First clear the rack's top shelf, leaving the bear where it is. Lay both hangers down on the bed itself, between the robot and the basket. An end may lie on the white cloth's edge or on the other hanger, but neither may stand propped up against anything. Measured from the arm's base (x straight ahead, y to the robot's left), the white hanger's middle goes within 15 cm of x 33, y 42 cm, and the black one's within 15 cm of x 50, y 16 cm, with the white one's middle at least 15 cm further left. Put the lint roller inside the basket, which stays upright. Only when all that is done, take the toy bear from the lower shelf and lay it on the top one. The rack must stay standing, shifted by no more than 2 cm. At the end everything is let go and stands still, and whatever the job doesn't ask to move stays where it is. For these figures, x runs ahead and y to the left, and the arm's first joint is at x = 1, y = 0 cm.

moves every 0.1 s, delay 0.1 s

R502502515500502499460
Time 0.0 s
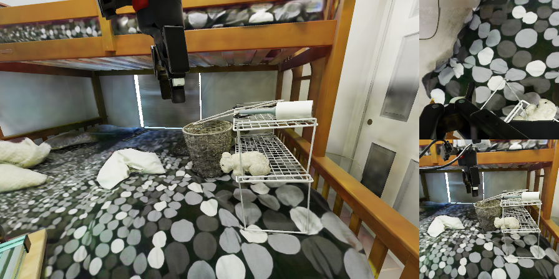C517 R482508334508600505457499590088e370437279

R504503530500503498460
R507505543501505497463
R507504539501504498472
R509503541501505498481
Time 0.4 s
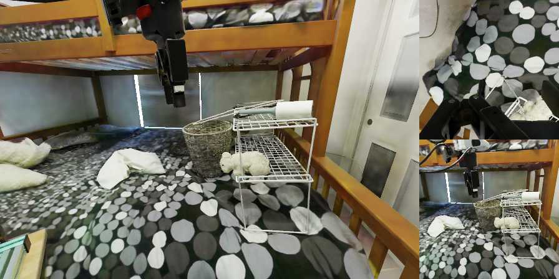C517 R482510342510599504459500591058e371436280

R511502543502505498490
R512501549502506497500
R510500540502505498500
R510501542502505498500
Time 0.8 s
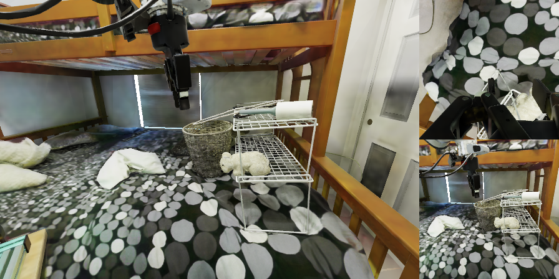C517 R484511353513599505463501593048e376436284

R511501544502506498500
R512501549502506497500
R510501541501505498500
R511502542501505498500
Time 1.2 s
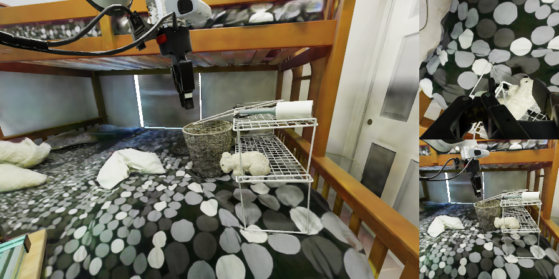C517 R485512365516599506467500594048e380435289

R513502543500505497500
R514501547500506496500
R513501538500505497500
R513501540500505496500
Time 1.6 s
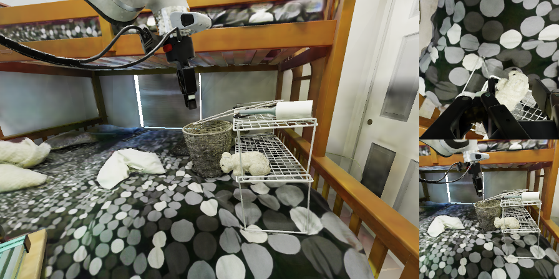C517 R486514377518598506472499596048e386435294

R515501541500505496500
R516501546500506495500
R513501538499505496500
R514502541499505496500
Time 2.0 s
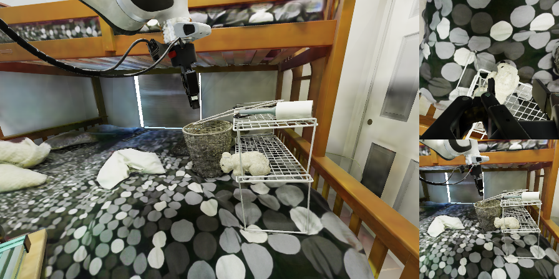C517 R488515389521598506476499597048e391436299

R515502543500505496500
R516501548500506496500
R514501540500505497500
R514502542500505496500
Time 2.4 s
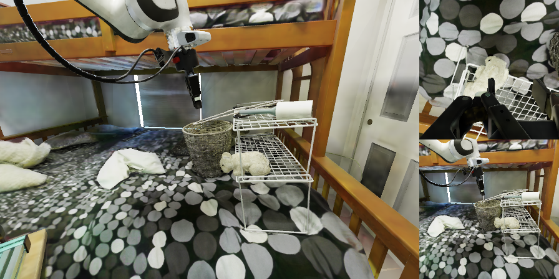C517 R490516400524597505481499598048e397438305

R515502543500505496500
R515502548500506496500
R513501540500504497500
R513502541499505497500
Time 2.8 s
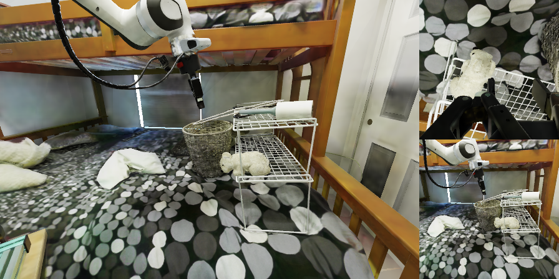C517 R492518412527596506485499599048e404441312

R513502542499505497500
R513501546499506496500
R511501538499505497500
R512502540499506497500
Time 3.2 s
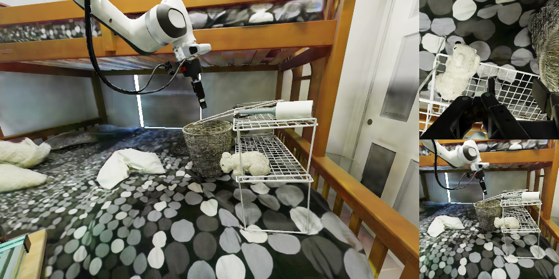C517 R494519424530595505488498599048e409446320

R513502542499506497500
R514501545499506497500
R512501539499505497500
R513501535499505497500
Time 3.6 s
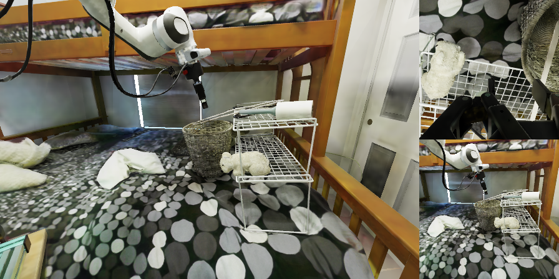C517 R495520435532595504493498600048e414452328

R513501530499505497500
R513499526499505497500
R512499523499504497500
R510498519498504497500
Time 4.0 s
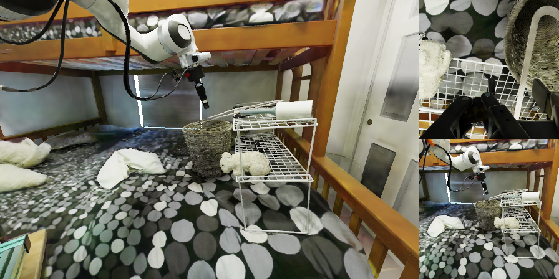C517 R497521443533594504496497600048e417458335

R509498515498504498500
R509498513498503498500
R509498511499503498500
R509498510499503497500
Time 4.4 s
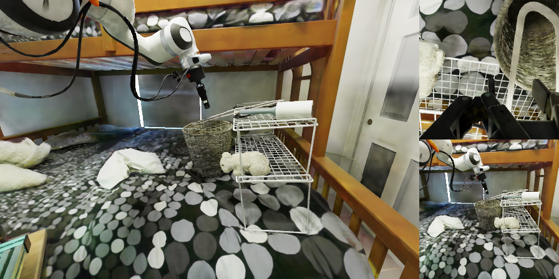C517 R497522448534594503497498600048e418463339

R508498510499503497500
R507497507498502497500
R506497504498502498500
R506497501498502498500
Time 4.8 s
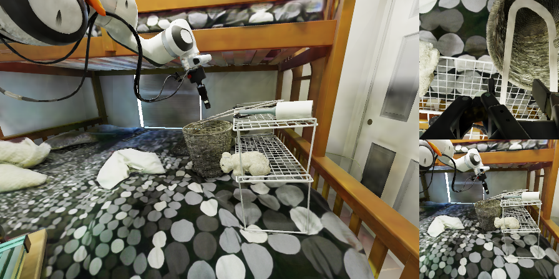C517 R498522450535594503498497600048e419466342

R506497499498502498500
R505497499498502498500
R504497498498502498500
R503497499
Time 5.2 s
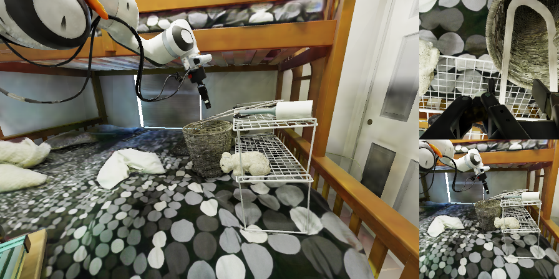C517 R499522450535594502499498600048e419467343

R502498500
hold
hold
hold
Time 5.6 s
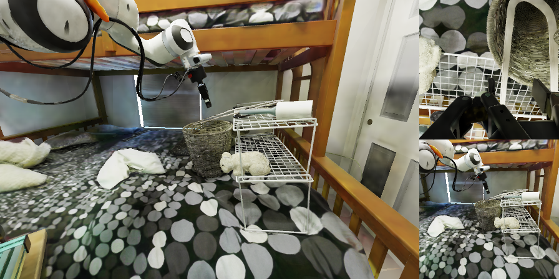C517 R499521450536593501500499600048e419469344

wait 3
R506514499
R513527499500502500500
R512526500
R514530502
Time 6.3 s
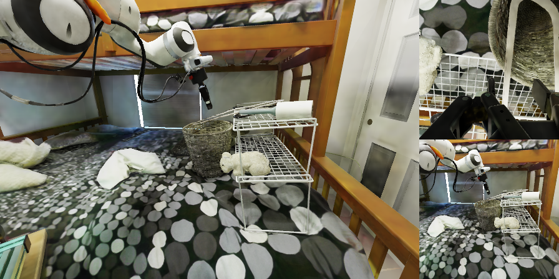C517 R501526449536593499502500600048e420470345

R514530503
R513526503
R512523502
R508517502
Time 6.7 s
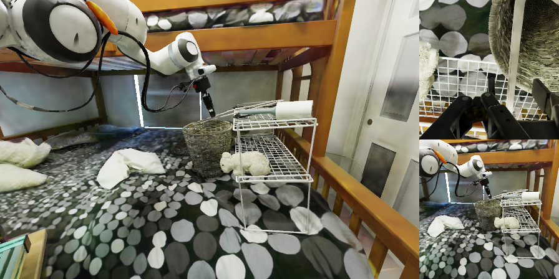C517 R505534450536593498503501600048e422473346

R505511501
R503506501
R502502501
R502501500502499499460
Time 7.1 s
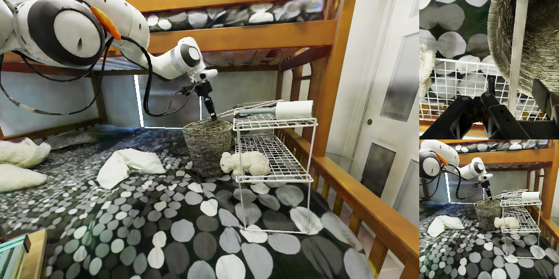C517 R506536450536593498503501600048e423474346

R502501500502499499460
R501501500502499499460
R500502498501500500464
R499501497501500500473
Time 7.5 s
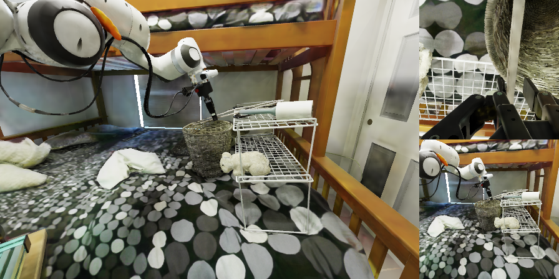C517 R507537451537593500502499600018e423474346

R498499497500500500482
R497497497500500500490
R497497497500500500490
R498497498500500500490
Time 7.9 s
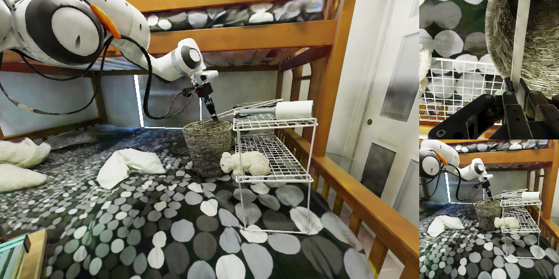C517 R506537450537593500502499600010e423473345

R499498499
hold
hold
hold
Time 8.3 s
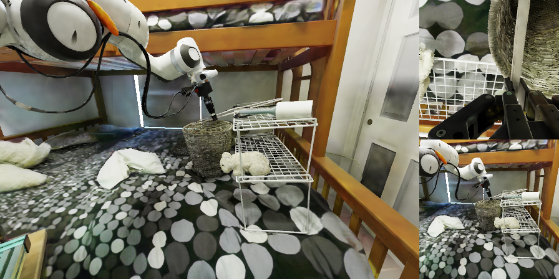C517 R506536450537593500502499600010e422472345

R492502493
R485503484
R477504475
R472503467
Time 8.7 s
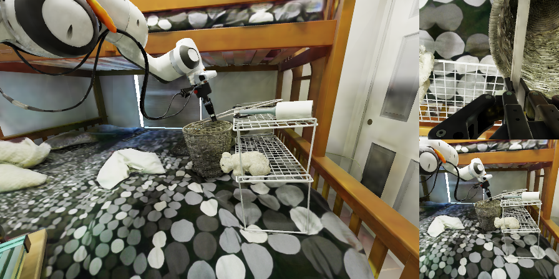C517 R504538448537593501502498600010e421468342

R469503462
R469503461
R477502469
R479495474
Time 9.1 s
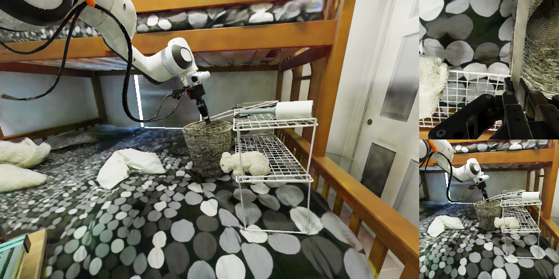C517 R496539440537593500502499600010e416459335

R480489478
R480476486
R481465491
R487470496
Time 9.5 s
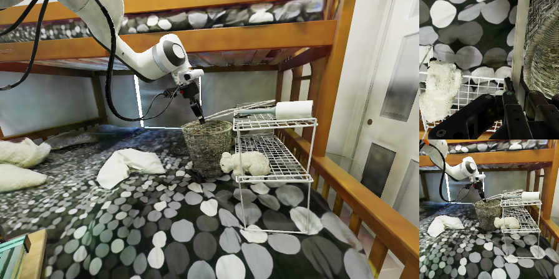C517 R491535435537593501502499600010e412453330

R492480496
R496492497
R498499498
hold
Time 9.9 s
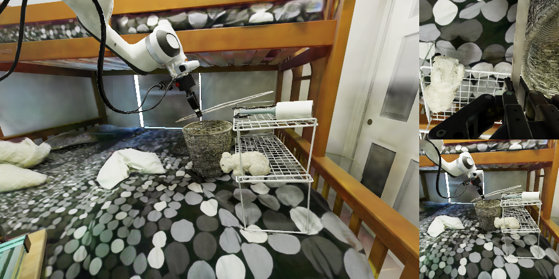C517 R489530434538592501501498600010e410450327

hold
R500499501
R500498502
R500498503
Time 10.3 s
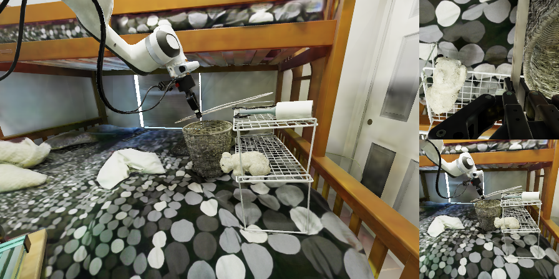C517 R488530433538593500502499600010e410450327

R501498504
R501498504
R501500504
R501501503
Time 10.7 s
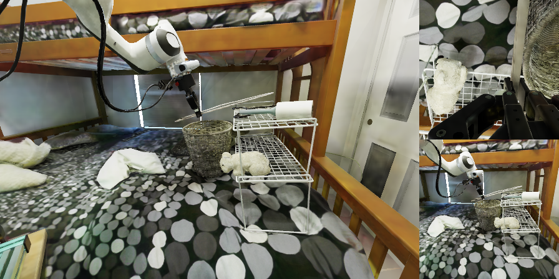C517 R488529434537593500503498600010e410450327

R501502503
R501503503
R501502502
R501502501
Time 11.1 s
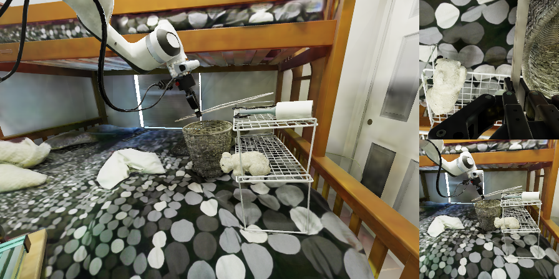C517 R488530434537593500503498600010e410450328

hold
hold
hold
hold
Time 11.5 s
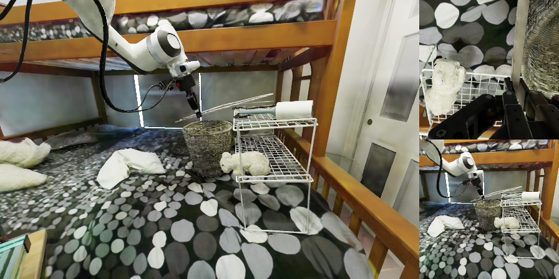C517 R489530434537593500502499600010e410451328

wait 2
R485498496
R471497493
R457496489
R459496485
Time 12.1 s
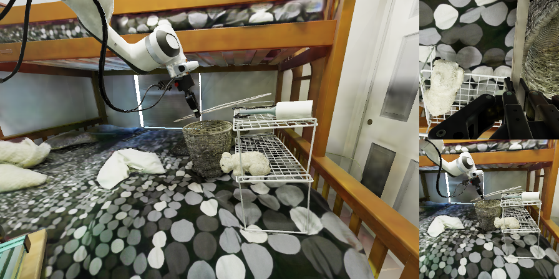C517 R485530436537593501501499600010e409450328

R454494480
R452494476
R448495474
R456496476
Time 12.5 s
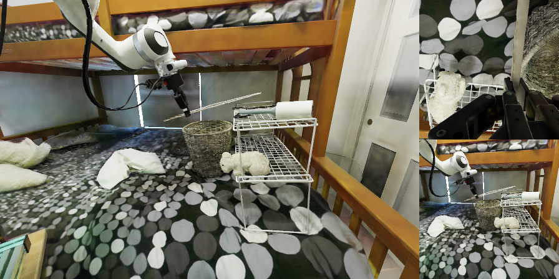C517 R473528434536593501500499600010e404446324

R454496476
R453497475
R449498475
R457498477
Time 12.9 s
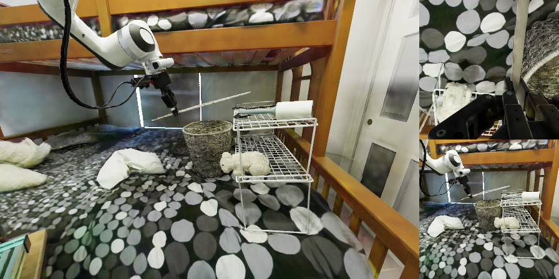C517 R461527431536593501500499600010e398443319

R456500476
R455502475501503500490
R451504474
R462503477
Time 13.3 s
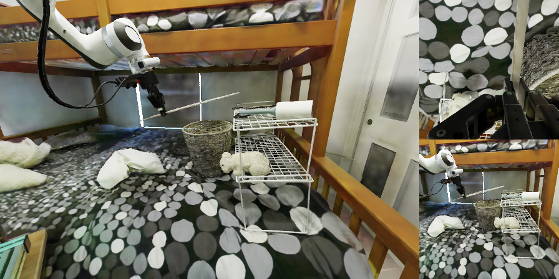C517 R448528428535594501501499600010e394440315

R461506477
R460509476501503500490
R456512475501503500490
R453515475502503501490
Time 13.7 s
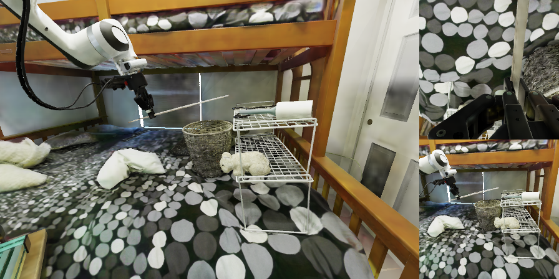C517 R437530425534594500501500600010e390438311

R452517475502503501490
R453519476503503501490
R456522477503503501490
R458525477503503501490
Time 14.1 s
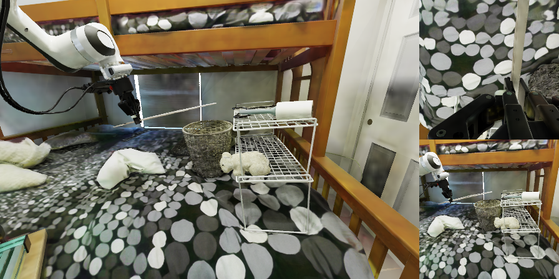C517 R423535420531595499503500600010e386437307

R459527477504503501490
R471520481504503500490
R472521481504503500490
R471523481504503501490
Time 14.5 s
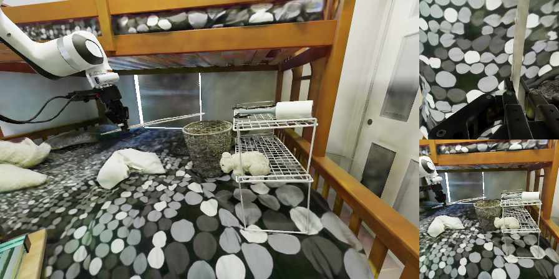C517 R413542417529596499504500600010e384437305

R467527480504503501490
R473522482503503501490
R472524481503503501490
R471526482503503501490
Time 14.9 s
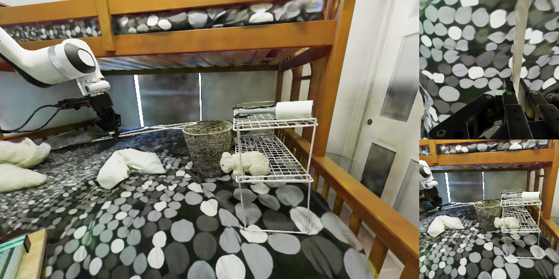C517 R404550414526596499505500600010e383437305

R468530481504504502490
R473526483504503501490
R472527483503503501490
R471529483503503502490
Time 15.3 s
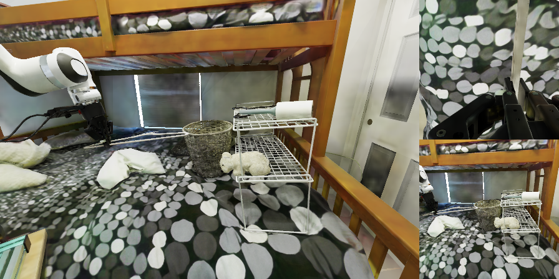C517 R396557410524597500506499600010e382437305

R468533483503504503490
R473529485503504502490
R472531485503504502490
R470532485503503503490
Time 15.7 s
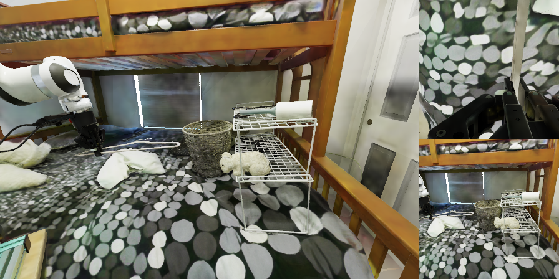C517 R388565407521598500508498600010e382437306

R467536485503503503490
R473530486503503502490
R472531486503503502490
R472532486503503502490
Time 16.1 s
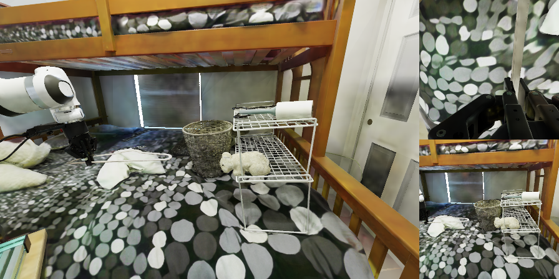C517 R379573404517598501511497599010e382438309

R469535485503502502490
R475530487502502501490
R474532487502502502490
R473534487503502502490
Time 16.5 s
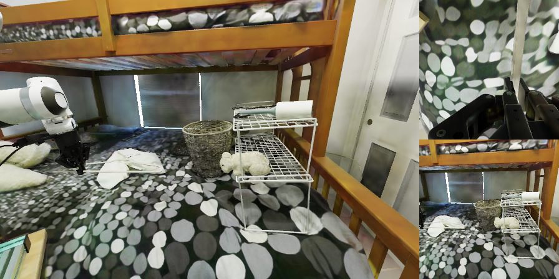C517 R371582401515599501513497599010e383439314

R470538486503502502490
R474532487503501502490
R475535487502501502490
R477537489502501502490
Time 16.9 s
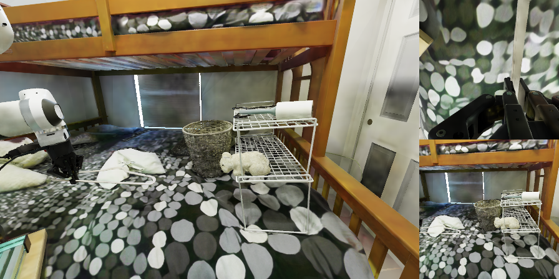C517 R363591398513599502514496599010e384442322

R478540489502502502490
R481535491502502502490
R484533493
R487528497
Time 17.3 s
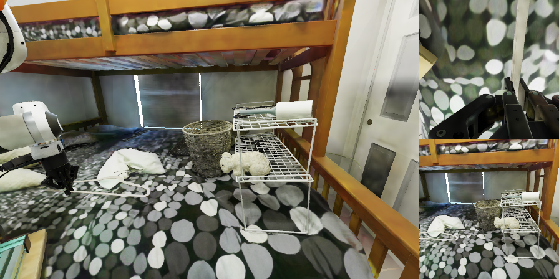C517 R359601395513599502515496599010e385446329

R489525499
R489522499
R490518499
R490515498e490508511
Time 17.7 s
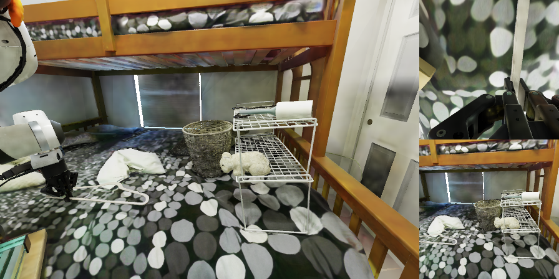C517 R358607395513599502515496599010e385450335

R491510499e489504506
R492509498
R492508498
R492509497
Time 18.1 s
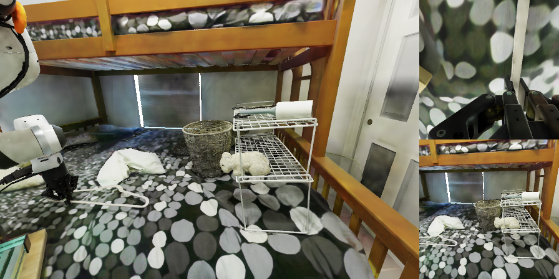C517 R357610395513599502514496599010e382452338

R493510497
R493508497e492503504
R493505497e492502502
R493502497502500502525
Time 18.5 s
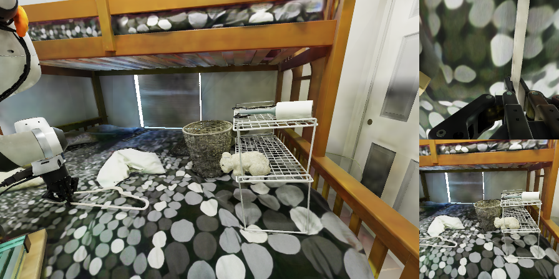C517 R357613395513599502515496599010e381453339

R492500497502500502525
R493500496501501502525
R493500496501501502517
R494500495501501502508
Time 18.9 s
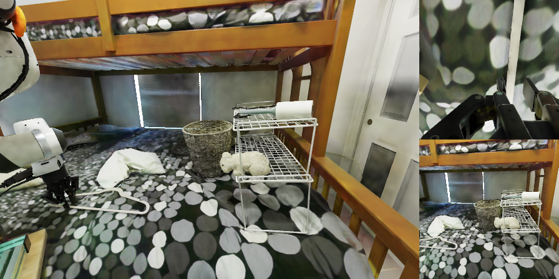C517 R356613395513599503514495599036e380453339

R496500495
R498501494
R500500495
R501500497
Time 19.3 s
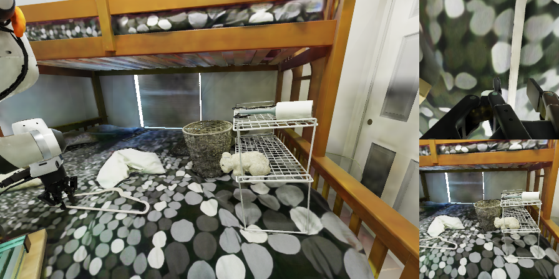C517 R355613394512599503516495599036e380453339

hold
R502499501
R502498501
R502498501
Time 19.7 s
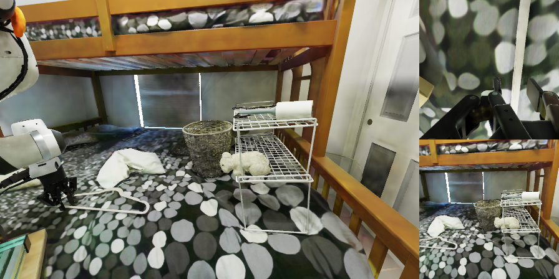C517 R355613394512599503515495599036e380453339

R501498501
R501498501
R501498501
R501498501
R501498501
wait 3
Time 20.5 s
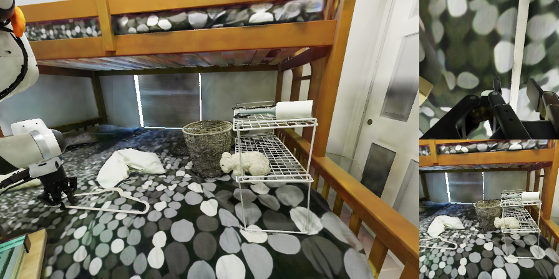C517 R355613394512599504515494599036e380453339

hold
hold
R500477499
R500453498
R510436498498501499514
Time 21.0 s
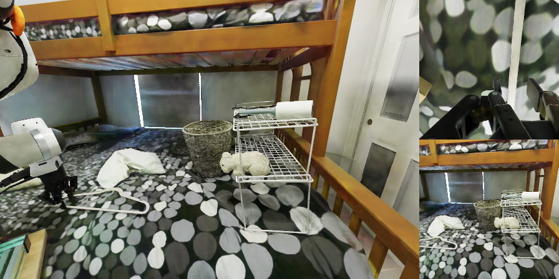C517 R355610395511599504516494599036e380450335

R522427496498502497514
R539431495497504494512
R550438493496506493500
R558447493494508493500
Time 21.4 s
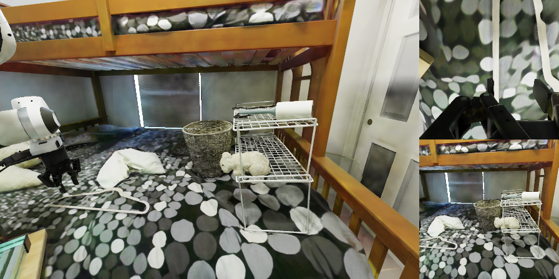C517 R364590397516599503520494598050e382442320

R561453495493509494500
R562457497493510494500
R562458500493510495500
R561458504493510495500
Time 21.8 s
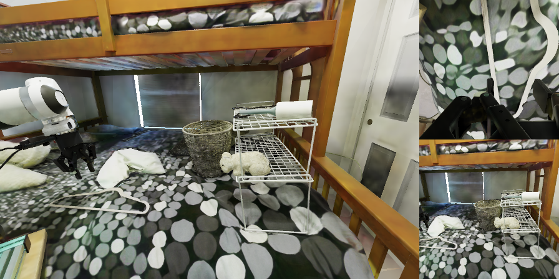C517 R385576396525597497531495595050e382438309

R559458506493510495500
R551463507493508496500
R543468508493506496500
R538472509493504496500
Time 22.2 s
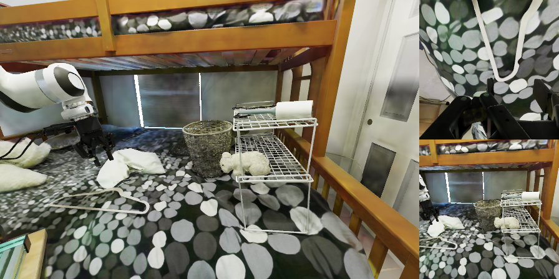C517 R404565397531595489541497591050e383437304

R526481508494502497500
R527482509494501497500
R530482510493501496500
R535479512492501496500
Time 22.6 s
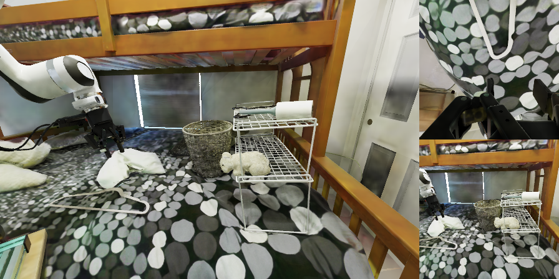C517 R414558398535592485545497589050e384437304

R528485512493501497500
R529486515493500497500
R531487516492500497500
R535485517491500496500
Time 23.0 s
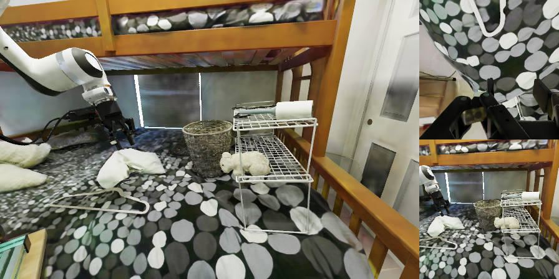C517 R424551400541589481547497588050e386437306

R527489516492500497500
R528489517491500497500
R530489518490500496500
R535486520490499495500
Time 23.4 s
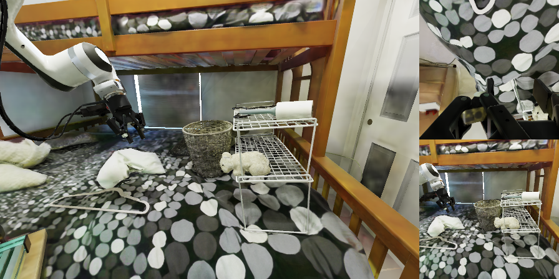C517 R434545402546585475549498587050e388438309

R528491519491499497500
R529491520491499497500
R531489520490499496500
R535486521489499495500
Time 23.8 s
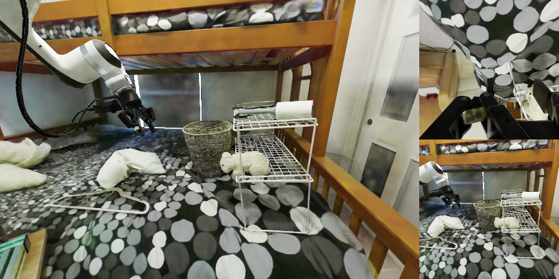C517 R445539405552580471550499587050e390440315

R527491520490499497500
R528492521490498497500
R531491522489498496500
R535489523488498494500
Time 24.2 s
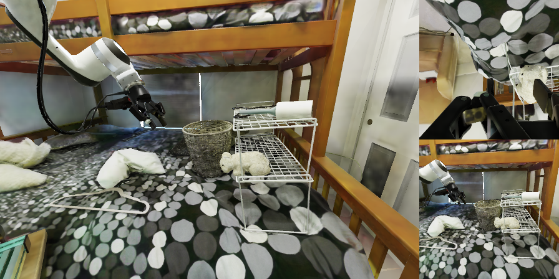C517 R455533408558574466550501587050e393442320

R527493521489498496500
R528494523489498496500
R529493524488497496500
R534489526487497494500
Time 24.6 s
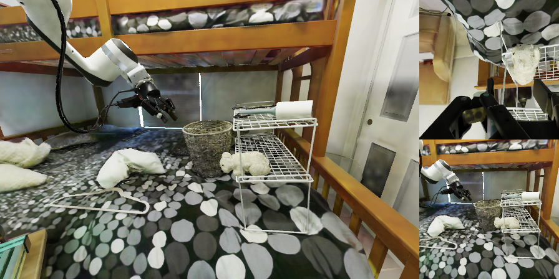C517 R466528411565566461549503587050e395445326

R526494523489498496500
R527494524489498496500
R528493525488498495500
R533490527487497494500
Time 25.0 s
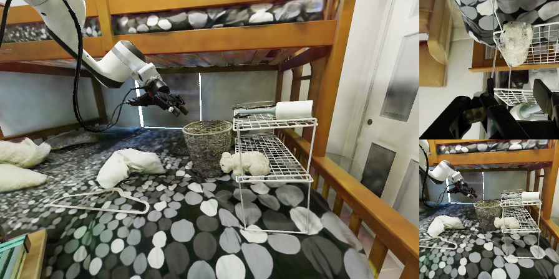C517 R476522415570557458548505587050e398449332

R525494524488498495500
R526495524488498495500
R528494525487498495500
R532491527487498494500
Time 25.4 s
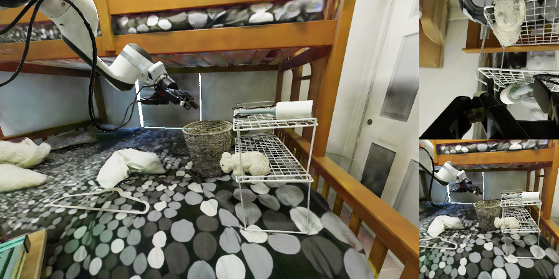C517 R486517419576547455547507588050e400454339

R525495524488499496500
R527496523488499495500
R530496522488498495500
R534494522487498494500
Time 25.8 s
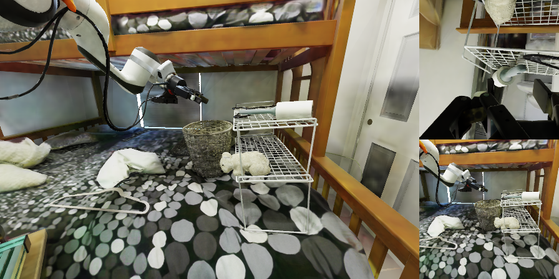C517 R497512423580537453546510588050e403460344

R538499515488499495500
R540504509489499495500
R536509505491499497500
R531514501493499499500
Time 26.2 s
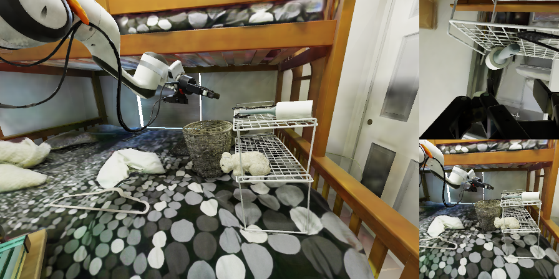C517 R509508423583526451547513587050e406465348

R525517500494498502500
R519518499495498503500
R514518500496498503500
R510518501496498503500
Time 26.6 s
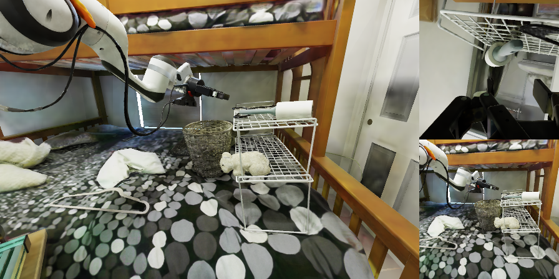C517 R517509419583524450548513587050e408467348

R507519502496498503500
R505519502496497504500
R504519502496497504500
R504519502496497503500
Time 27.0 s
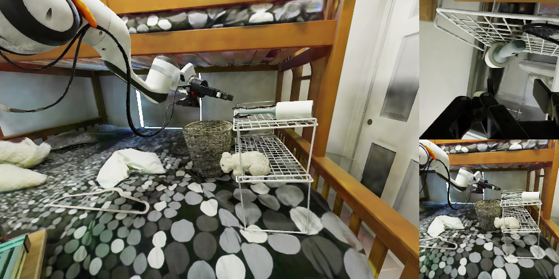C517 R520510418583524450548514587050e409467348

R504518501496498503500
R502517502497498503500
R500516504497498503500
R498516506497497503500
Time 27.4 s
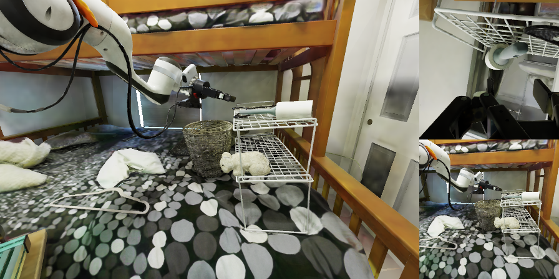C517 R522510417583524450548514586050e410467348

R497515506497497503500
R496515506497498503500
R496515506497498503500
R496513505497498503500
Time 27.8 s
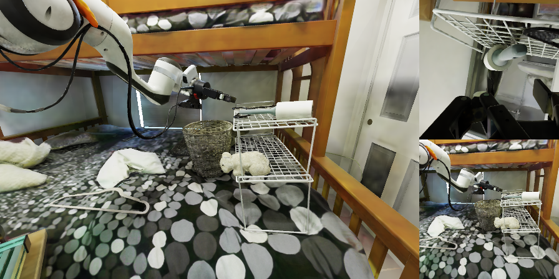C517 R522512417583524450547515587050e410467348

R496510505498499503500
R497506503
R498502502
hold
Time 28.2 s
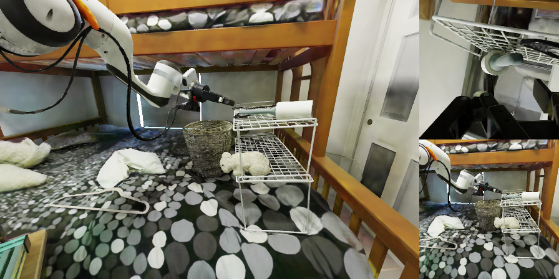C517 R521514418584524451546518587050e410468348

hold
hold
R502500503501504501500
R504500506501508500500
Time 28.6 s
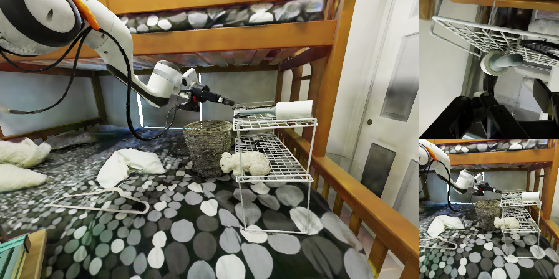C517 R521514418583525451546518587050e410469349

R516507500500510500500
R528515493500511499500
R531518489500510499500
R533519484500508499500
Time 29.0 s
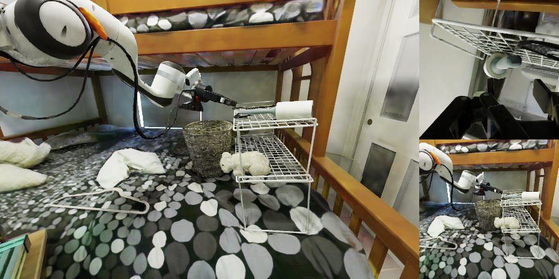C517 R525517417579526445552518583050e413475352

R531517481500505499500
R524513483500503499500
R520510486
R514506491
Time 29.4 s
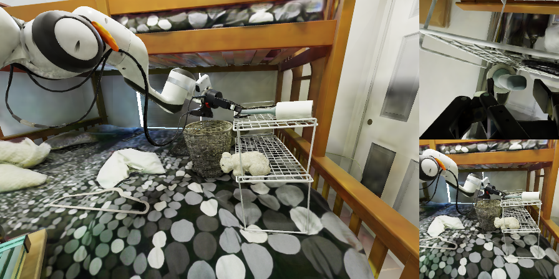C517 R534522412577526441556519581050e417480353

R509504494
R505503497
R503502498
R502502499500500499460
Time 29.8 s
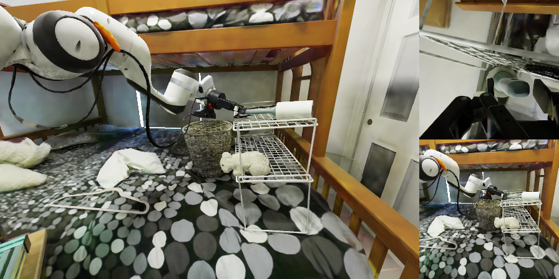C517 R535522411577526441556519581050e419480352

R502502499500500499460
R502502499500500499460
R502502499501500499462
R502501499501500499471
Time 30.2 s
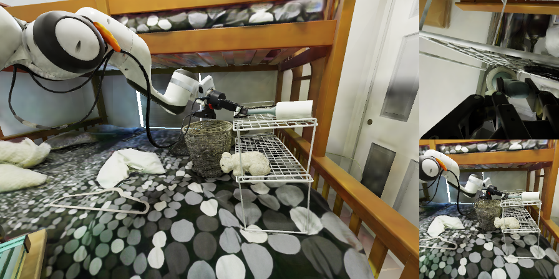C517 R536523411577526441555519581020e419480352

R501501499501501499480
R500500499501501499483
R500500499500501499483
R500500499500500500483
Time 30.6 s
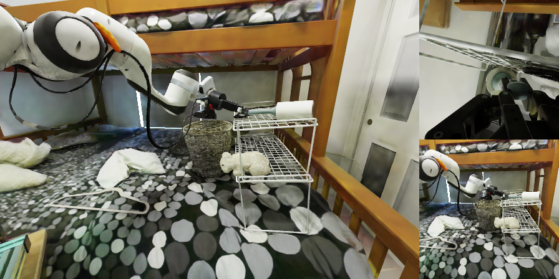C517 R536523410577525441556518581017e419480352

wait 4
R500487500
R500475500
R499463500
R499453500
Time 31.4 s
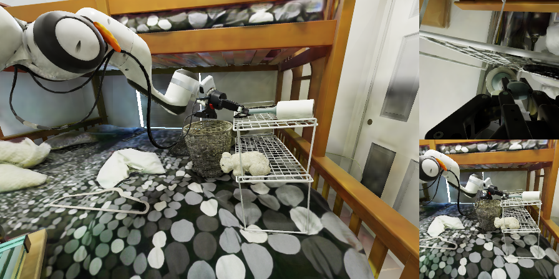C517 R537520410577525442556517581017e419480352

R497460499
R496471498
R495484498
R495491498
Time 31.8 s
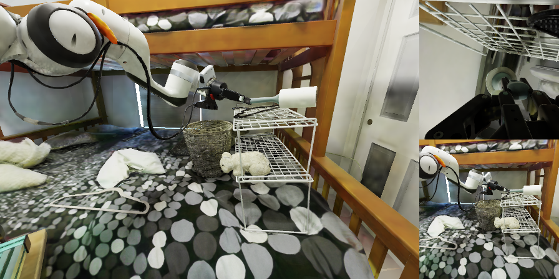C517 R537512411578526443555516582017e418478351

R495493498
R495493498
R496493498
R497494499
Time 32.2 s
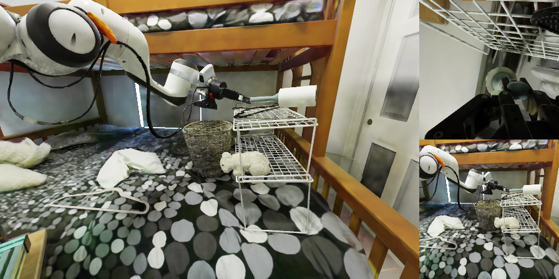C517 R536511411577525442556518581017e418477351

R499496499
R500498499
hold
hold
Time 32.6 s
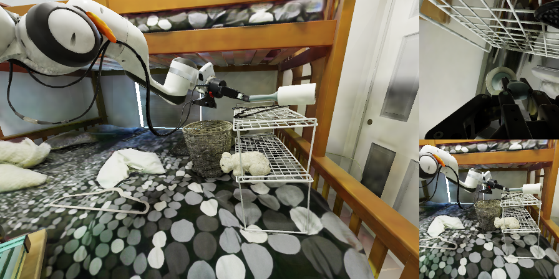C517 R536510410577525441556518581017e418477351

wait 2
R489497503500493502490
R477494507500485504490
R466491510499477506490
R457488509499473506490
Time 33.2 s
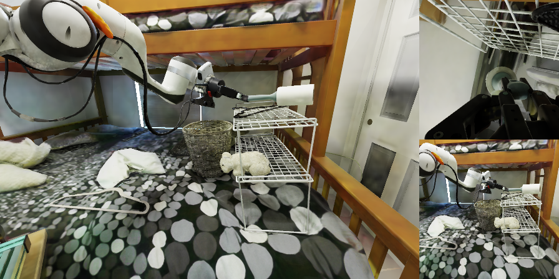C517 R533510413581528448548519585017e415471348

R452487506498471506490
R449489504498470507490
R449492503497469507490
R449493503497469507490
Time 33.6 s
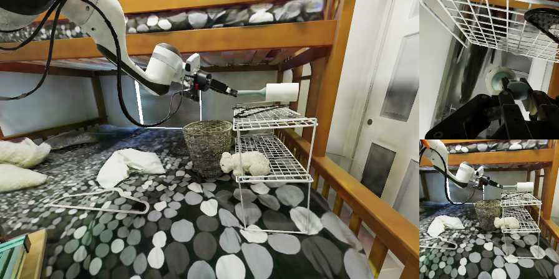C517 R522505418589534470523522595017e407455335

R450493503497470506490
R450493505498470506490
R451494507498471507490
R452494509498471507490
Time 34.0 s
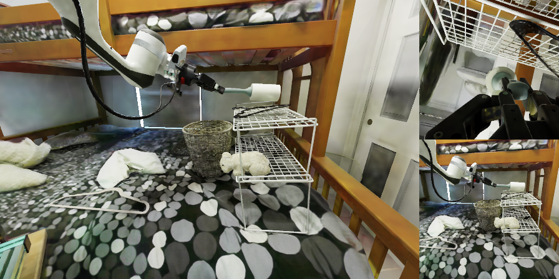C517 R510503421591541495495524597017e401444321

R454495512497473508490
R455497514497474509490
R456500518497475511490
R456503521497477513490
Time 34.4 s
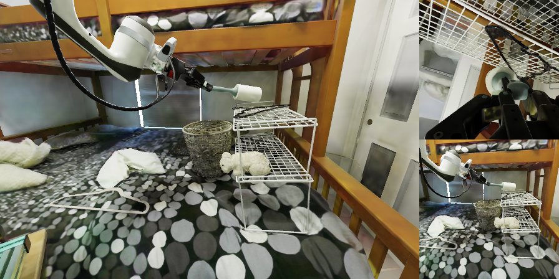C517 R498501426585550516468525592017e396440312

R458505526496478514490
R460507530496480515490
R463511535495482516490
R466514539494484517490
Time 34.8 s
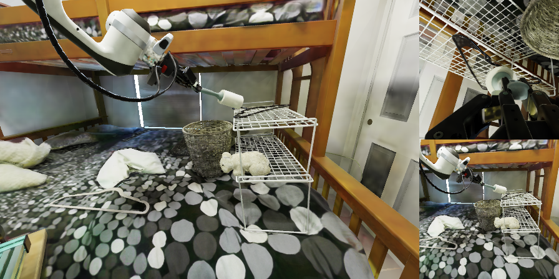C517 R486503433571564529448521582017e395439309

R476511535496488513490
R482515541496490513490
R486521545495491514490
R491520541495493512490
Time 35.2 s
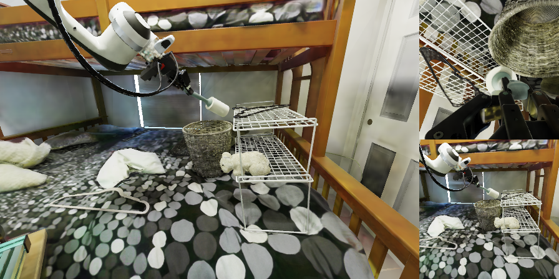C517 R478507441557576533436516575017e396440313

R494526542494493511490
R497531542493493512490
R500528536494495510490
R504532535494495510490
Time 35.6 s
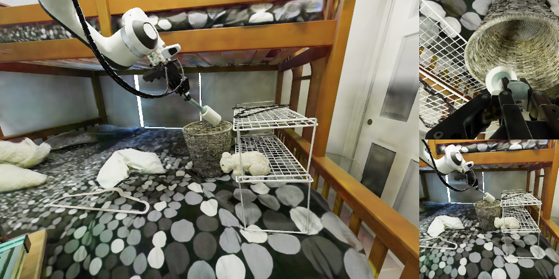C517 R474515449544584531429512569017e399444321

R508536534494496510490
R508534531495496509490
R512538530495497509490
R514541529496497508490
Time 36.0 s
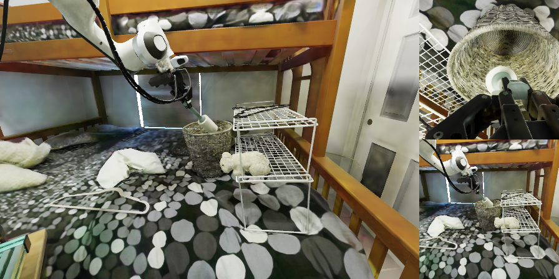C517 R475525455536589527425510566017e404450330

R515544527496497508490
R517546526496497508490
R518547525495498508490
R519548525495498508490
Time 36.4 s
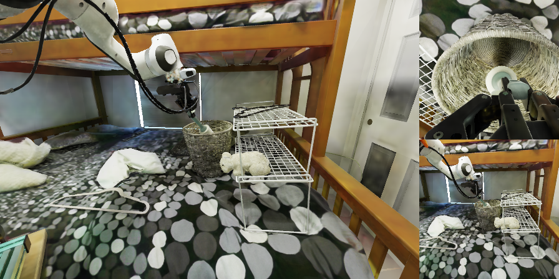C517 R479537459528593523423508563017e410457338

R516536522497499506490
R516536522498499506490
R515537521498499506490
R515537520497499506490
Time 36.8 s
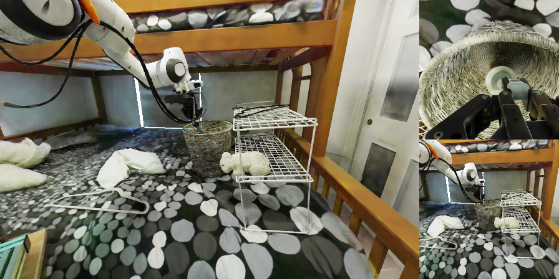C517 R482548463523595519421507561017e415467344

R514534519498499506490
R513531518499499505490
R511527516499500504490
R509523513500500503490
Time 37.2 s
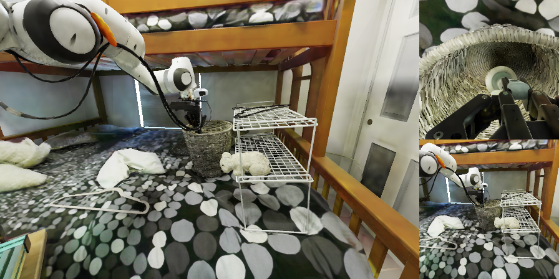C517 R485557466519597516420506560017e419475349

R507519511500501503490
R505514509
R504512507
R503512506
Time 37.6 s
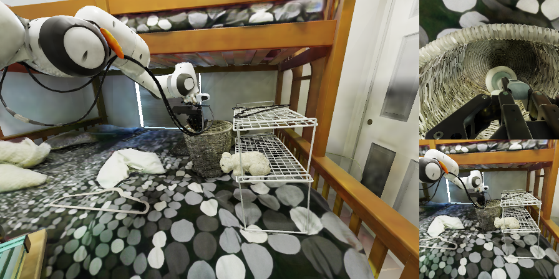C517 R486562467518597516420505560017e420480351

R503513505
R503514504
R503514505
R503511505
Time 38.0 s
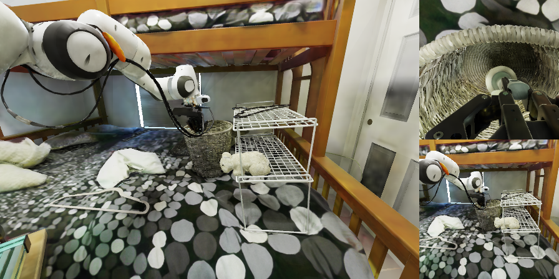C517 R486564467517597515420505560017e421481352

R503508506
R504506506502501501532
R504505506502501501532
R504504506502501501531
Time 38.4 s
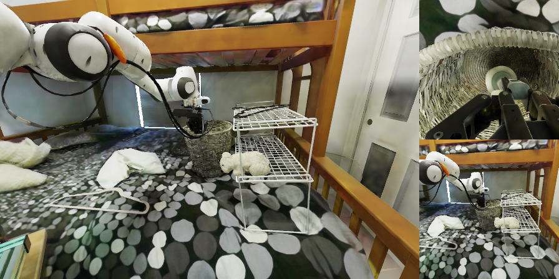C517 R486565467517597515420505560026e421482352

R504506505502501501523
R503506504502501501514
R503506503501500501506
R502504503
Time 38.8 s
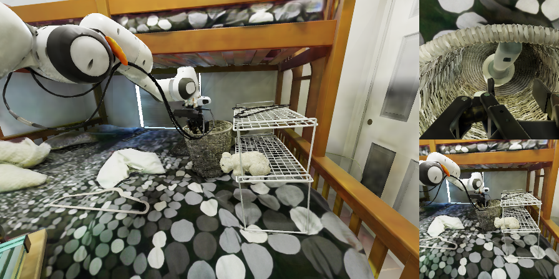C517 R487566468516597516420504560048e422483352

R501501502
hold
R499498500
R499498499
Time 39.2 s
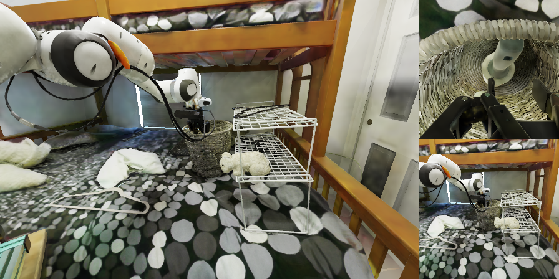C517 R487566469516597517420503560048e422484353

hold
R499500498
R499500498
R499500498
R499500498
R499500498
R499500498
R499500498
R499500498
R499500498
R499500498
R500500498
R500500498
R500500498
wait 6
R501498499
R501498499
R501498499
hold
hold
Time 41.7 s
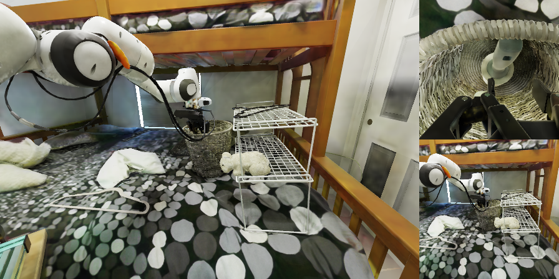C517 R487566469516597516420503560048e422484353

hold
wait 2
R496478496
R493455493
R489434489
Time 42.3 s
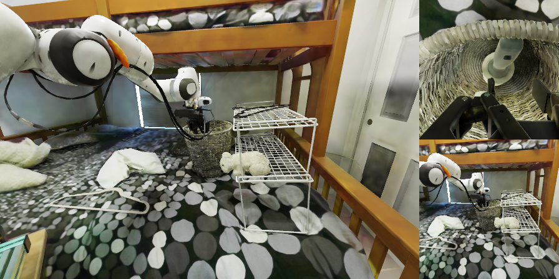C517 R487563468516597516420504560048e421481351

R486422487
R487424482
R490431480
R500446472499501502524
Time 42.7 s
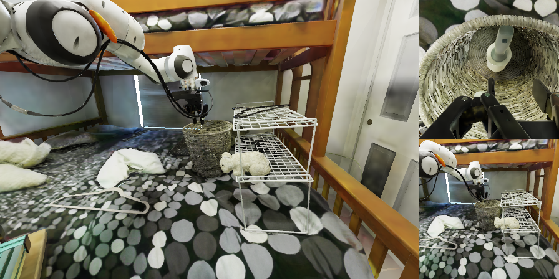C517 R485539464518597515420505560048e419472347

R510458467499501503524
R519473464499500504521
R524483464499500504512
R524489465500499505500
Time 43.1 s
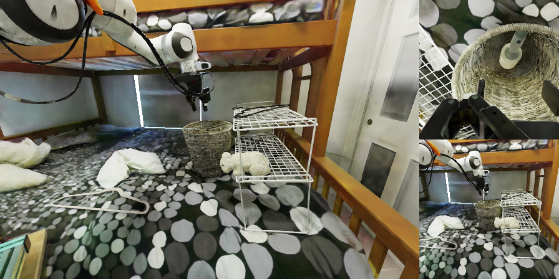C517 R491526452519597512422508562072e418465341

R522492468500499505500
R521493469500499505500
R521492470500499505500
R513494480501499505500
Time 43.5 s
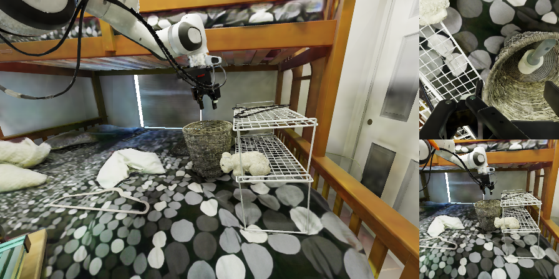C517 R500524440518598508423509563072e420462336

R514493480502499505500
R516493479502499504500
R521492475501499504500
R515494482502499504500
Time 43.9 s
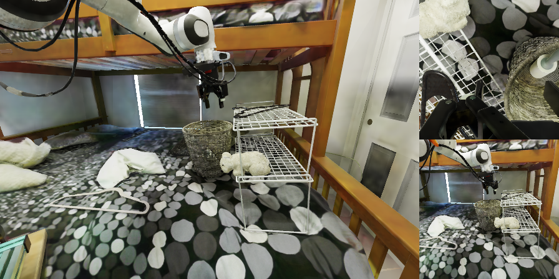C517 R507522432517598506423509564072e422460333

R519494483502499504500
R522495484502499504500
R525495483501498504500
R521496490502498504500
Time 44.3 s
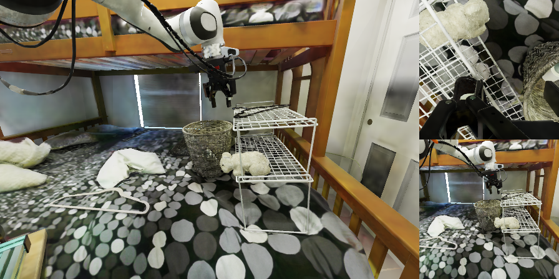C517 R513520423516599504424510564072e424460330

R522498499503498503500
R522501508504498503500
R523504513504498503500
R523507515504498503500
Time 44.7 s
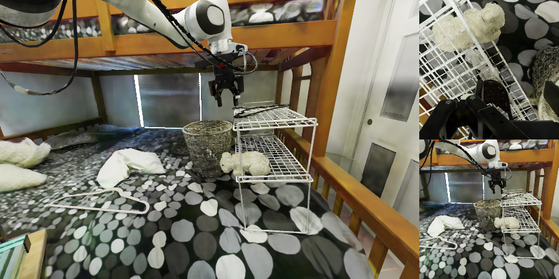C517 R518519418515599502424510564072e426461330

R523507515505498502500
R521507515505498502500
R518505515505498502500
R517504514504498503500
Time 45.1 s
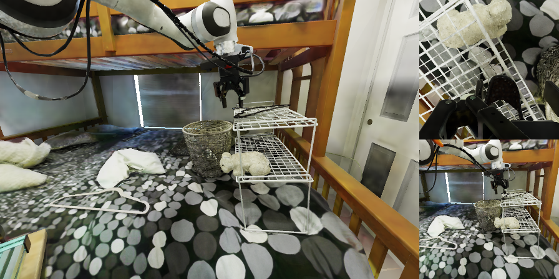C517 R523520418515599503424510564072e429465332

R516504514504498503500
R516504514504498502500e516529514
R514505514505498502500
R510505514505498502500
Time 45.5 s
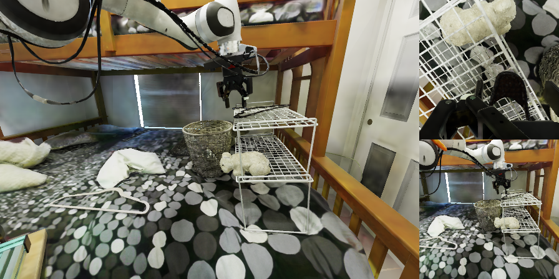C517 R526520418514599502424510564072e431468333

R506504515504498502500
R504503515504498502500
R504503515504498501500
R504503514504498501500
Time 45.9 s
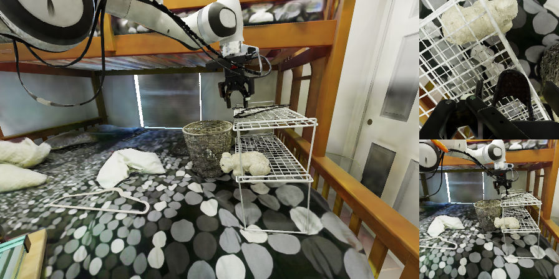C517 R526521419514599503423508564072e432470334

R506502512504499501500
R507498509503499500500
R507493507503500499500
R505489504
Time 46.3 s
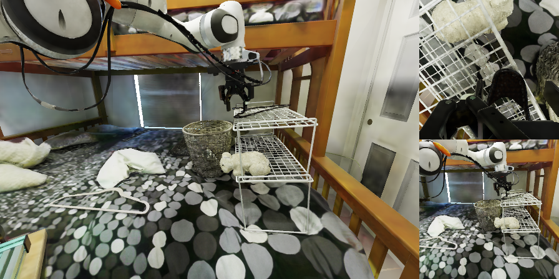C517 R527524421512599505423506563072e434473335

R502489502
R500492500
R499497499
R498501498
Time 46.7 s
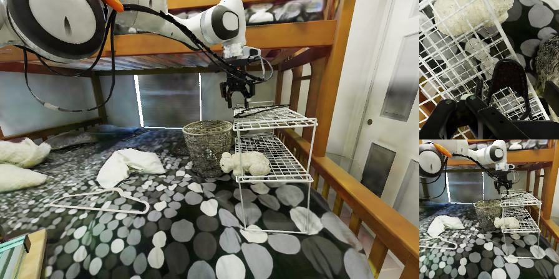C517 R528521422513599507423506563072e434474336

R498502498
R498502498
R498502498
R498502498
R498502498
hold
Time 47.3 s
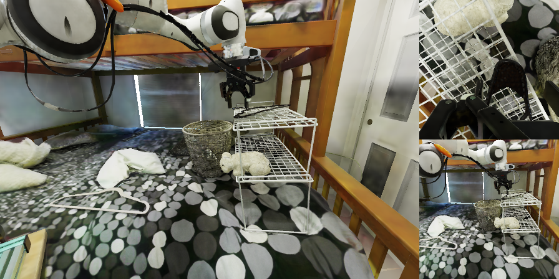C517 R528522422513599506423506563072e434474336

hold
R500497499
R500497500
R500497500
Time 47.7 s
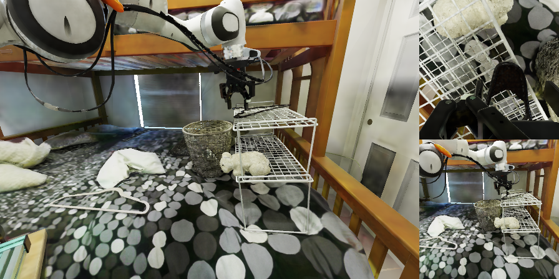C517 R527522422512599506423506563072e434474336

R500498500
hold
hold
hold
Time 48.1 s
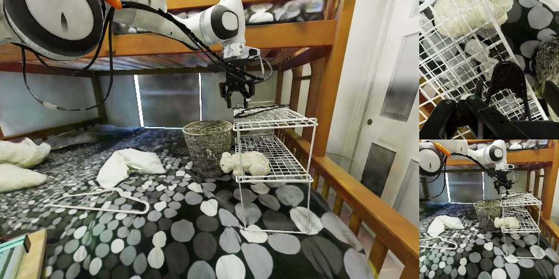C517 R527521421513599506423506563072e434473335

hold
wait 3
R504510503
R506520506501499499500
R507525506
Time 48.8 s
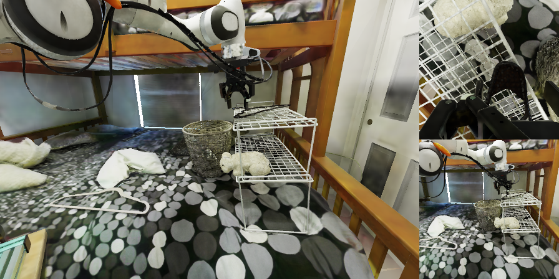C517 R528522422513599507423506563072e434473335

R506527505
R504521503
R503514503
R503507503
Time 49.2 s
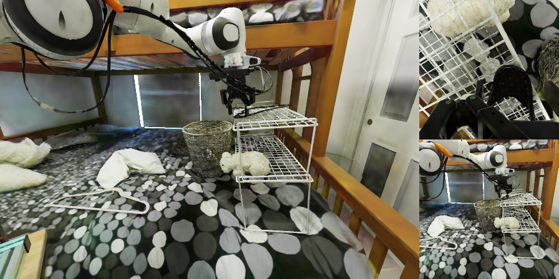C517 R529529423513599507423506563072e434473335

R502503503
R503502502500500500460
R503502502500500500460
R503502502500500500460
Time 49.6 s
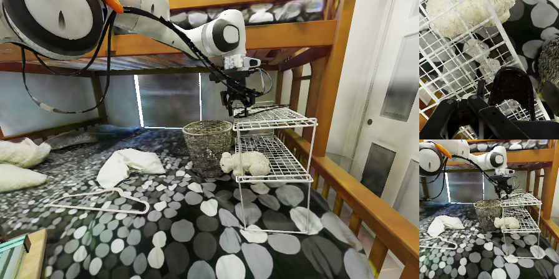C517 R529529423513599507423506563060e434473335

R502502503500500500460
R502502503500500500460
R502502503500500500460
R502502503500500500460
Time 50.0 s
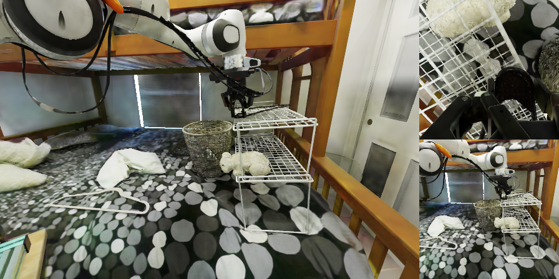C517 R529529423513599507423506563049e434473335

R502502502500500500460
R501502502
hold
R499502500
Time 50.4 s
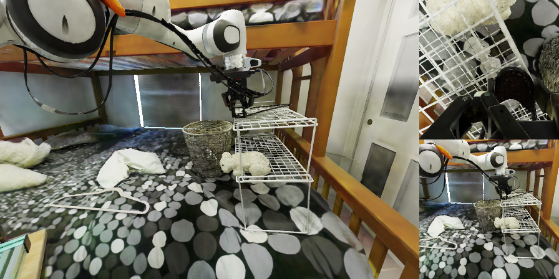C517 R530529423514599508423506563049e435474335

R498502500
R496491498
R494481497
R486469491
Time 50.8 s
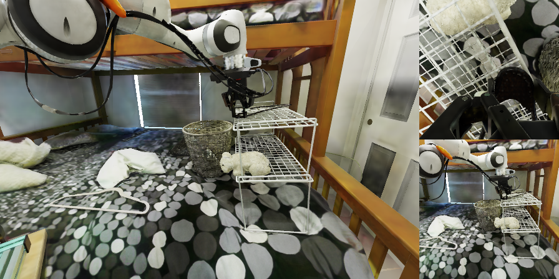C517 R529529423513599507423506563049e434474335

R480458486
R481464486
R483472486
R485483488
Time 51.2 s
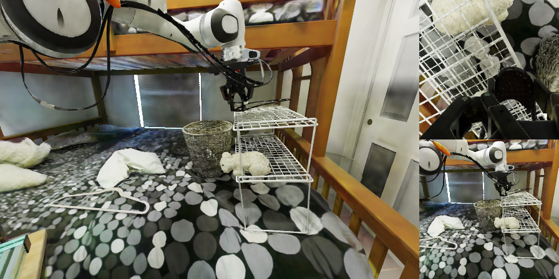C517 R527521422514599508423506563049e433471335

R488492489
R489495491
R490495491
R491494492
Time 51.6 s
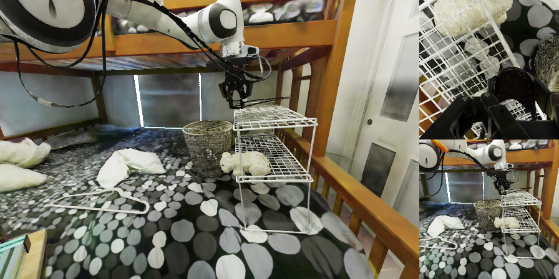C517 R526519421514599508423506563049e432469333

R492497493
R494502494
R497508496
R499511499
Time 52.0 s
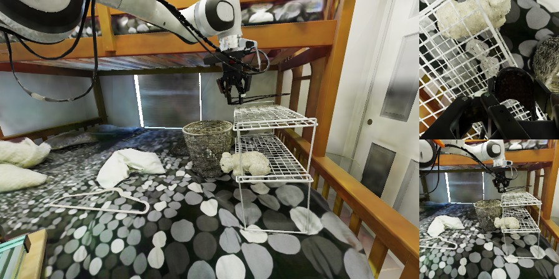C517 R524516419514599507423506563048e430466332

R501510501
R501505503
R502501503
R502498503
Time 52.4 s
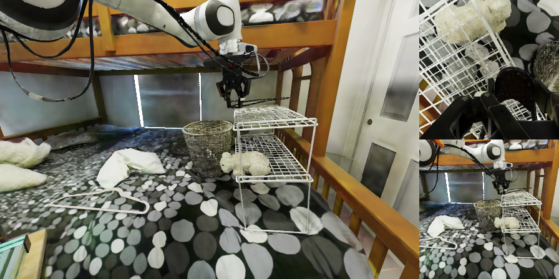C517 R524519419513599507423506563048e430465331

R502498503
R502498502
R502498502
R502498502
R502499502
R501500502
R501501501
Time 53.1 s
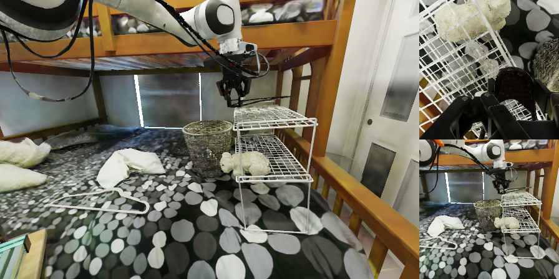C517 R524518419514599508423506563048e430465331

R501502501
R500502501
R500502500
hold
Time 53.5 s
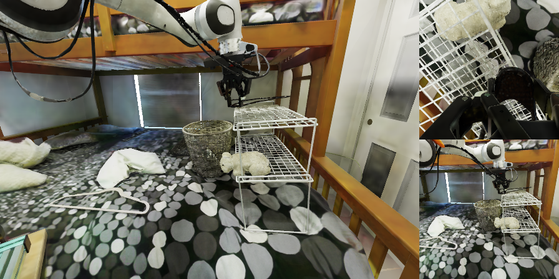C517 R525518420514599508423506563048e430466331

hold
hold
hold
hold
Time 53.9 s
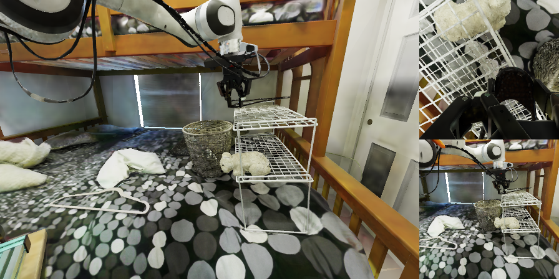C517 R524518419513599507423506563048e430466331

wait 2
R490500488500497500490
R480500477500495500490
R471500466500493500490
R472498466500493499490
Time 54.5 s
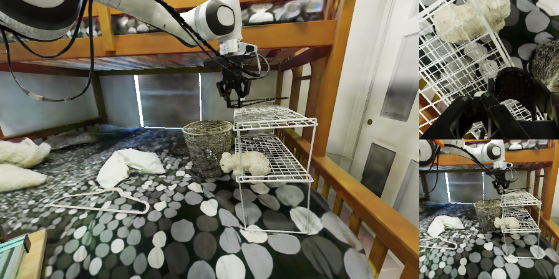C517 R523519418513599508421505561048e428462329

R466497459500493499490
R462499455500492499490
R458501451500491499490
R464502458500493499490
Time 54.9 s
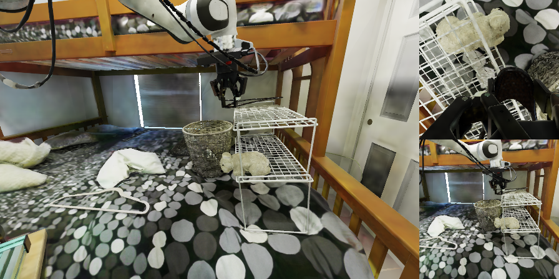C517 R516518409512599508417505556048e421453322

R463502456500493499490
R462503455501492498490
R460503453501491498490
R466503459501493498490
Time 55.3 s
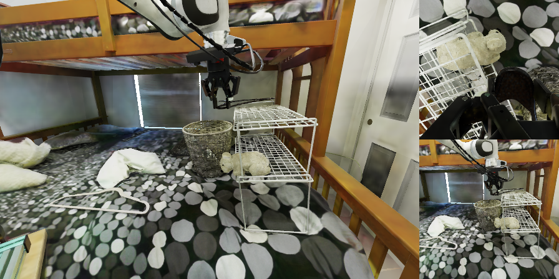C517 R508518400511599508414505551048e413445314

R464502457501493498490
R464502456501493498490
R461503453502492498490
R468502460502493498490
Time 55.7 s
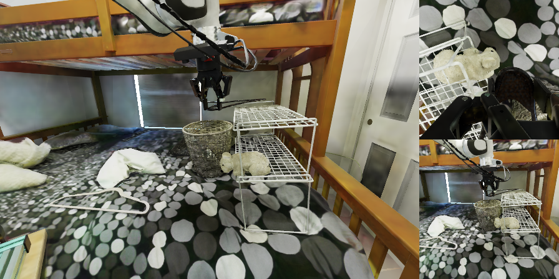C517 R500518390509599509411504545048e404440306

R467502458502493497490
R467503457502493497490
R464505453502492497490
R471505461502494497490
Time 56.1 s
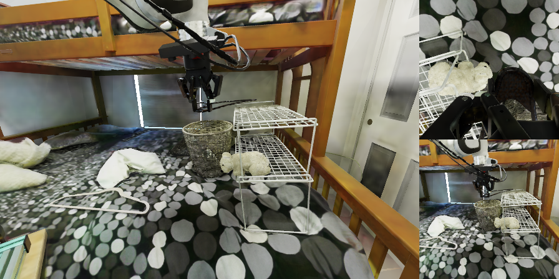C517 R492518381509599510408504539048e395437300

R470506460502494498490
R469508459502493498490
R468510458502493498490
R466514456502493498490
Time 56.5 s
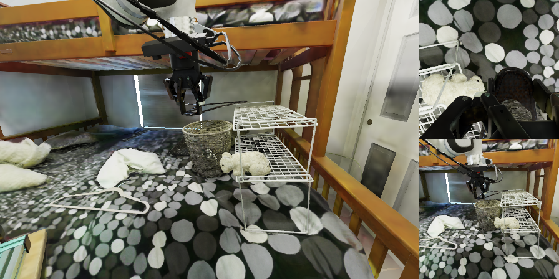C517 R484519372507599510406504534048e386435293

R464517455503493498490
R467517459503493498490
R467522461503493498490
R468525462503493498490
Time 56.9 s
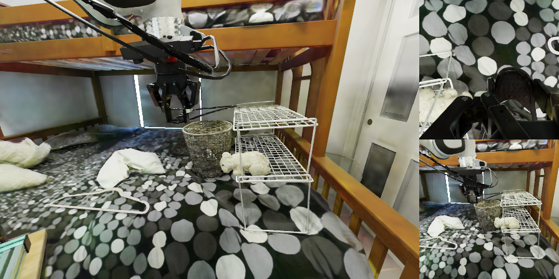C517 R476523362506599510404503528048e377435286

R471525467503494498490
R472530470504495498490
R473535472504495499490
R475535476504495499490
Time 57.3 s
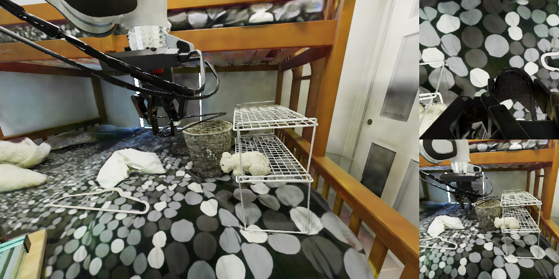C517 R469531354504599510403502524048e371436282

R477539479504496499490
R480543482504496499490
R481546484503497500490
R483549486503497500490
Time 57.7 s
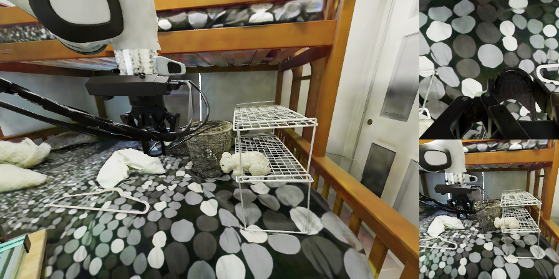C517 R464542349502599511402500521048e370437280

R485550488503497500490
R487552490503498501490
R490541493503498501490
R492543494
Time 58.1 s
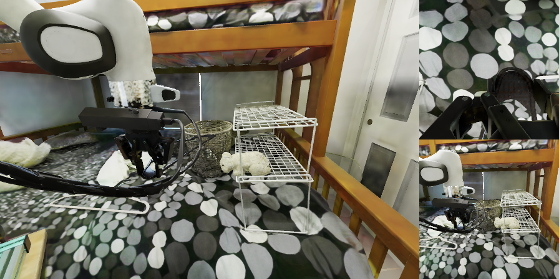C517 R461555346500599512402498520048e372436281

R494544495
R494550495502498500490
R494541495
R496543496
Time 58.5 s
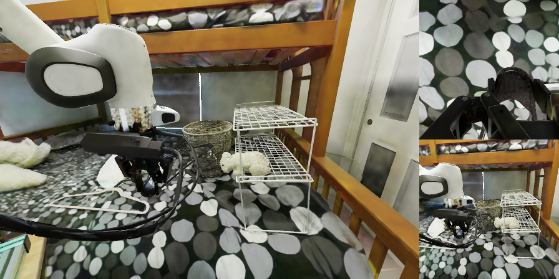C517 R459567346499599513402496520048e379435284

R498544497501498500490
R498549497
R498540496
R500543496
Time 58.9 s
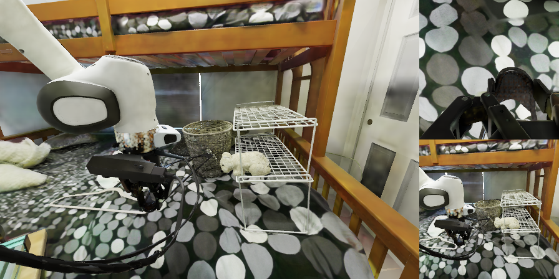C517 R459578346498599513402495519048e388435291

R503544498
R505549499
R505540498
R508542499
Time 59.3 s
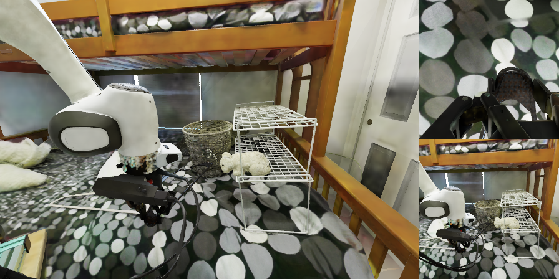C517 R459590347497599514402494519048e398438300

R512543500
R513544501
R511540501
R510537500
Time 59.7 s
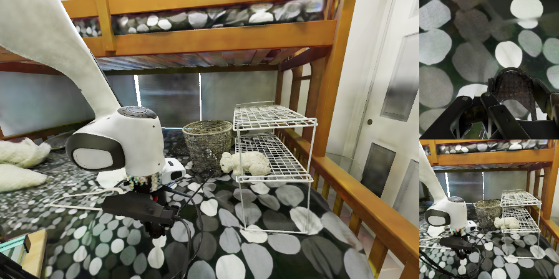C517 R461601348497599515402494520048e408442310

R510531498
R510526496
R509521495
R508517494
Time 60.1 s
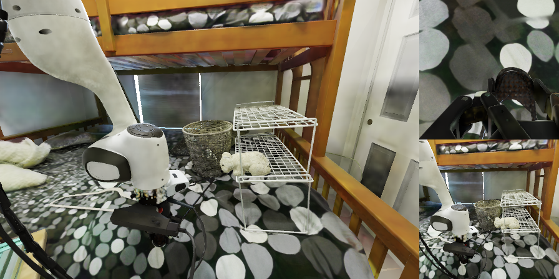C517 R462609350496599514402494519048e415447317

R507513494
R506511493
R505510493
R504510492
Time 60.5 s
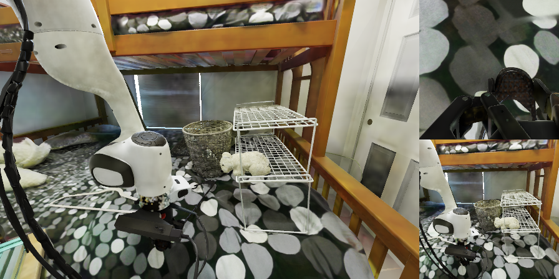C517 R463613350496599514402493519048e420450320

R504509491
R504506491
R504503491
R504501491499499498522
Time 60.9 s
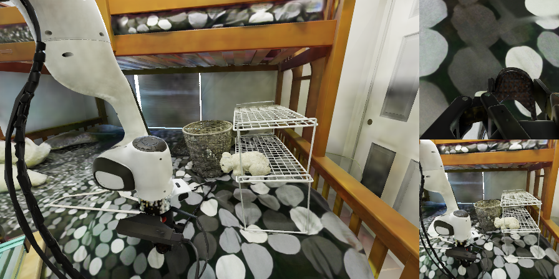C517 R463616351496599515402493519048e422452320

R503500491499499498522
R502499490499499498522
R502499491499499498516
R500499493499499499507
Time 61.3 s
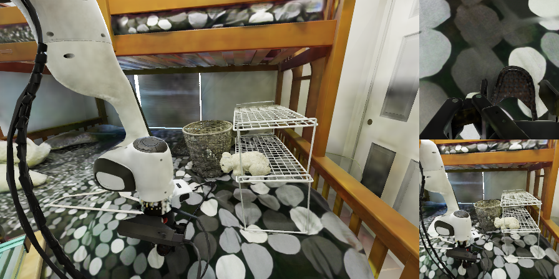C517 R464616350497599514402495519071e422452320

R497499495
R496499496
R497499498
R498498499
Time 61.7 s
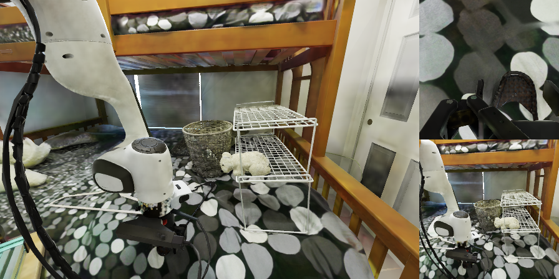C517 R464616348497599514402495518070e423452320

R499498500
R500498501
R500498501
R500498501
R500498501
R500498501
R500498501
R500498501
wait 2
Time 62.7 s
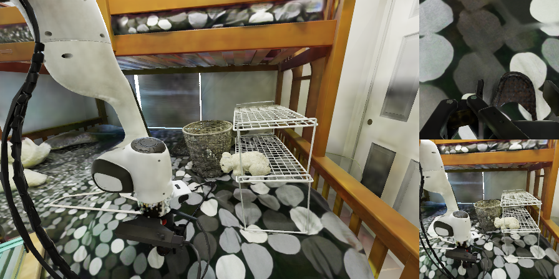C517 R464616348498599514402495518070e422452320

hold
hold
hold
R502480502500503500518
R505459505500506500518
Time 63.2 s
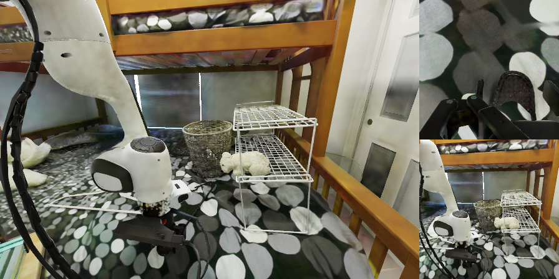C517 R464615348498599513402496518072e420451319

R509447514500514500515
R510442521501520501507
R511444526501525501500
R512450525500528502500
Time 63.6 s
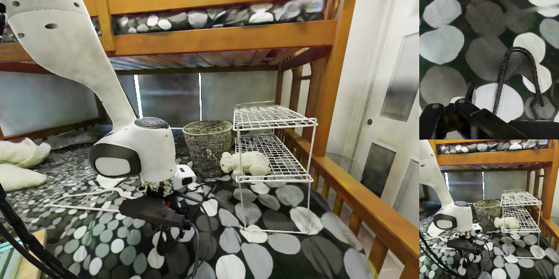C517 R468601354501599513405497532088e411445315

R515455524500529502500
R518457524500530502500
R522458526499530502500
R524457527499530501500
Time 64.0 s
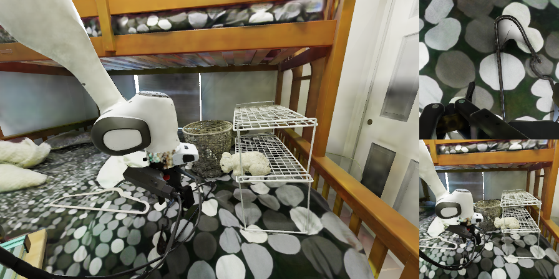C517 R472587361504599512418496557088e404440309

R525458528499530501500
R525459527500529500500
R525461526500529500500
R525463525500529499500
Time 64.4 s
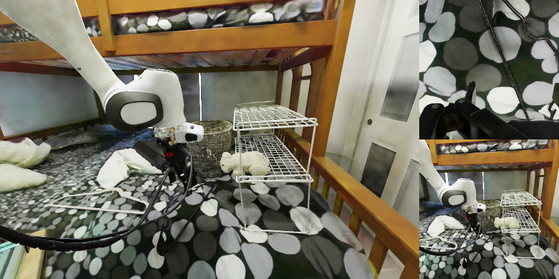C517 R477575370508599512438496578088e401439305

R524465524501528498500
R524466523501528497500
R523469522501528496500
R522470521502527495500
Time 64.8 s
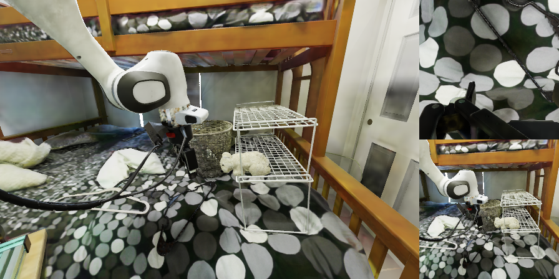C517 R483565377515598511462495592088e400438303

R521472520502527494500
R519474520503526493500
R518476519503526492500
R517478518504526490500
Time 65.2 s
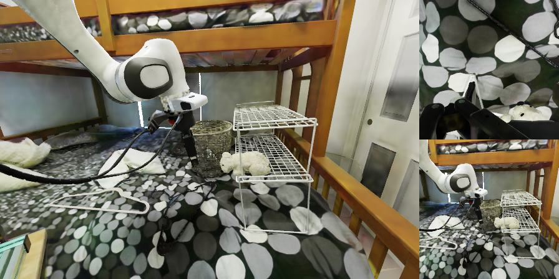C517 R488556382525596510486493599088e399438303

R517480518504525489500
R516482518505525488500
R518483519506524487500
R519485520506524486500
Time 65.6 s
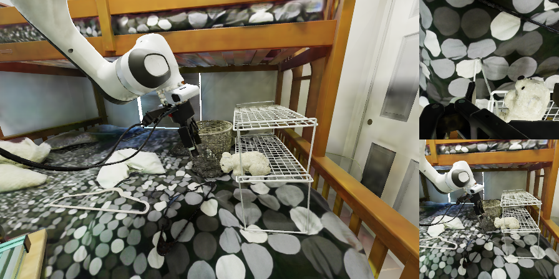C517 R491550386539592506510489599088e398438302

R521487521506522487500
R524490522505522488500
R530496523504520489500
R537502525502519490500
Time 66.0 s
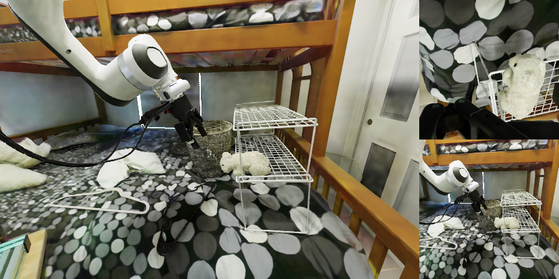C517 R495545390551586504528479594088e398438304

R539511525501513493500
R538516524499508496500
R534519521498504497500
R532518518498503498500
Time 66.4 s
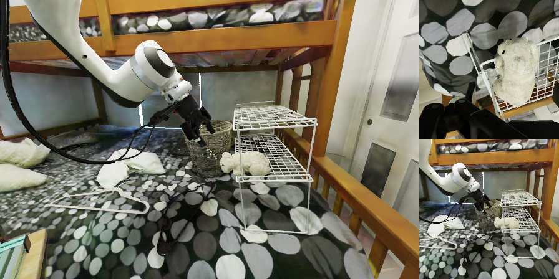C517 R502546394556583500536476590088e401440310

R528516515498502499500
R525513514
R523512513
R521512512
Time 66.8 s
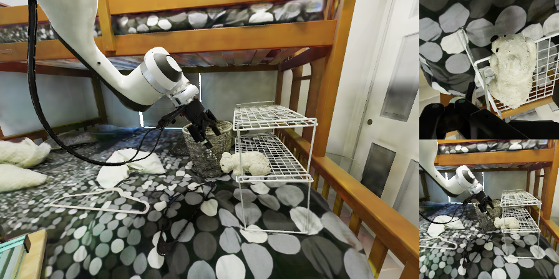C517 R507548396557582499537476590088e404442315

R519513512
R518514512
R516513512
R513512511
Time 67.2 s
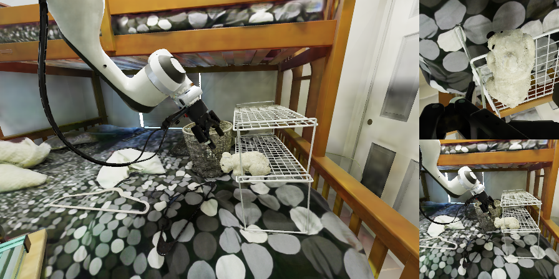C517 R509549397557582498537476590088e405444317

R511511510
R509510510
R509510509
R509510509
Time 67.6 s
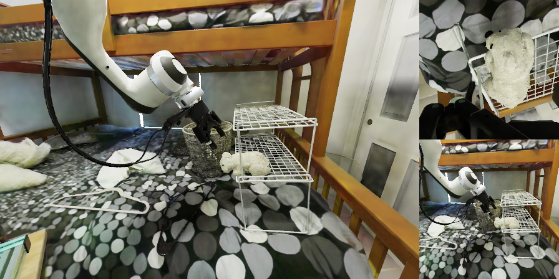C517 R510550398557582498537476590088e406444319

R508509508
R506507506
R503504504
R501501502
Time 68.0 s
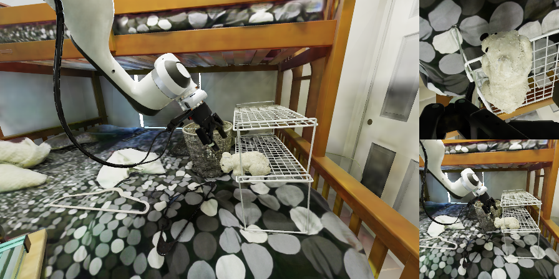C517 R512552400556583498538477590088e408446321

R499498500
R498497499
R497498498
R497498498
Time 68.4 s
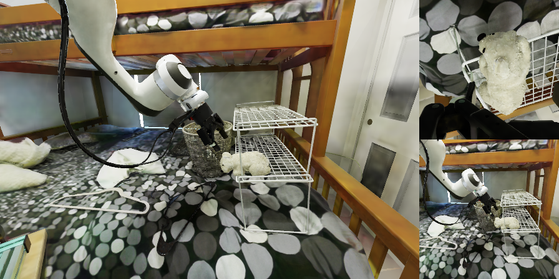C517 R513552400556583498537477590088e408446322

R497498498
R497498497
R497498497
R497498497
R497499497
R497499497
R497500497
R497501497
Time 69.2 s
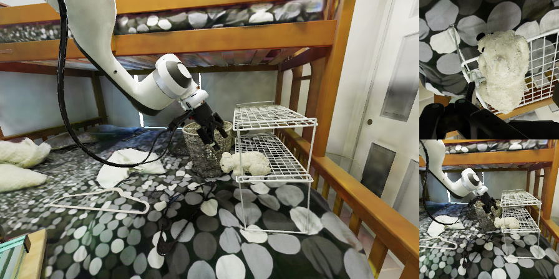C517 R512552400556583498537476590088e408446321

R498501498
R499501498
hold
hold
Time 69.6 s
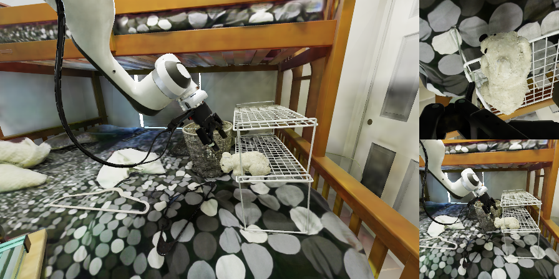C517 R512552400556583498537477590088e408446321

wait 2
R510511500501500499500
R520523500
R524528501
R530536504
R534540507
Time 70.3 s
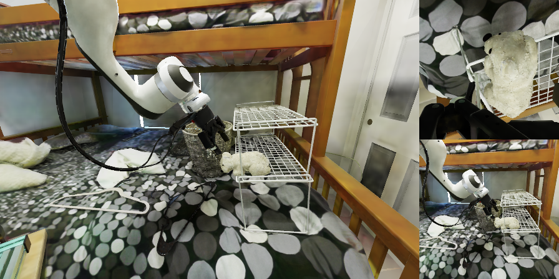C517 R515557397555583498538477589088e410448323

R535537510501499497500
R535534512501499497500
R532527512501499497500
R528521512501499497500
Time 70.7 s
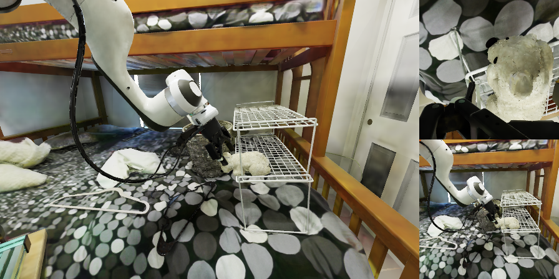C517 R521567397555584498538477589088e415452327

R523515511501499497500
R518510511501499497500
R515507510
R513506509
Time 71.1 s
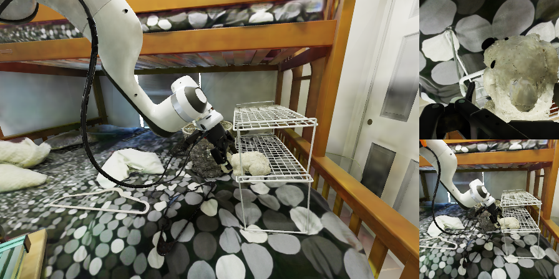C517 R523569398555583499538476589088e418455330

R512505508
R512505508
R510505507500499498460
R507504506500500498460
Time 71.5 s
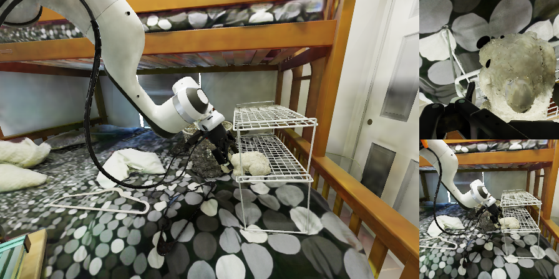C517 R526570399556583500537475590086e418456331

R504503504500500499460
R501501501500500499460
R499501498500500500460
R499501498500501500460
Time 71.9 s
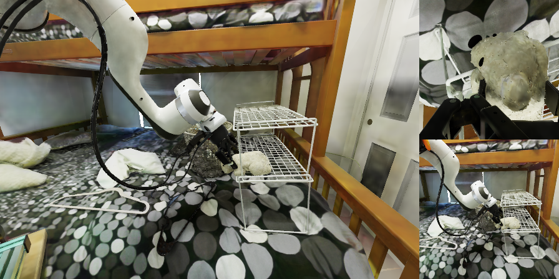C517 R527570400557582500536475590065e419458332

R499501497500501500460
R498502497499500500460
R498502496499500501460
R498502496499500501460
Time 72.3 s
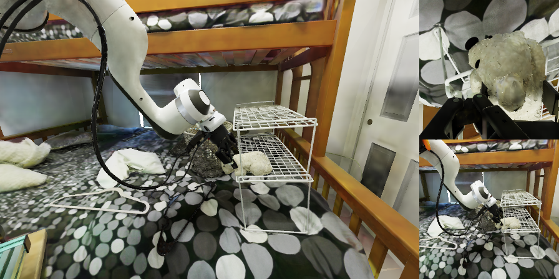C517 R527570401558582500536474590061e419457332

R498502496499500501460
R498502496
R498502496
R498502496
R498502496
R494496497
R490490498
R485483498
R481477499
R481478500
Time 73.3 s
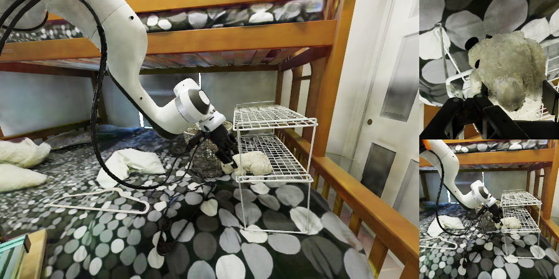C517 R526569400557582499537475590061e418457332

R484480502
R487482503
R490483504
R492484505
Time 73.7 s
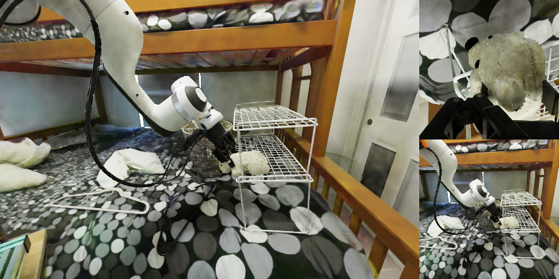C517 R524568399557582498537476590061e417455330

R493483505
R493485505
R494489503
R496495501
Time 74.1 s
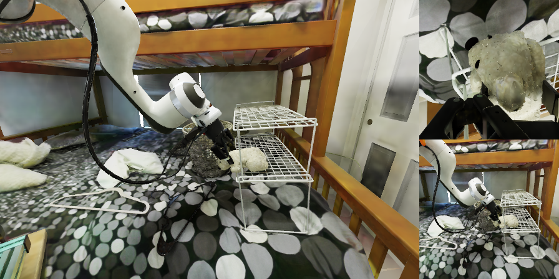C517 R522564401557582499536475590061e416454329

hold
R501503499
R502503500
R503502501
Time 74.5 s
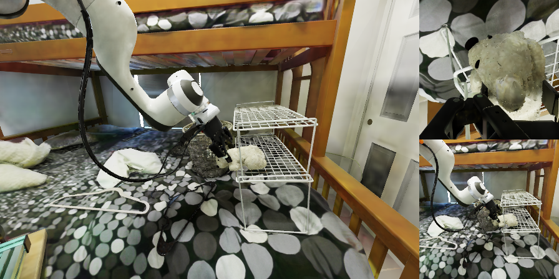C517 R521564400557582499536476590061e415453328

R503501501
R503501501
R503501501
R503501501
R503501501
R503501502
R503501502
R502501503
R502501503
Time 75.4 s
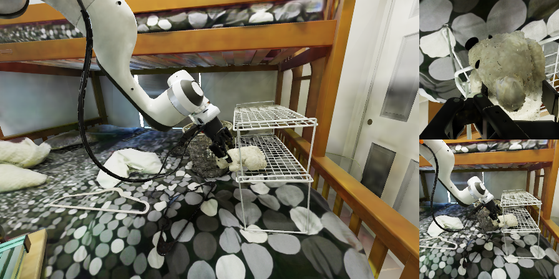C517 R522564400557582499537476590061e415453328

R502501503
R502501503
R502501502
R501500502
hold
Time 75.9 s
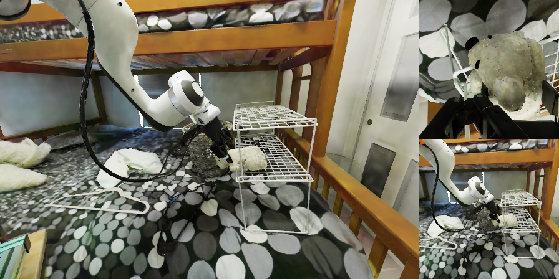C517 R522564400557582499537476590061e415453329

hold
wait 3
R487497508
R475493515
R469492519
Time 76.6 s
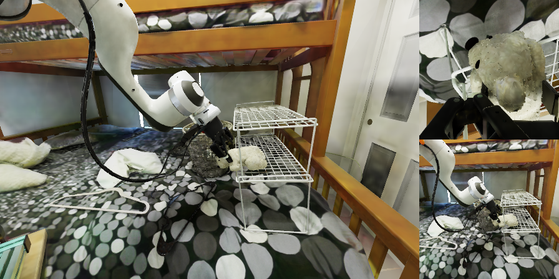C517 R521564402557582500536475590061e414453329

R460487517
R455483511
R455481505500503500490
R451479497500503500490
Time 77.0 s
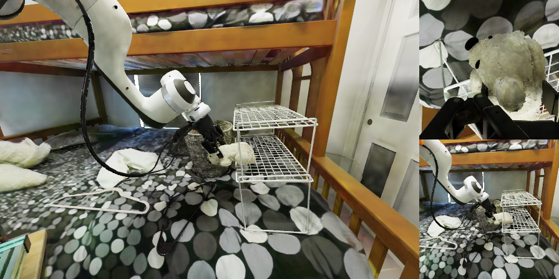C517 R511562411557582501534475590061e411452330

R448478489499503500490
R446478484499503499490
R458482483
R457473481499501499490
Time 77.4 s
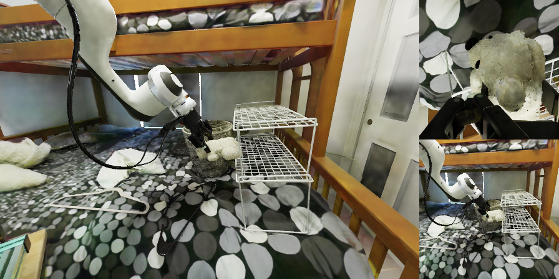C517 R499558412556583501535475590061e405448326

R455464480
R458449480500499499490
R460437481501498499490
R470427481501496500490
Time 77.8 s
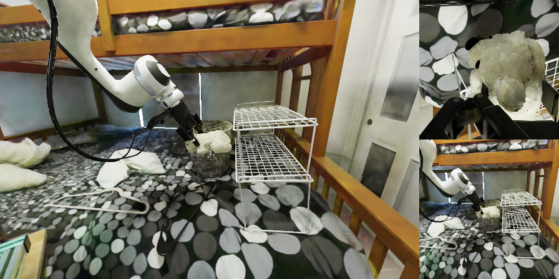C517 R489547412556583503534474590061e400443318

R478422480501495501490
R488425481500495502490
R496429483500495502490
R508440487500495502490
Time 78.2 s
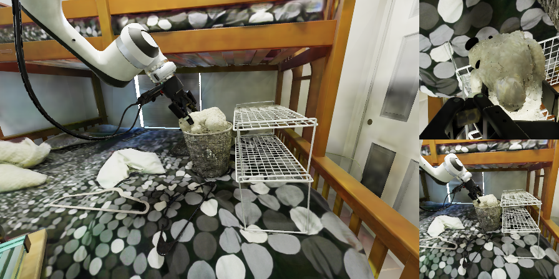C517 R486525410555583508529472592060e395438306

R519449491500496502490
R532463493499497502490
R540473495
R536483497
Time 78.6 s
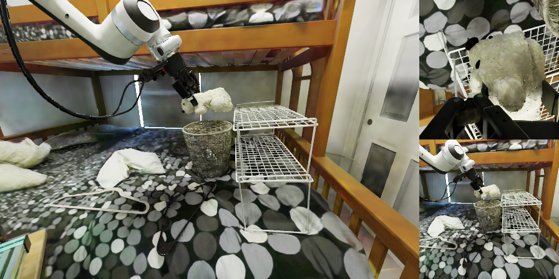C517 R493510409553584513525470592060e395437302

R540492500
R543498503
R547500504
R551501505
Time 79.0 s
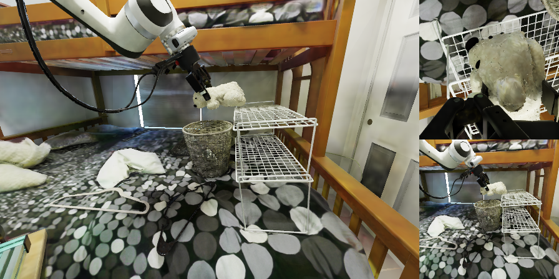C517 R504508409553584512525471593060e398439307

R553501506
R555502507
R543501506
R544501507
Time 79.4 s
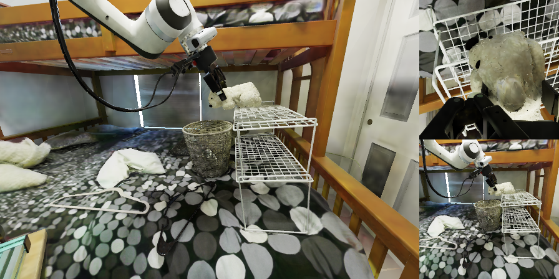C517 R518509409552585511525472593060e404442314

R545501507
R550501507
R541501505
R538507505
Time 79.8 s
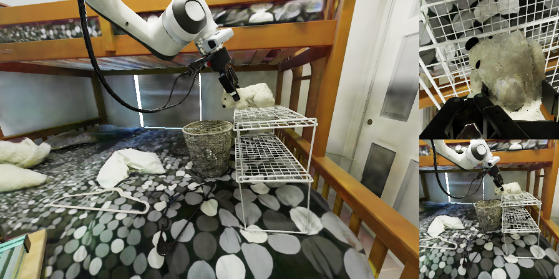C517 R530509410552584511525472593060e409446320

R533511506
R529512506
R527512505
R521508504
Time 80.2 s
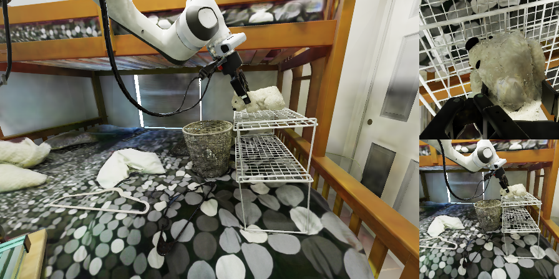C517 R538513411552584511525473593060e414450325

R514508503
R508508502
R504509502
R502509501
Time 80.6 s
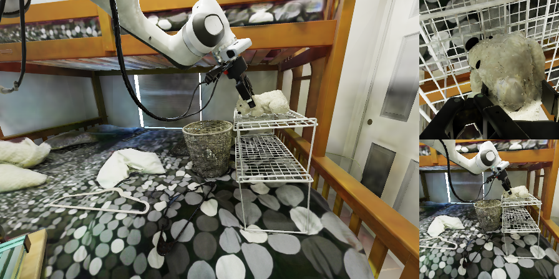C517 R541516412553584510525473593060e416453327

R502509500
R501510499
R501510499
R500508498
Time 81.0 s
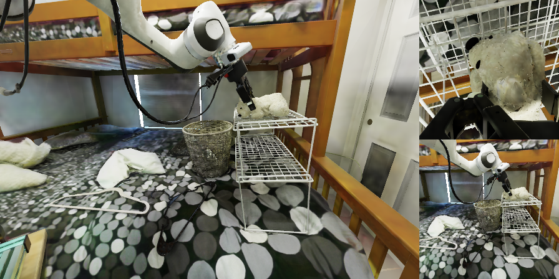C517 R541518412553584510524473593060e417454328

R499505497
R499503497
R498502497
R498502497
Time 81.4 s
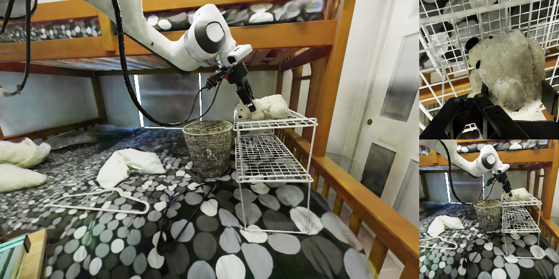C517 R542519413553584510524473593060e417454328

R498502497
R498502497
R498502497
R498501497
R498501497
R498500497
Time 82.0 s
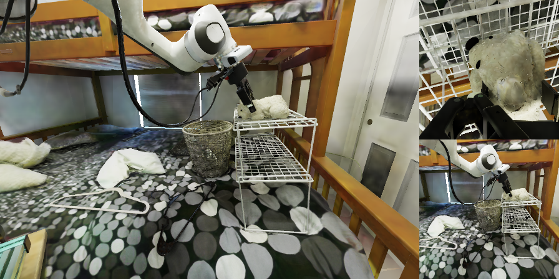C517 R542520413553584511525472593060e417454328

R498500497
R498500497
R498500497
R498500498
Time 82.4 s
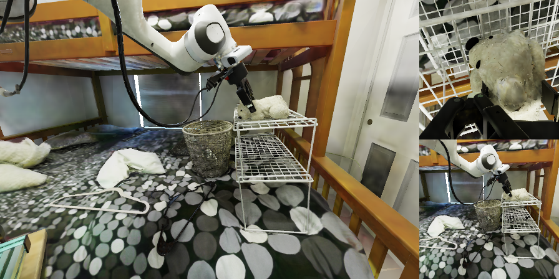C517 R542520412553584511526472593060e417454328

hold
hold
R499500500500499500528
R500500500500499500528
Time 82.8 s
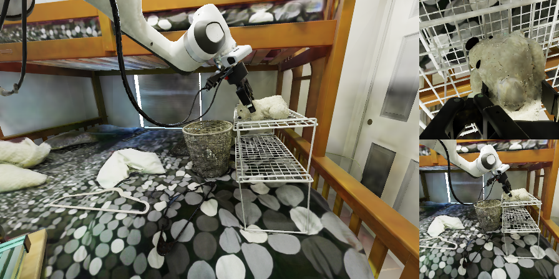C517 R541520412553584510526472593060e417453328

R500500501500499500528
R500499501500499499521
R501497502500499499513
R501497501
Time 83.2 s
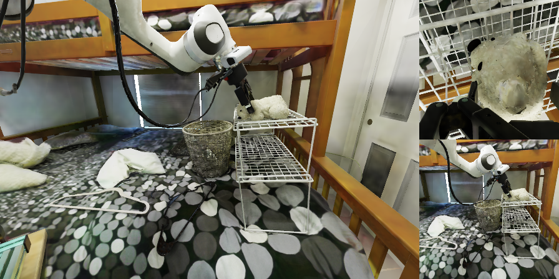C517 R541520412553584510525473593088e417453327

R501498501
R501498500
hold
hold
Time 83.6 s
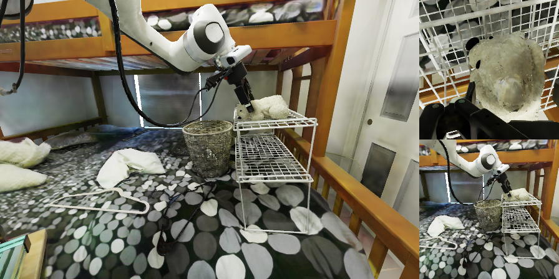C517 R541519412553584511525472593088e416453327

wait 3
R490484498
R479467496
R469452494
R460444490
R456442488
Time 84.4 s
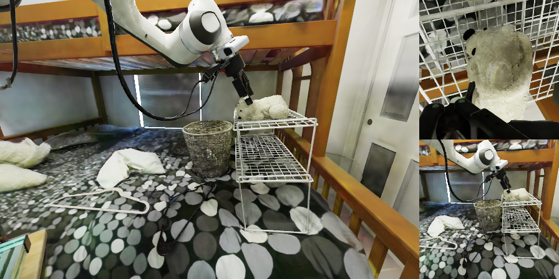C517 R537508412555583512523472593088e413449323

R455445487499502502500
R467465489500502502500
R479484492500503502500
R490500494499503502500
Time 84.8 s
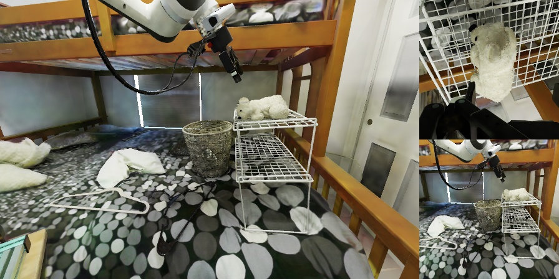C517 R526492410554583513522471593088e407444317

R496508496499503502500
R498508498499503502500
R498506499499503502500
R499503500500503501500
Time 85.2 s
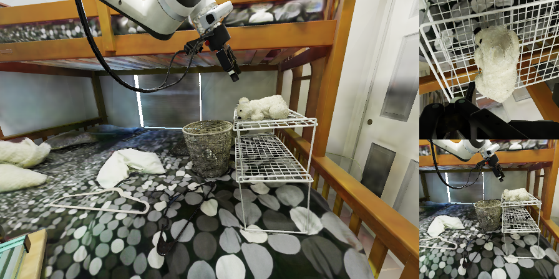C517 R525494408553584512523472593088e406443316

hold
hold
R503499500
R503499500
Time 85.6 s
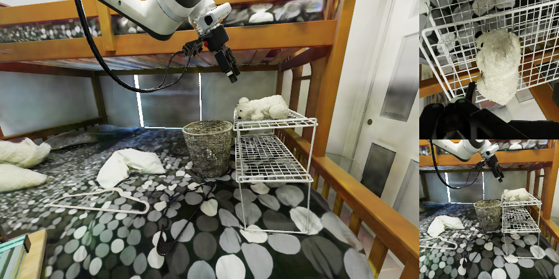C517 R525494408553584511525472593088e406443316

R503499500
R502499501
R502499502
R502499502
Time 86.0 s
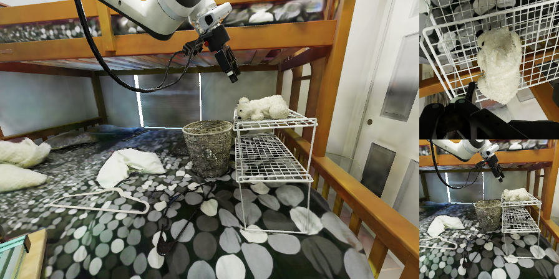C517 R525494408553584511525472593088e406443316

R502499502
R502499501
hold
hold
hold
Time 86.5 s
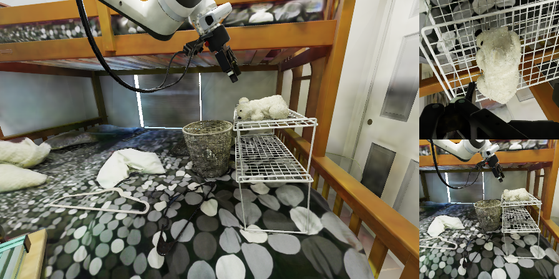C517 R525494409553584511525472593088e406443316

hold
hold
hold
hold
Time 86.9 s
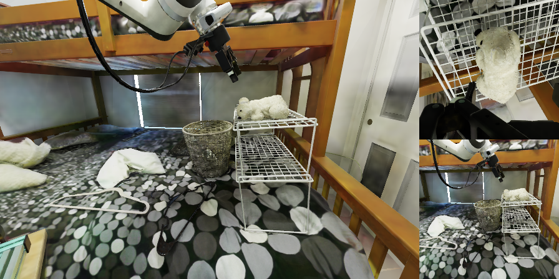C517 R526494409553584511525472593088e406443316

hold
hold
hold
hold
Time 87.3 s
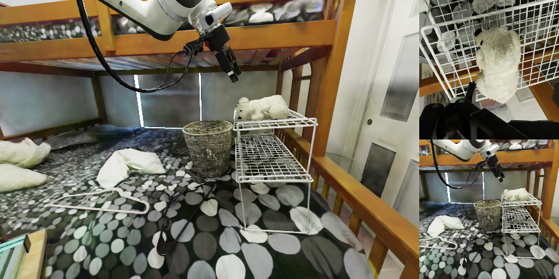C517 R526494409553584511525472593088e406443316

hold
hold
hold
hold
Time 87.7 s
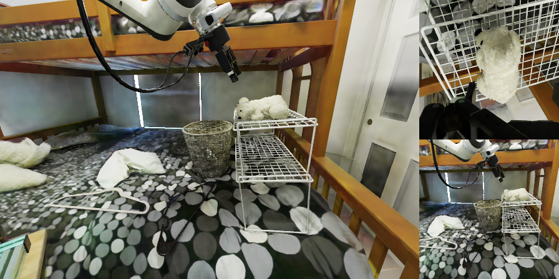C517 R526494409553584511525472593088e406443316

done
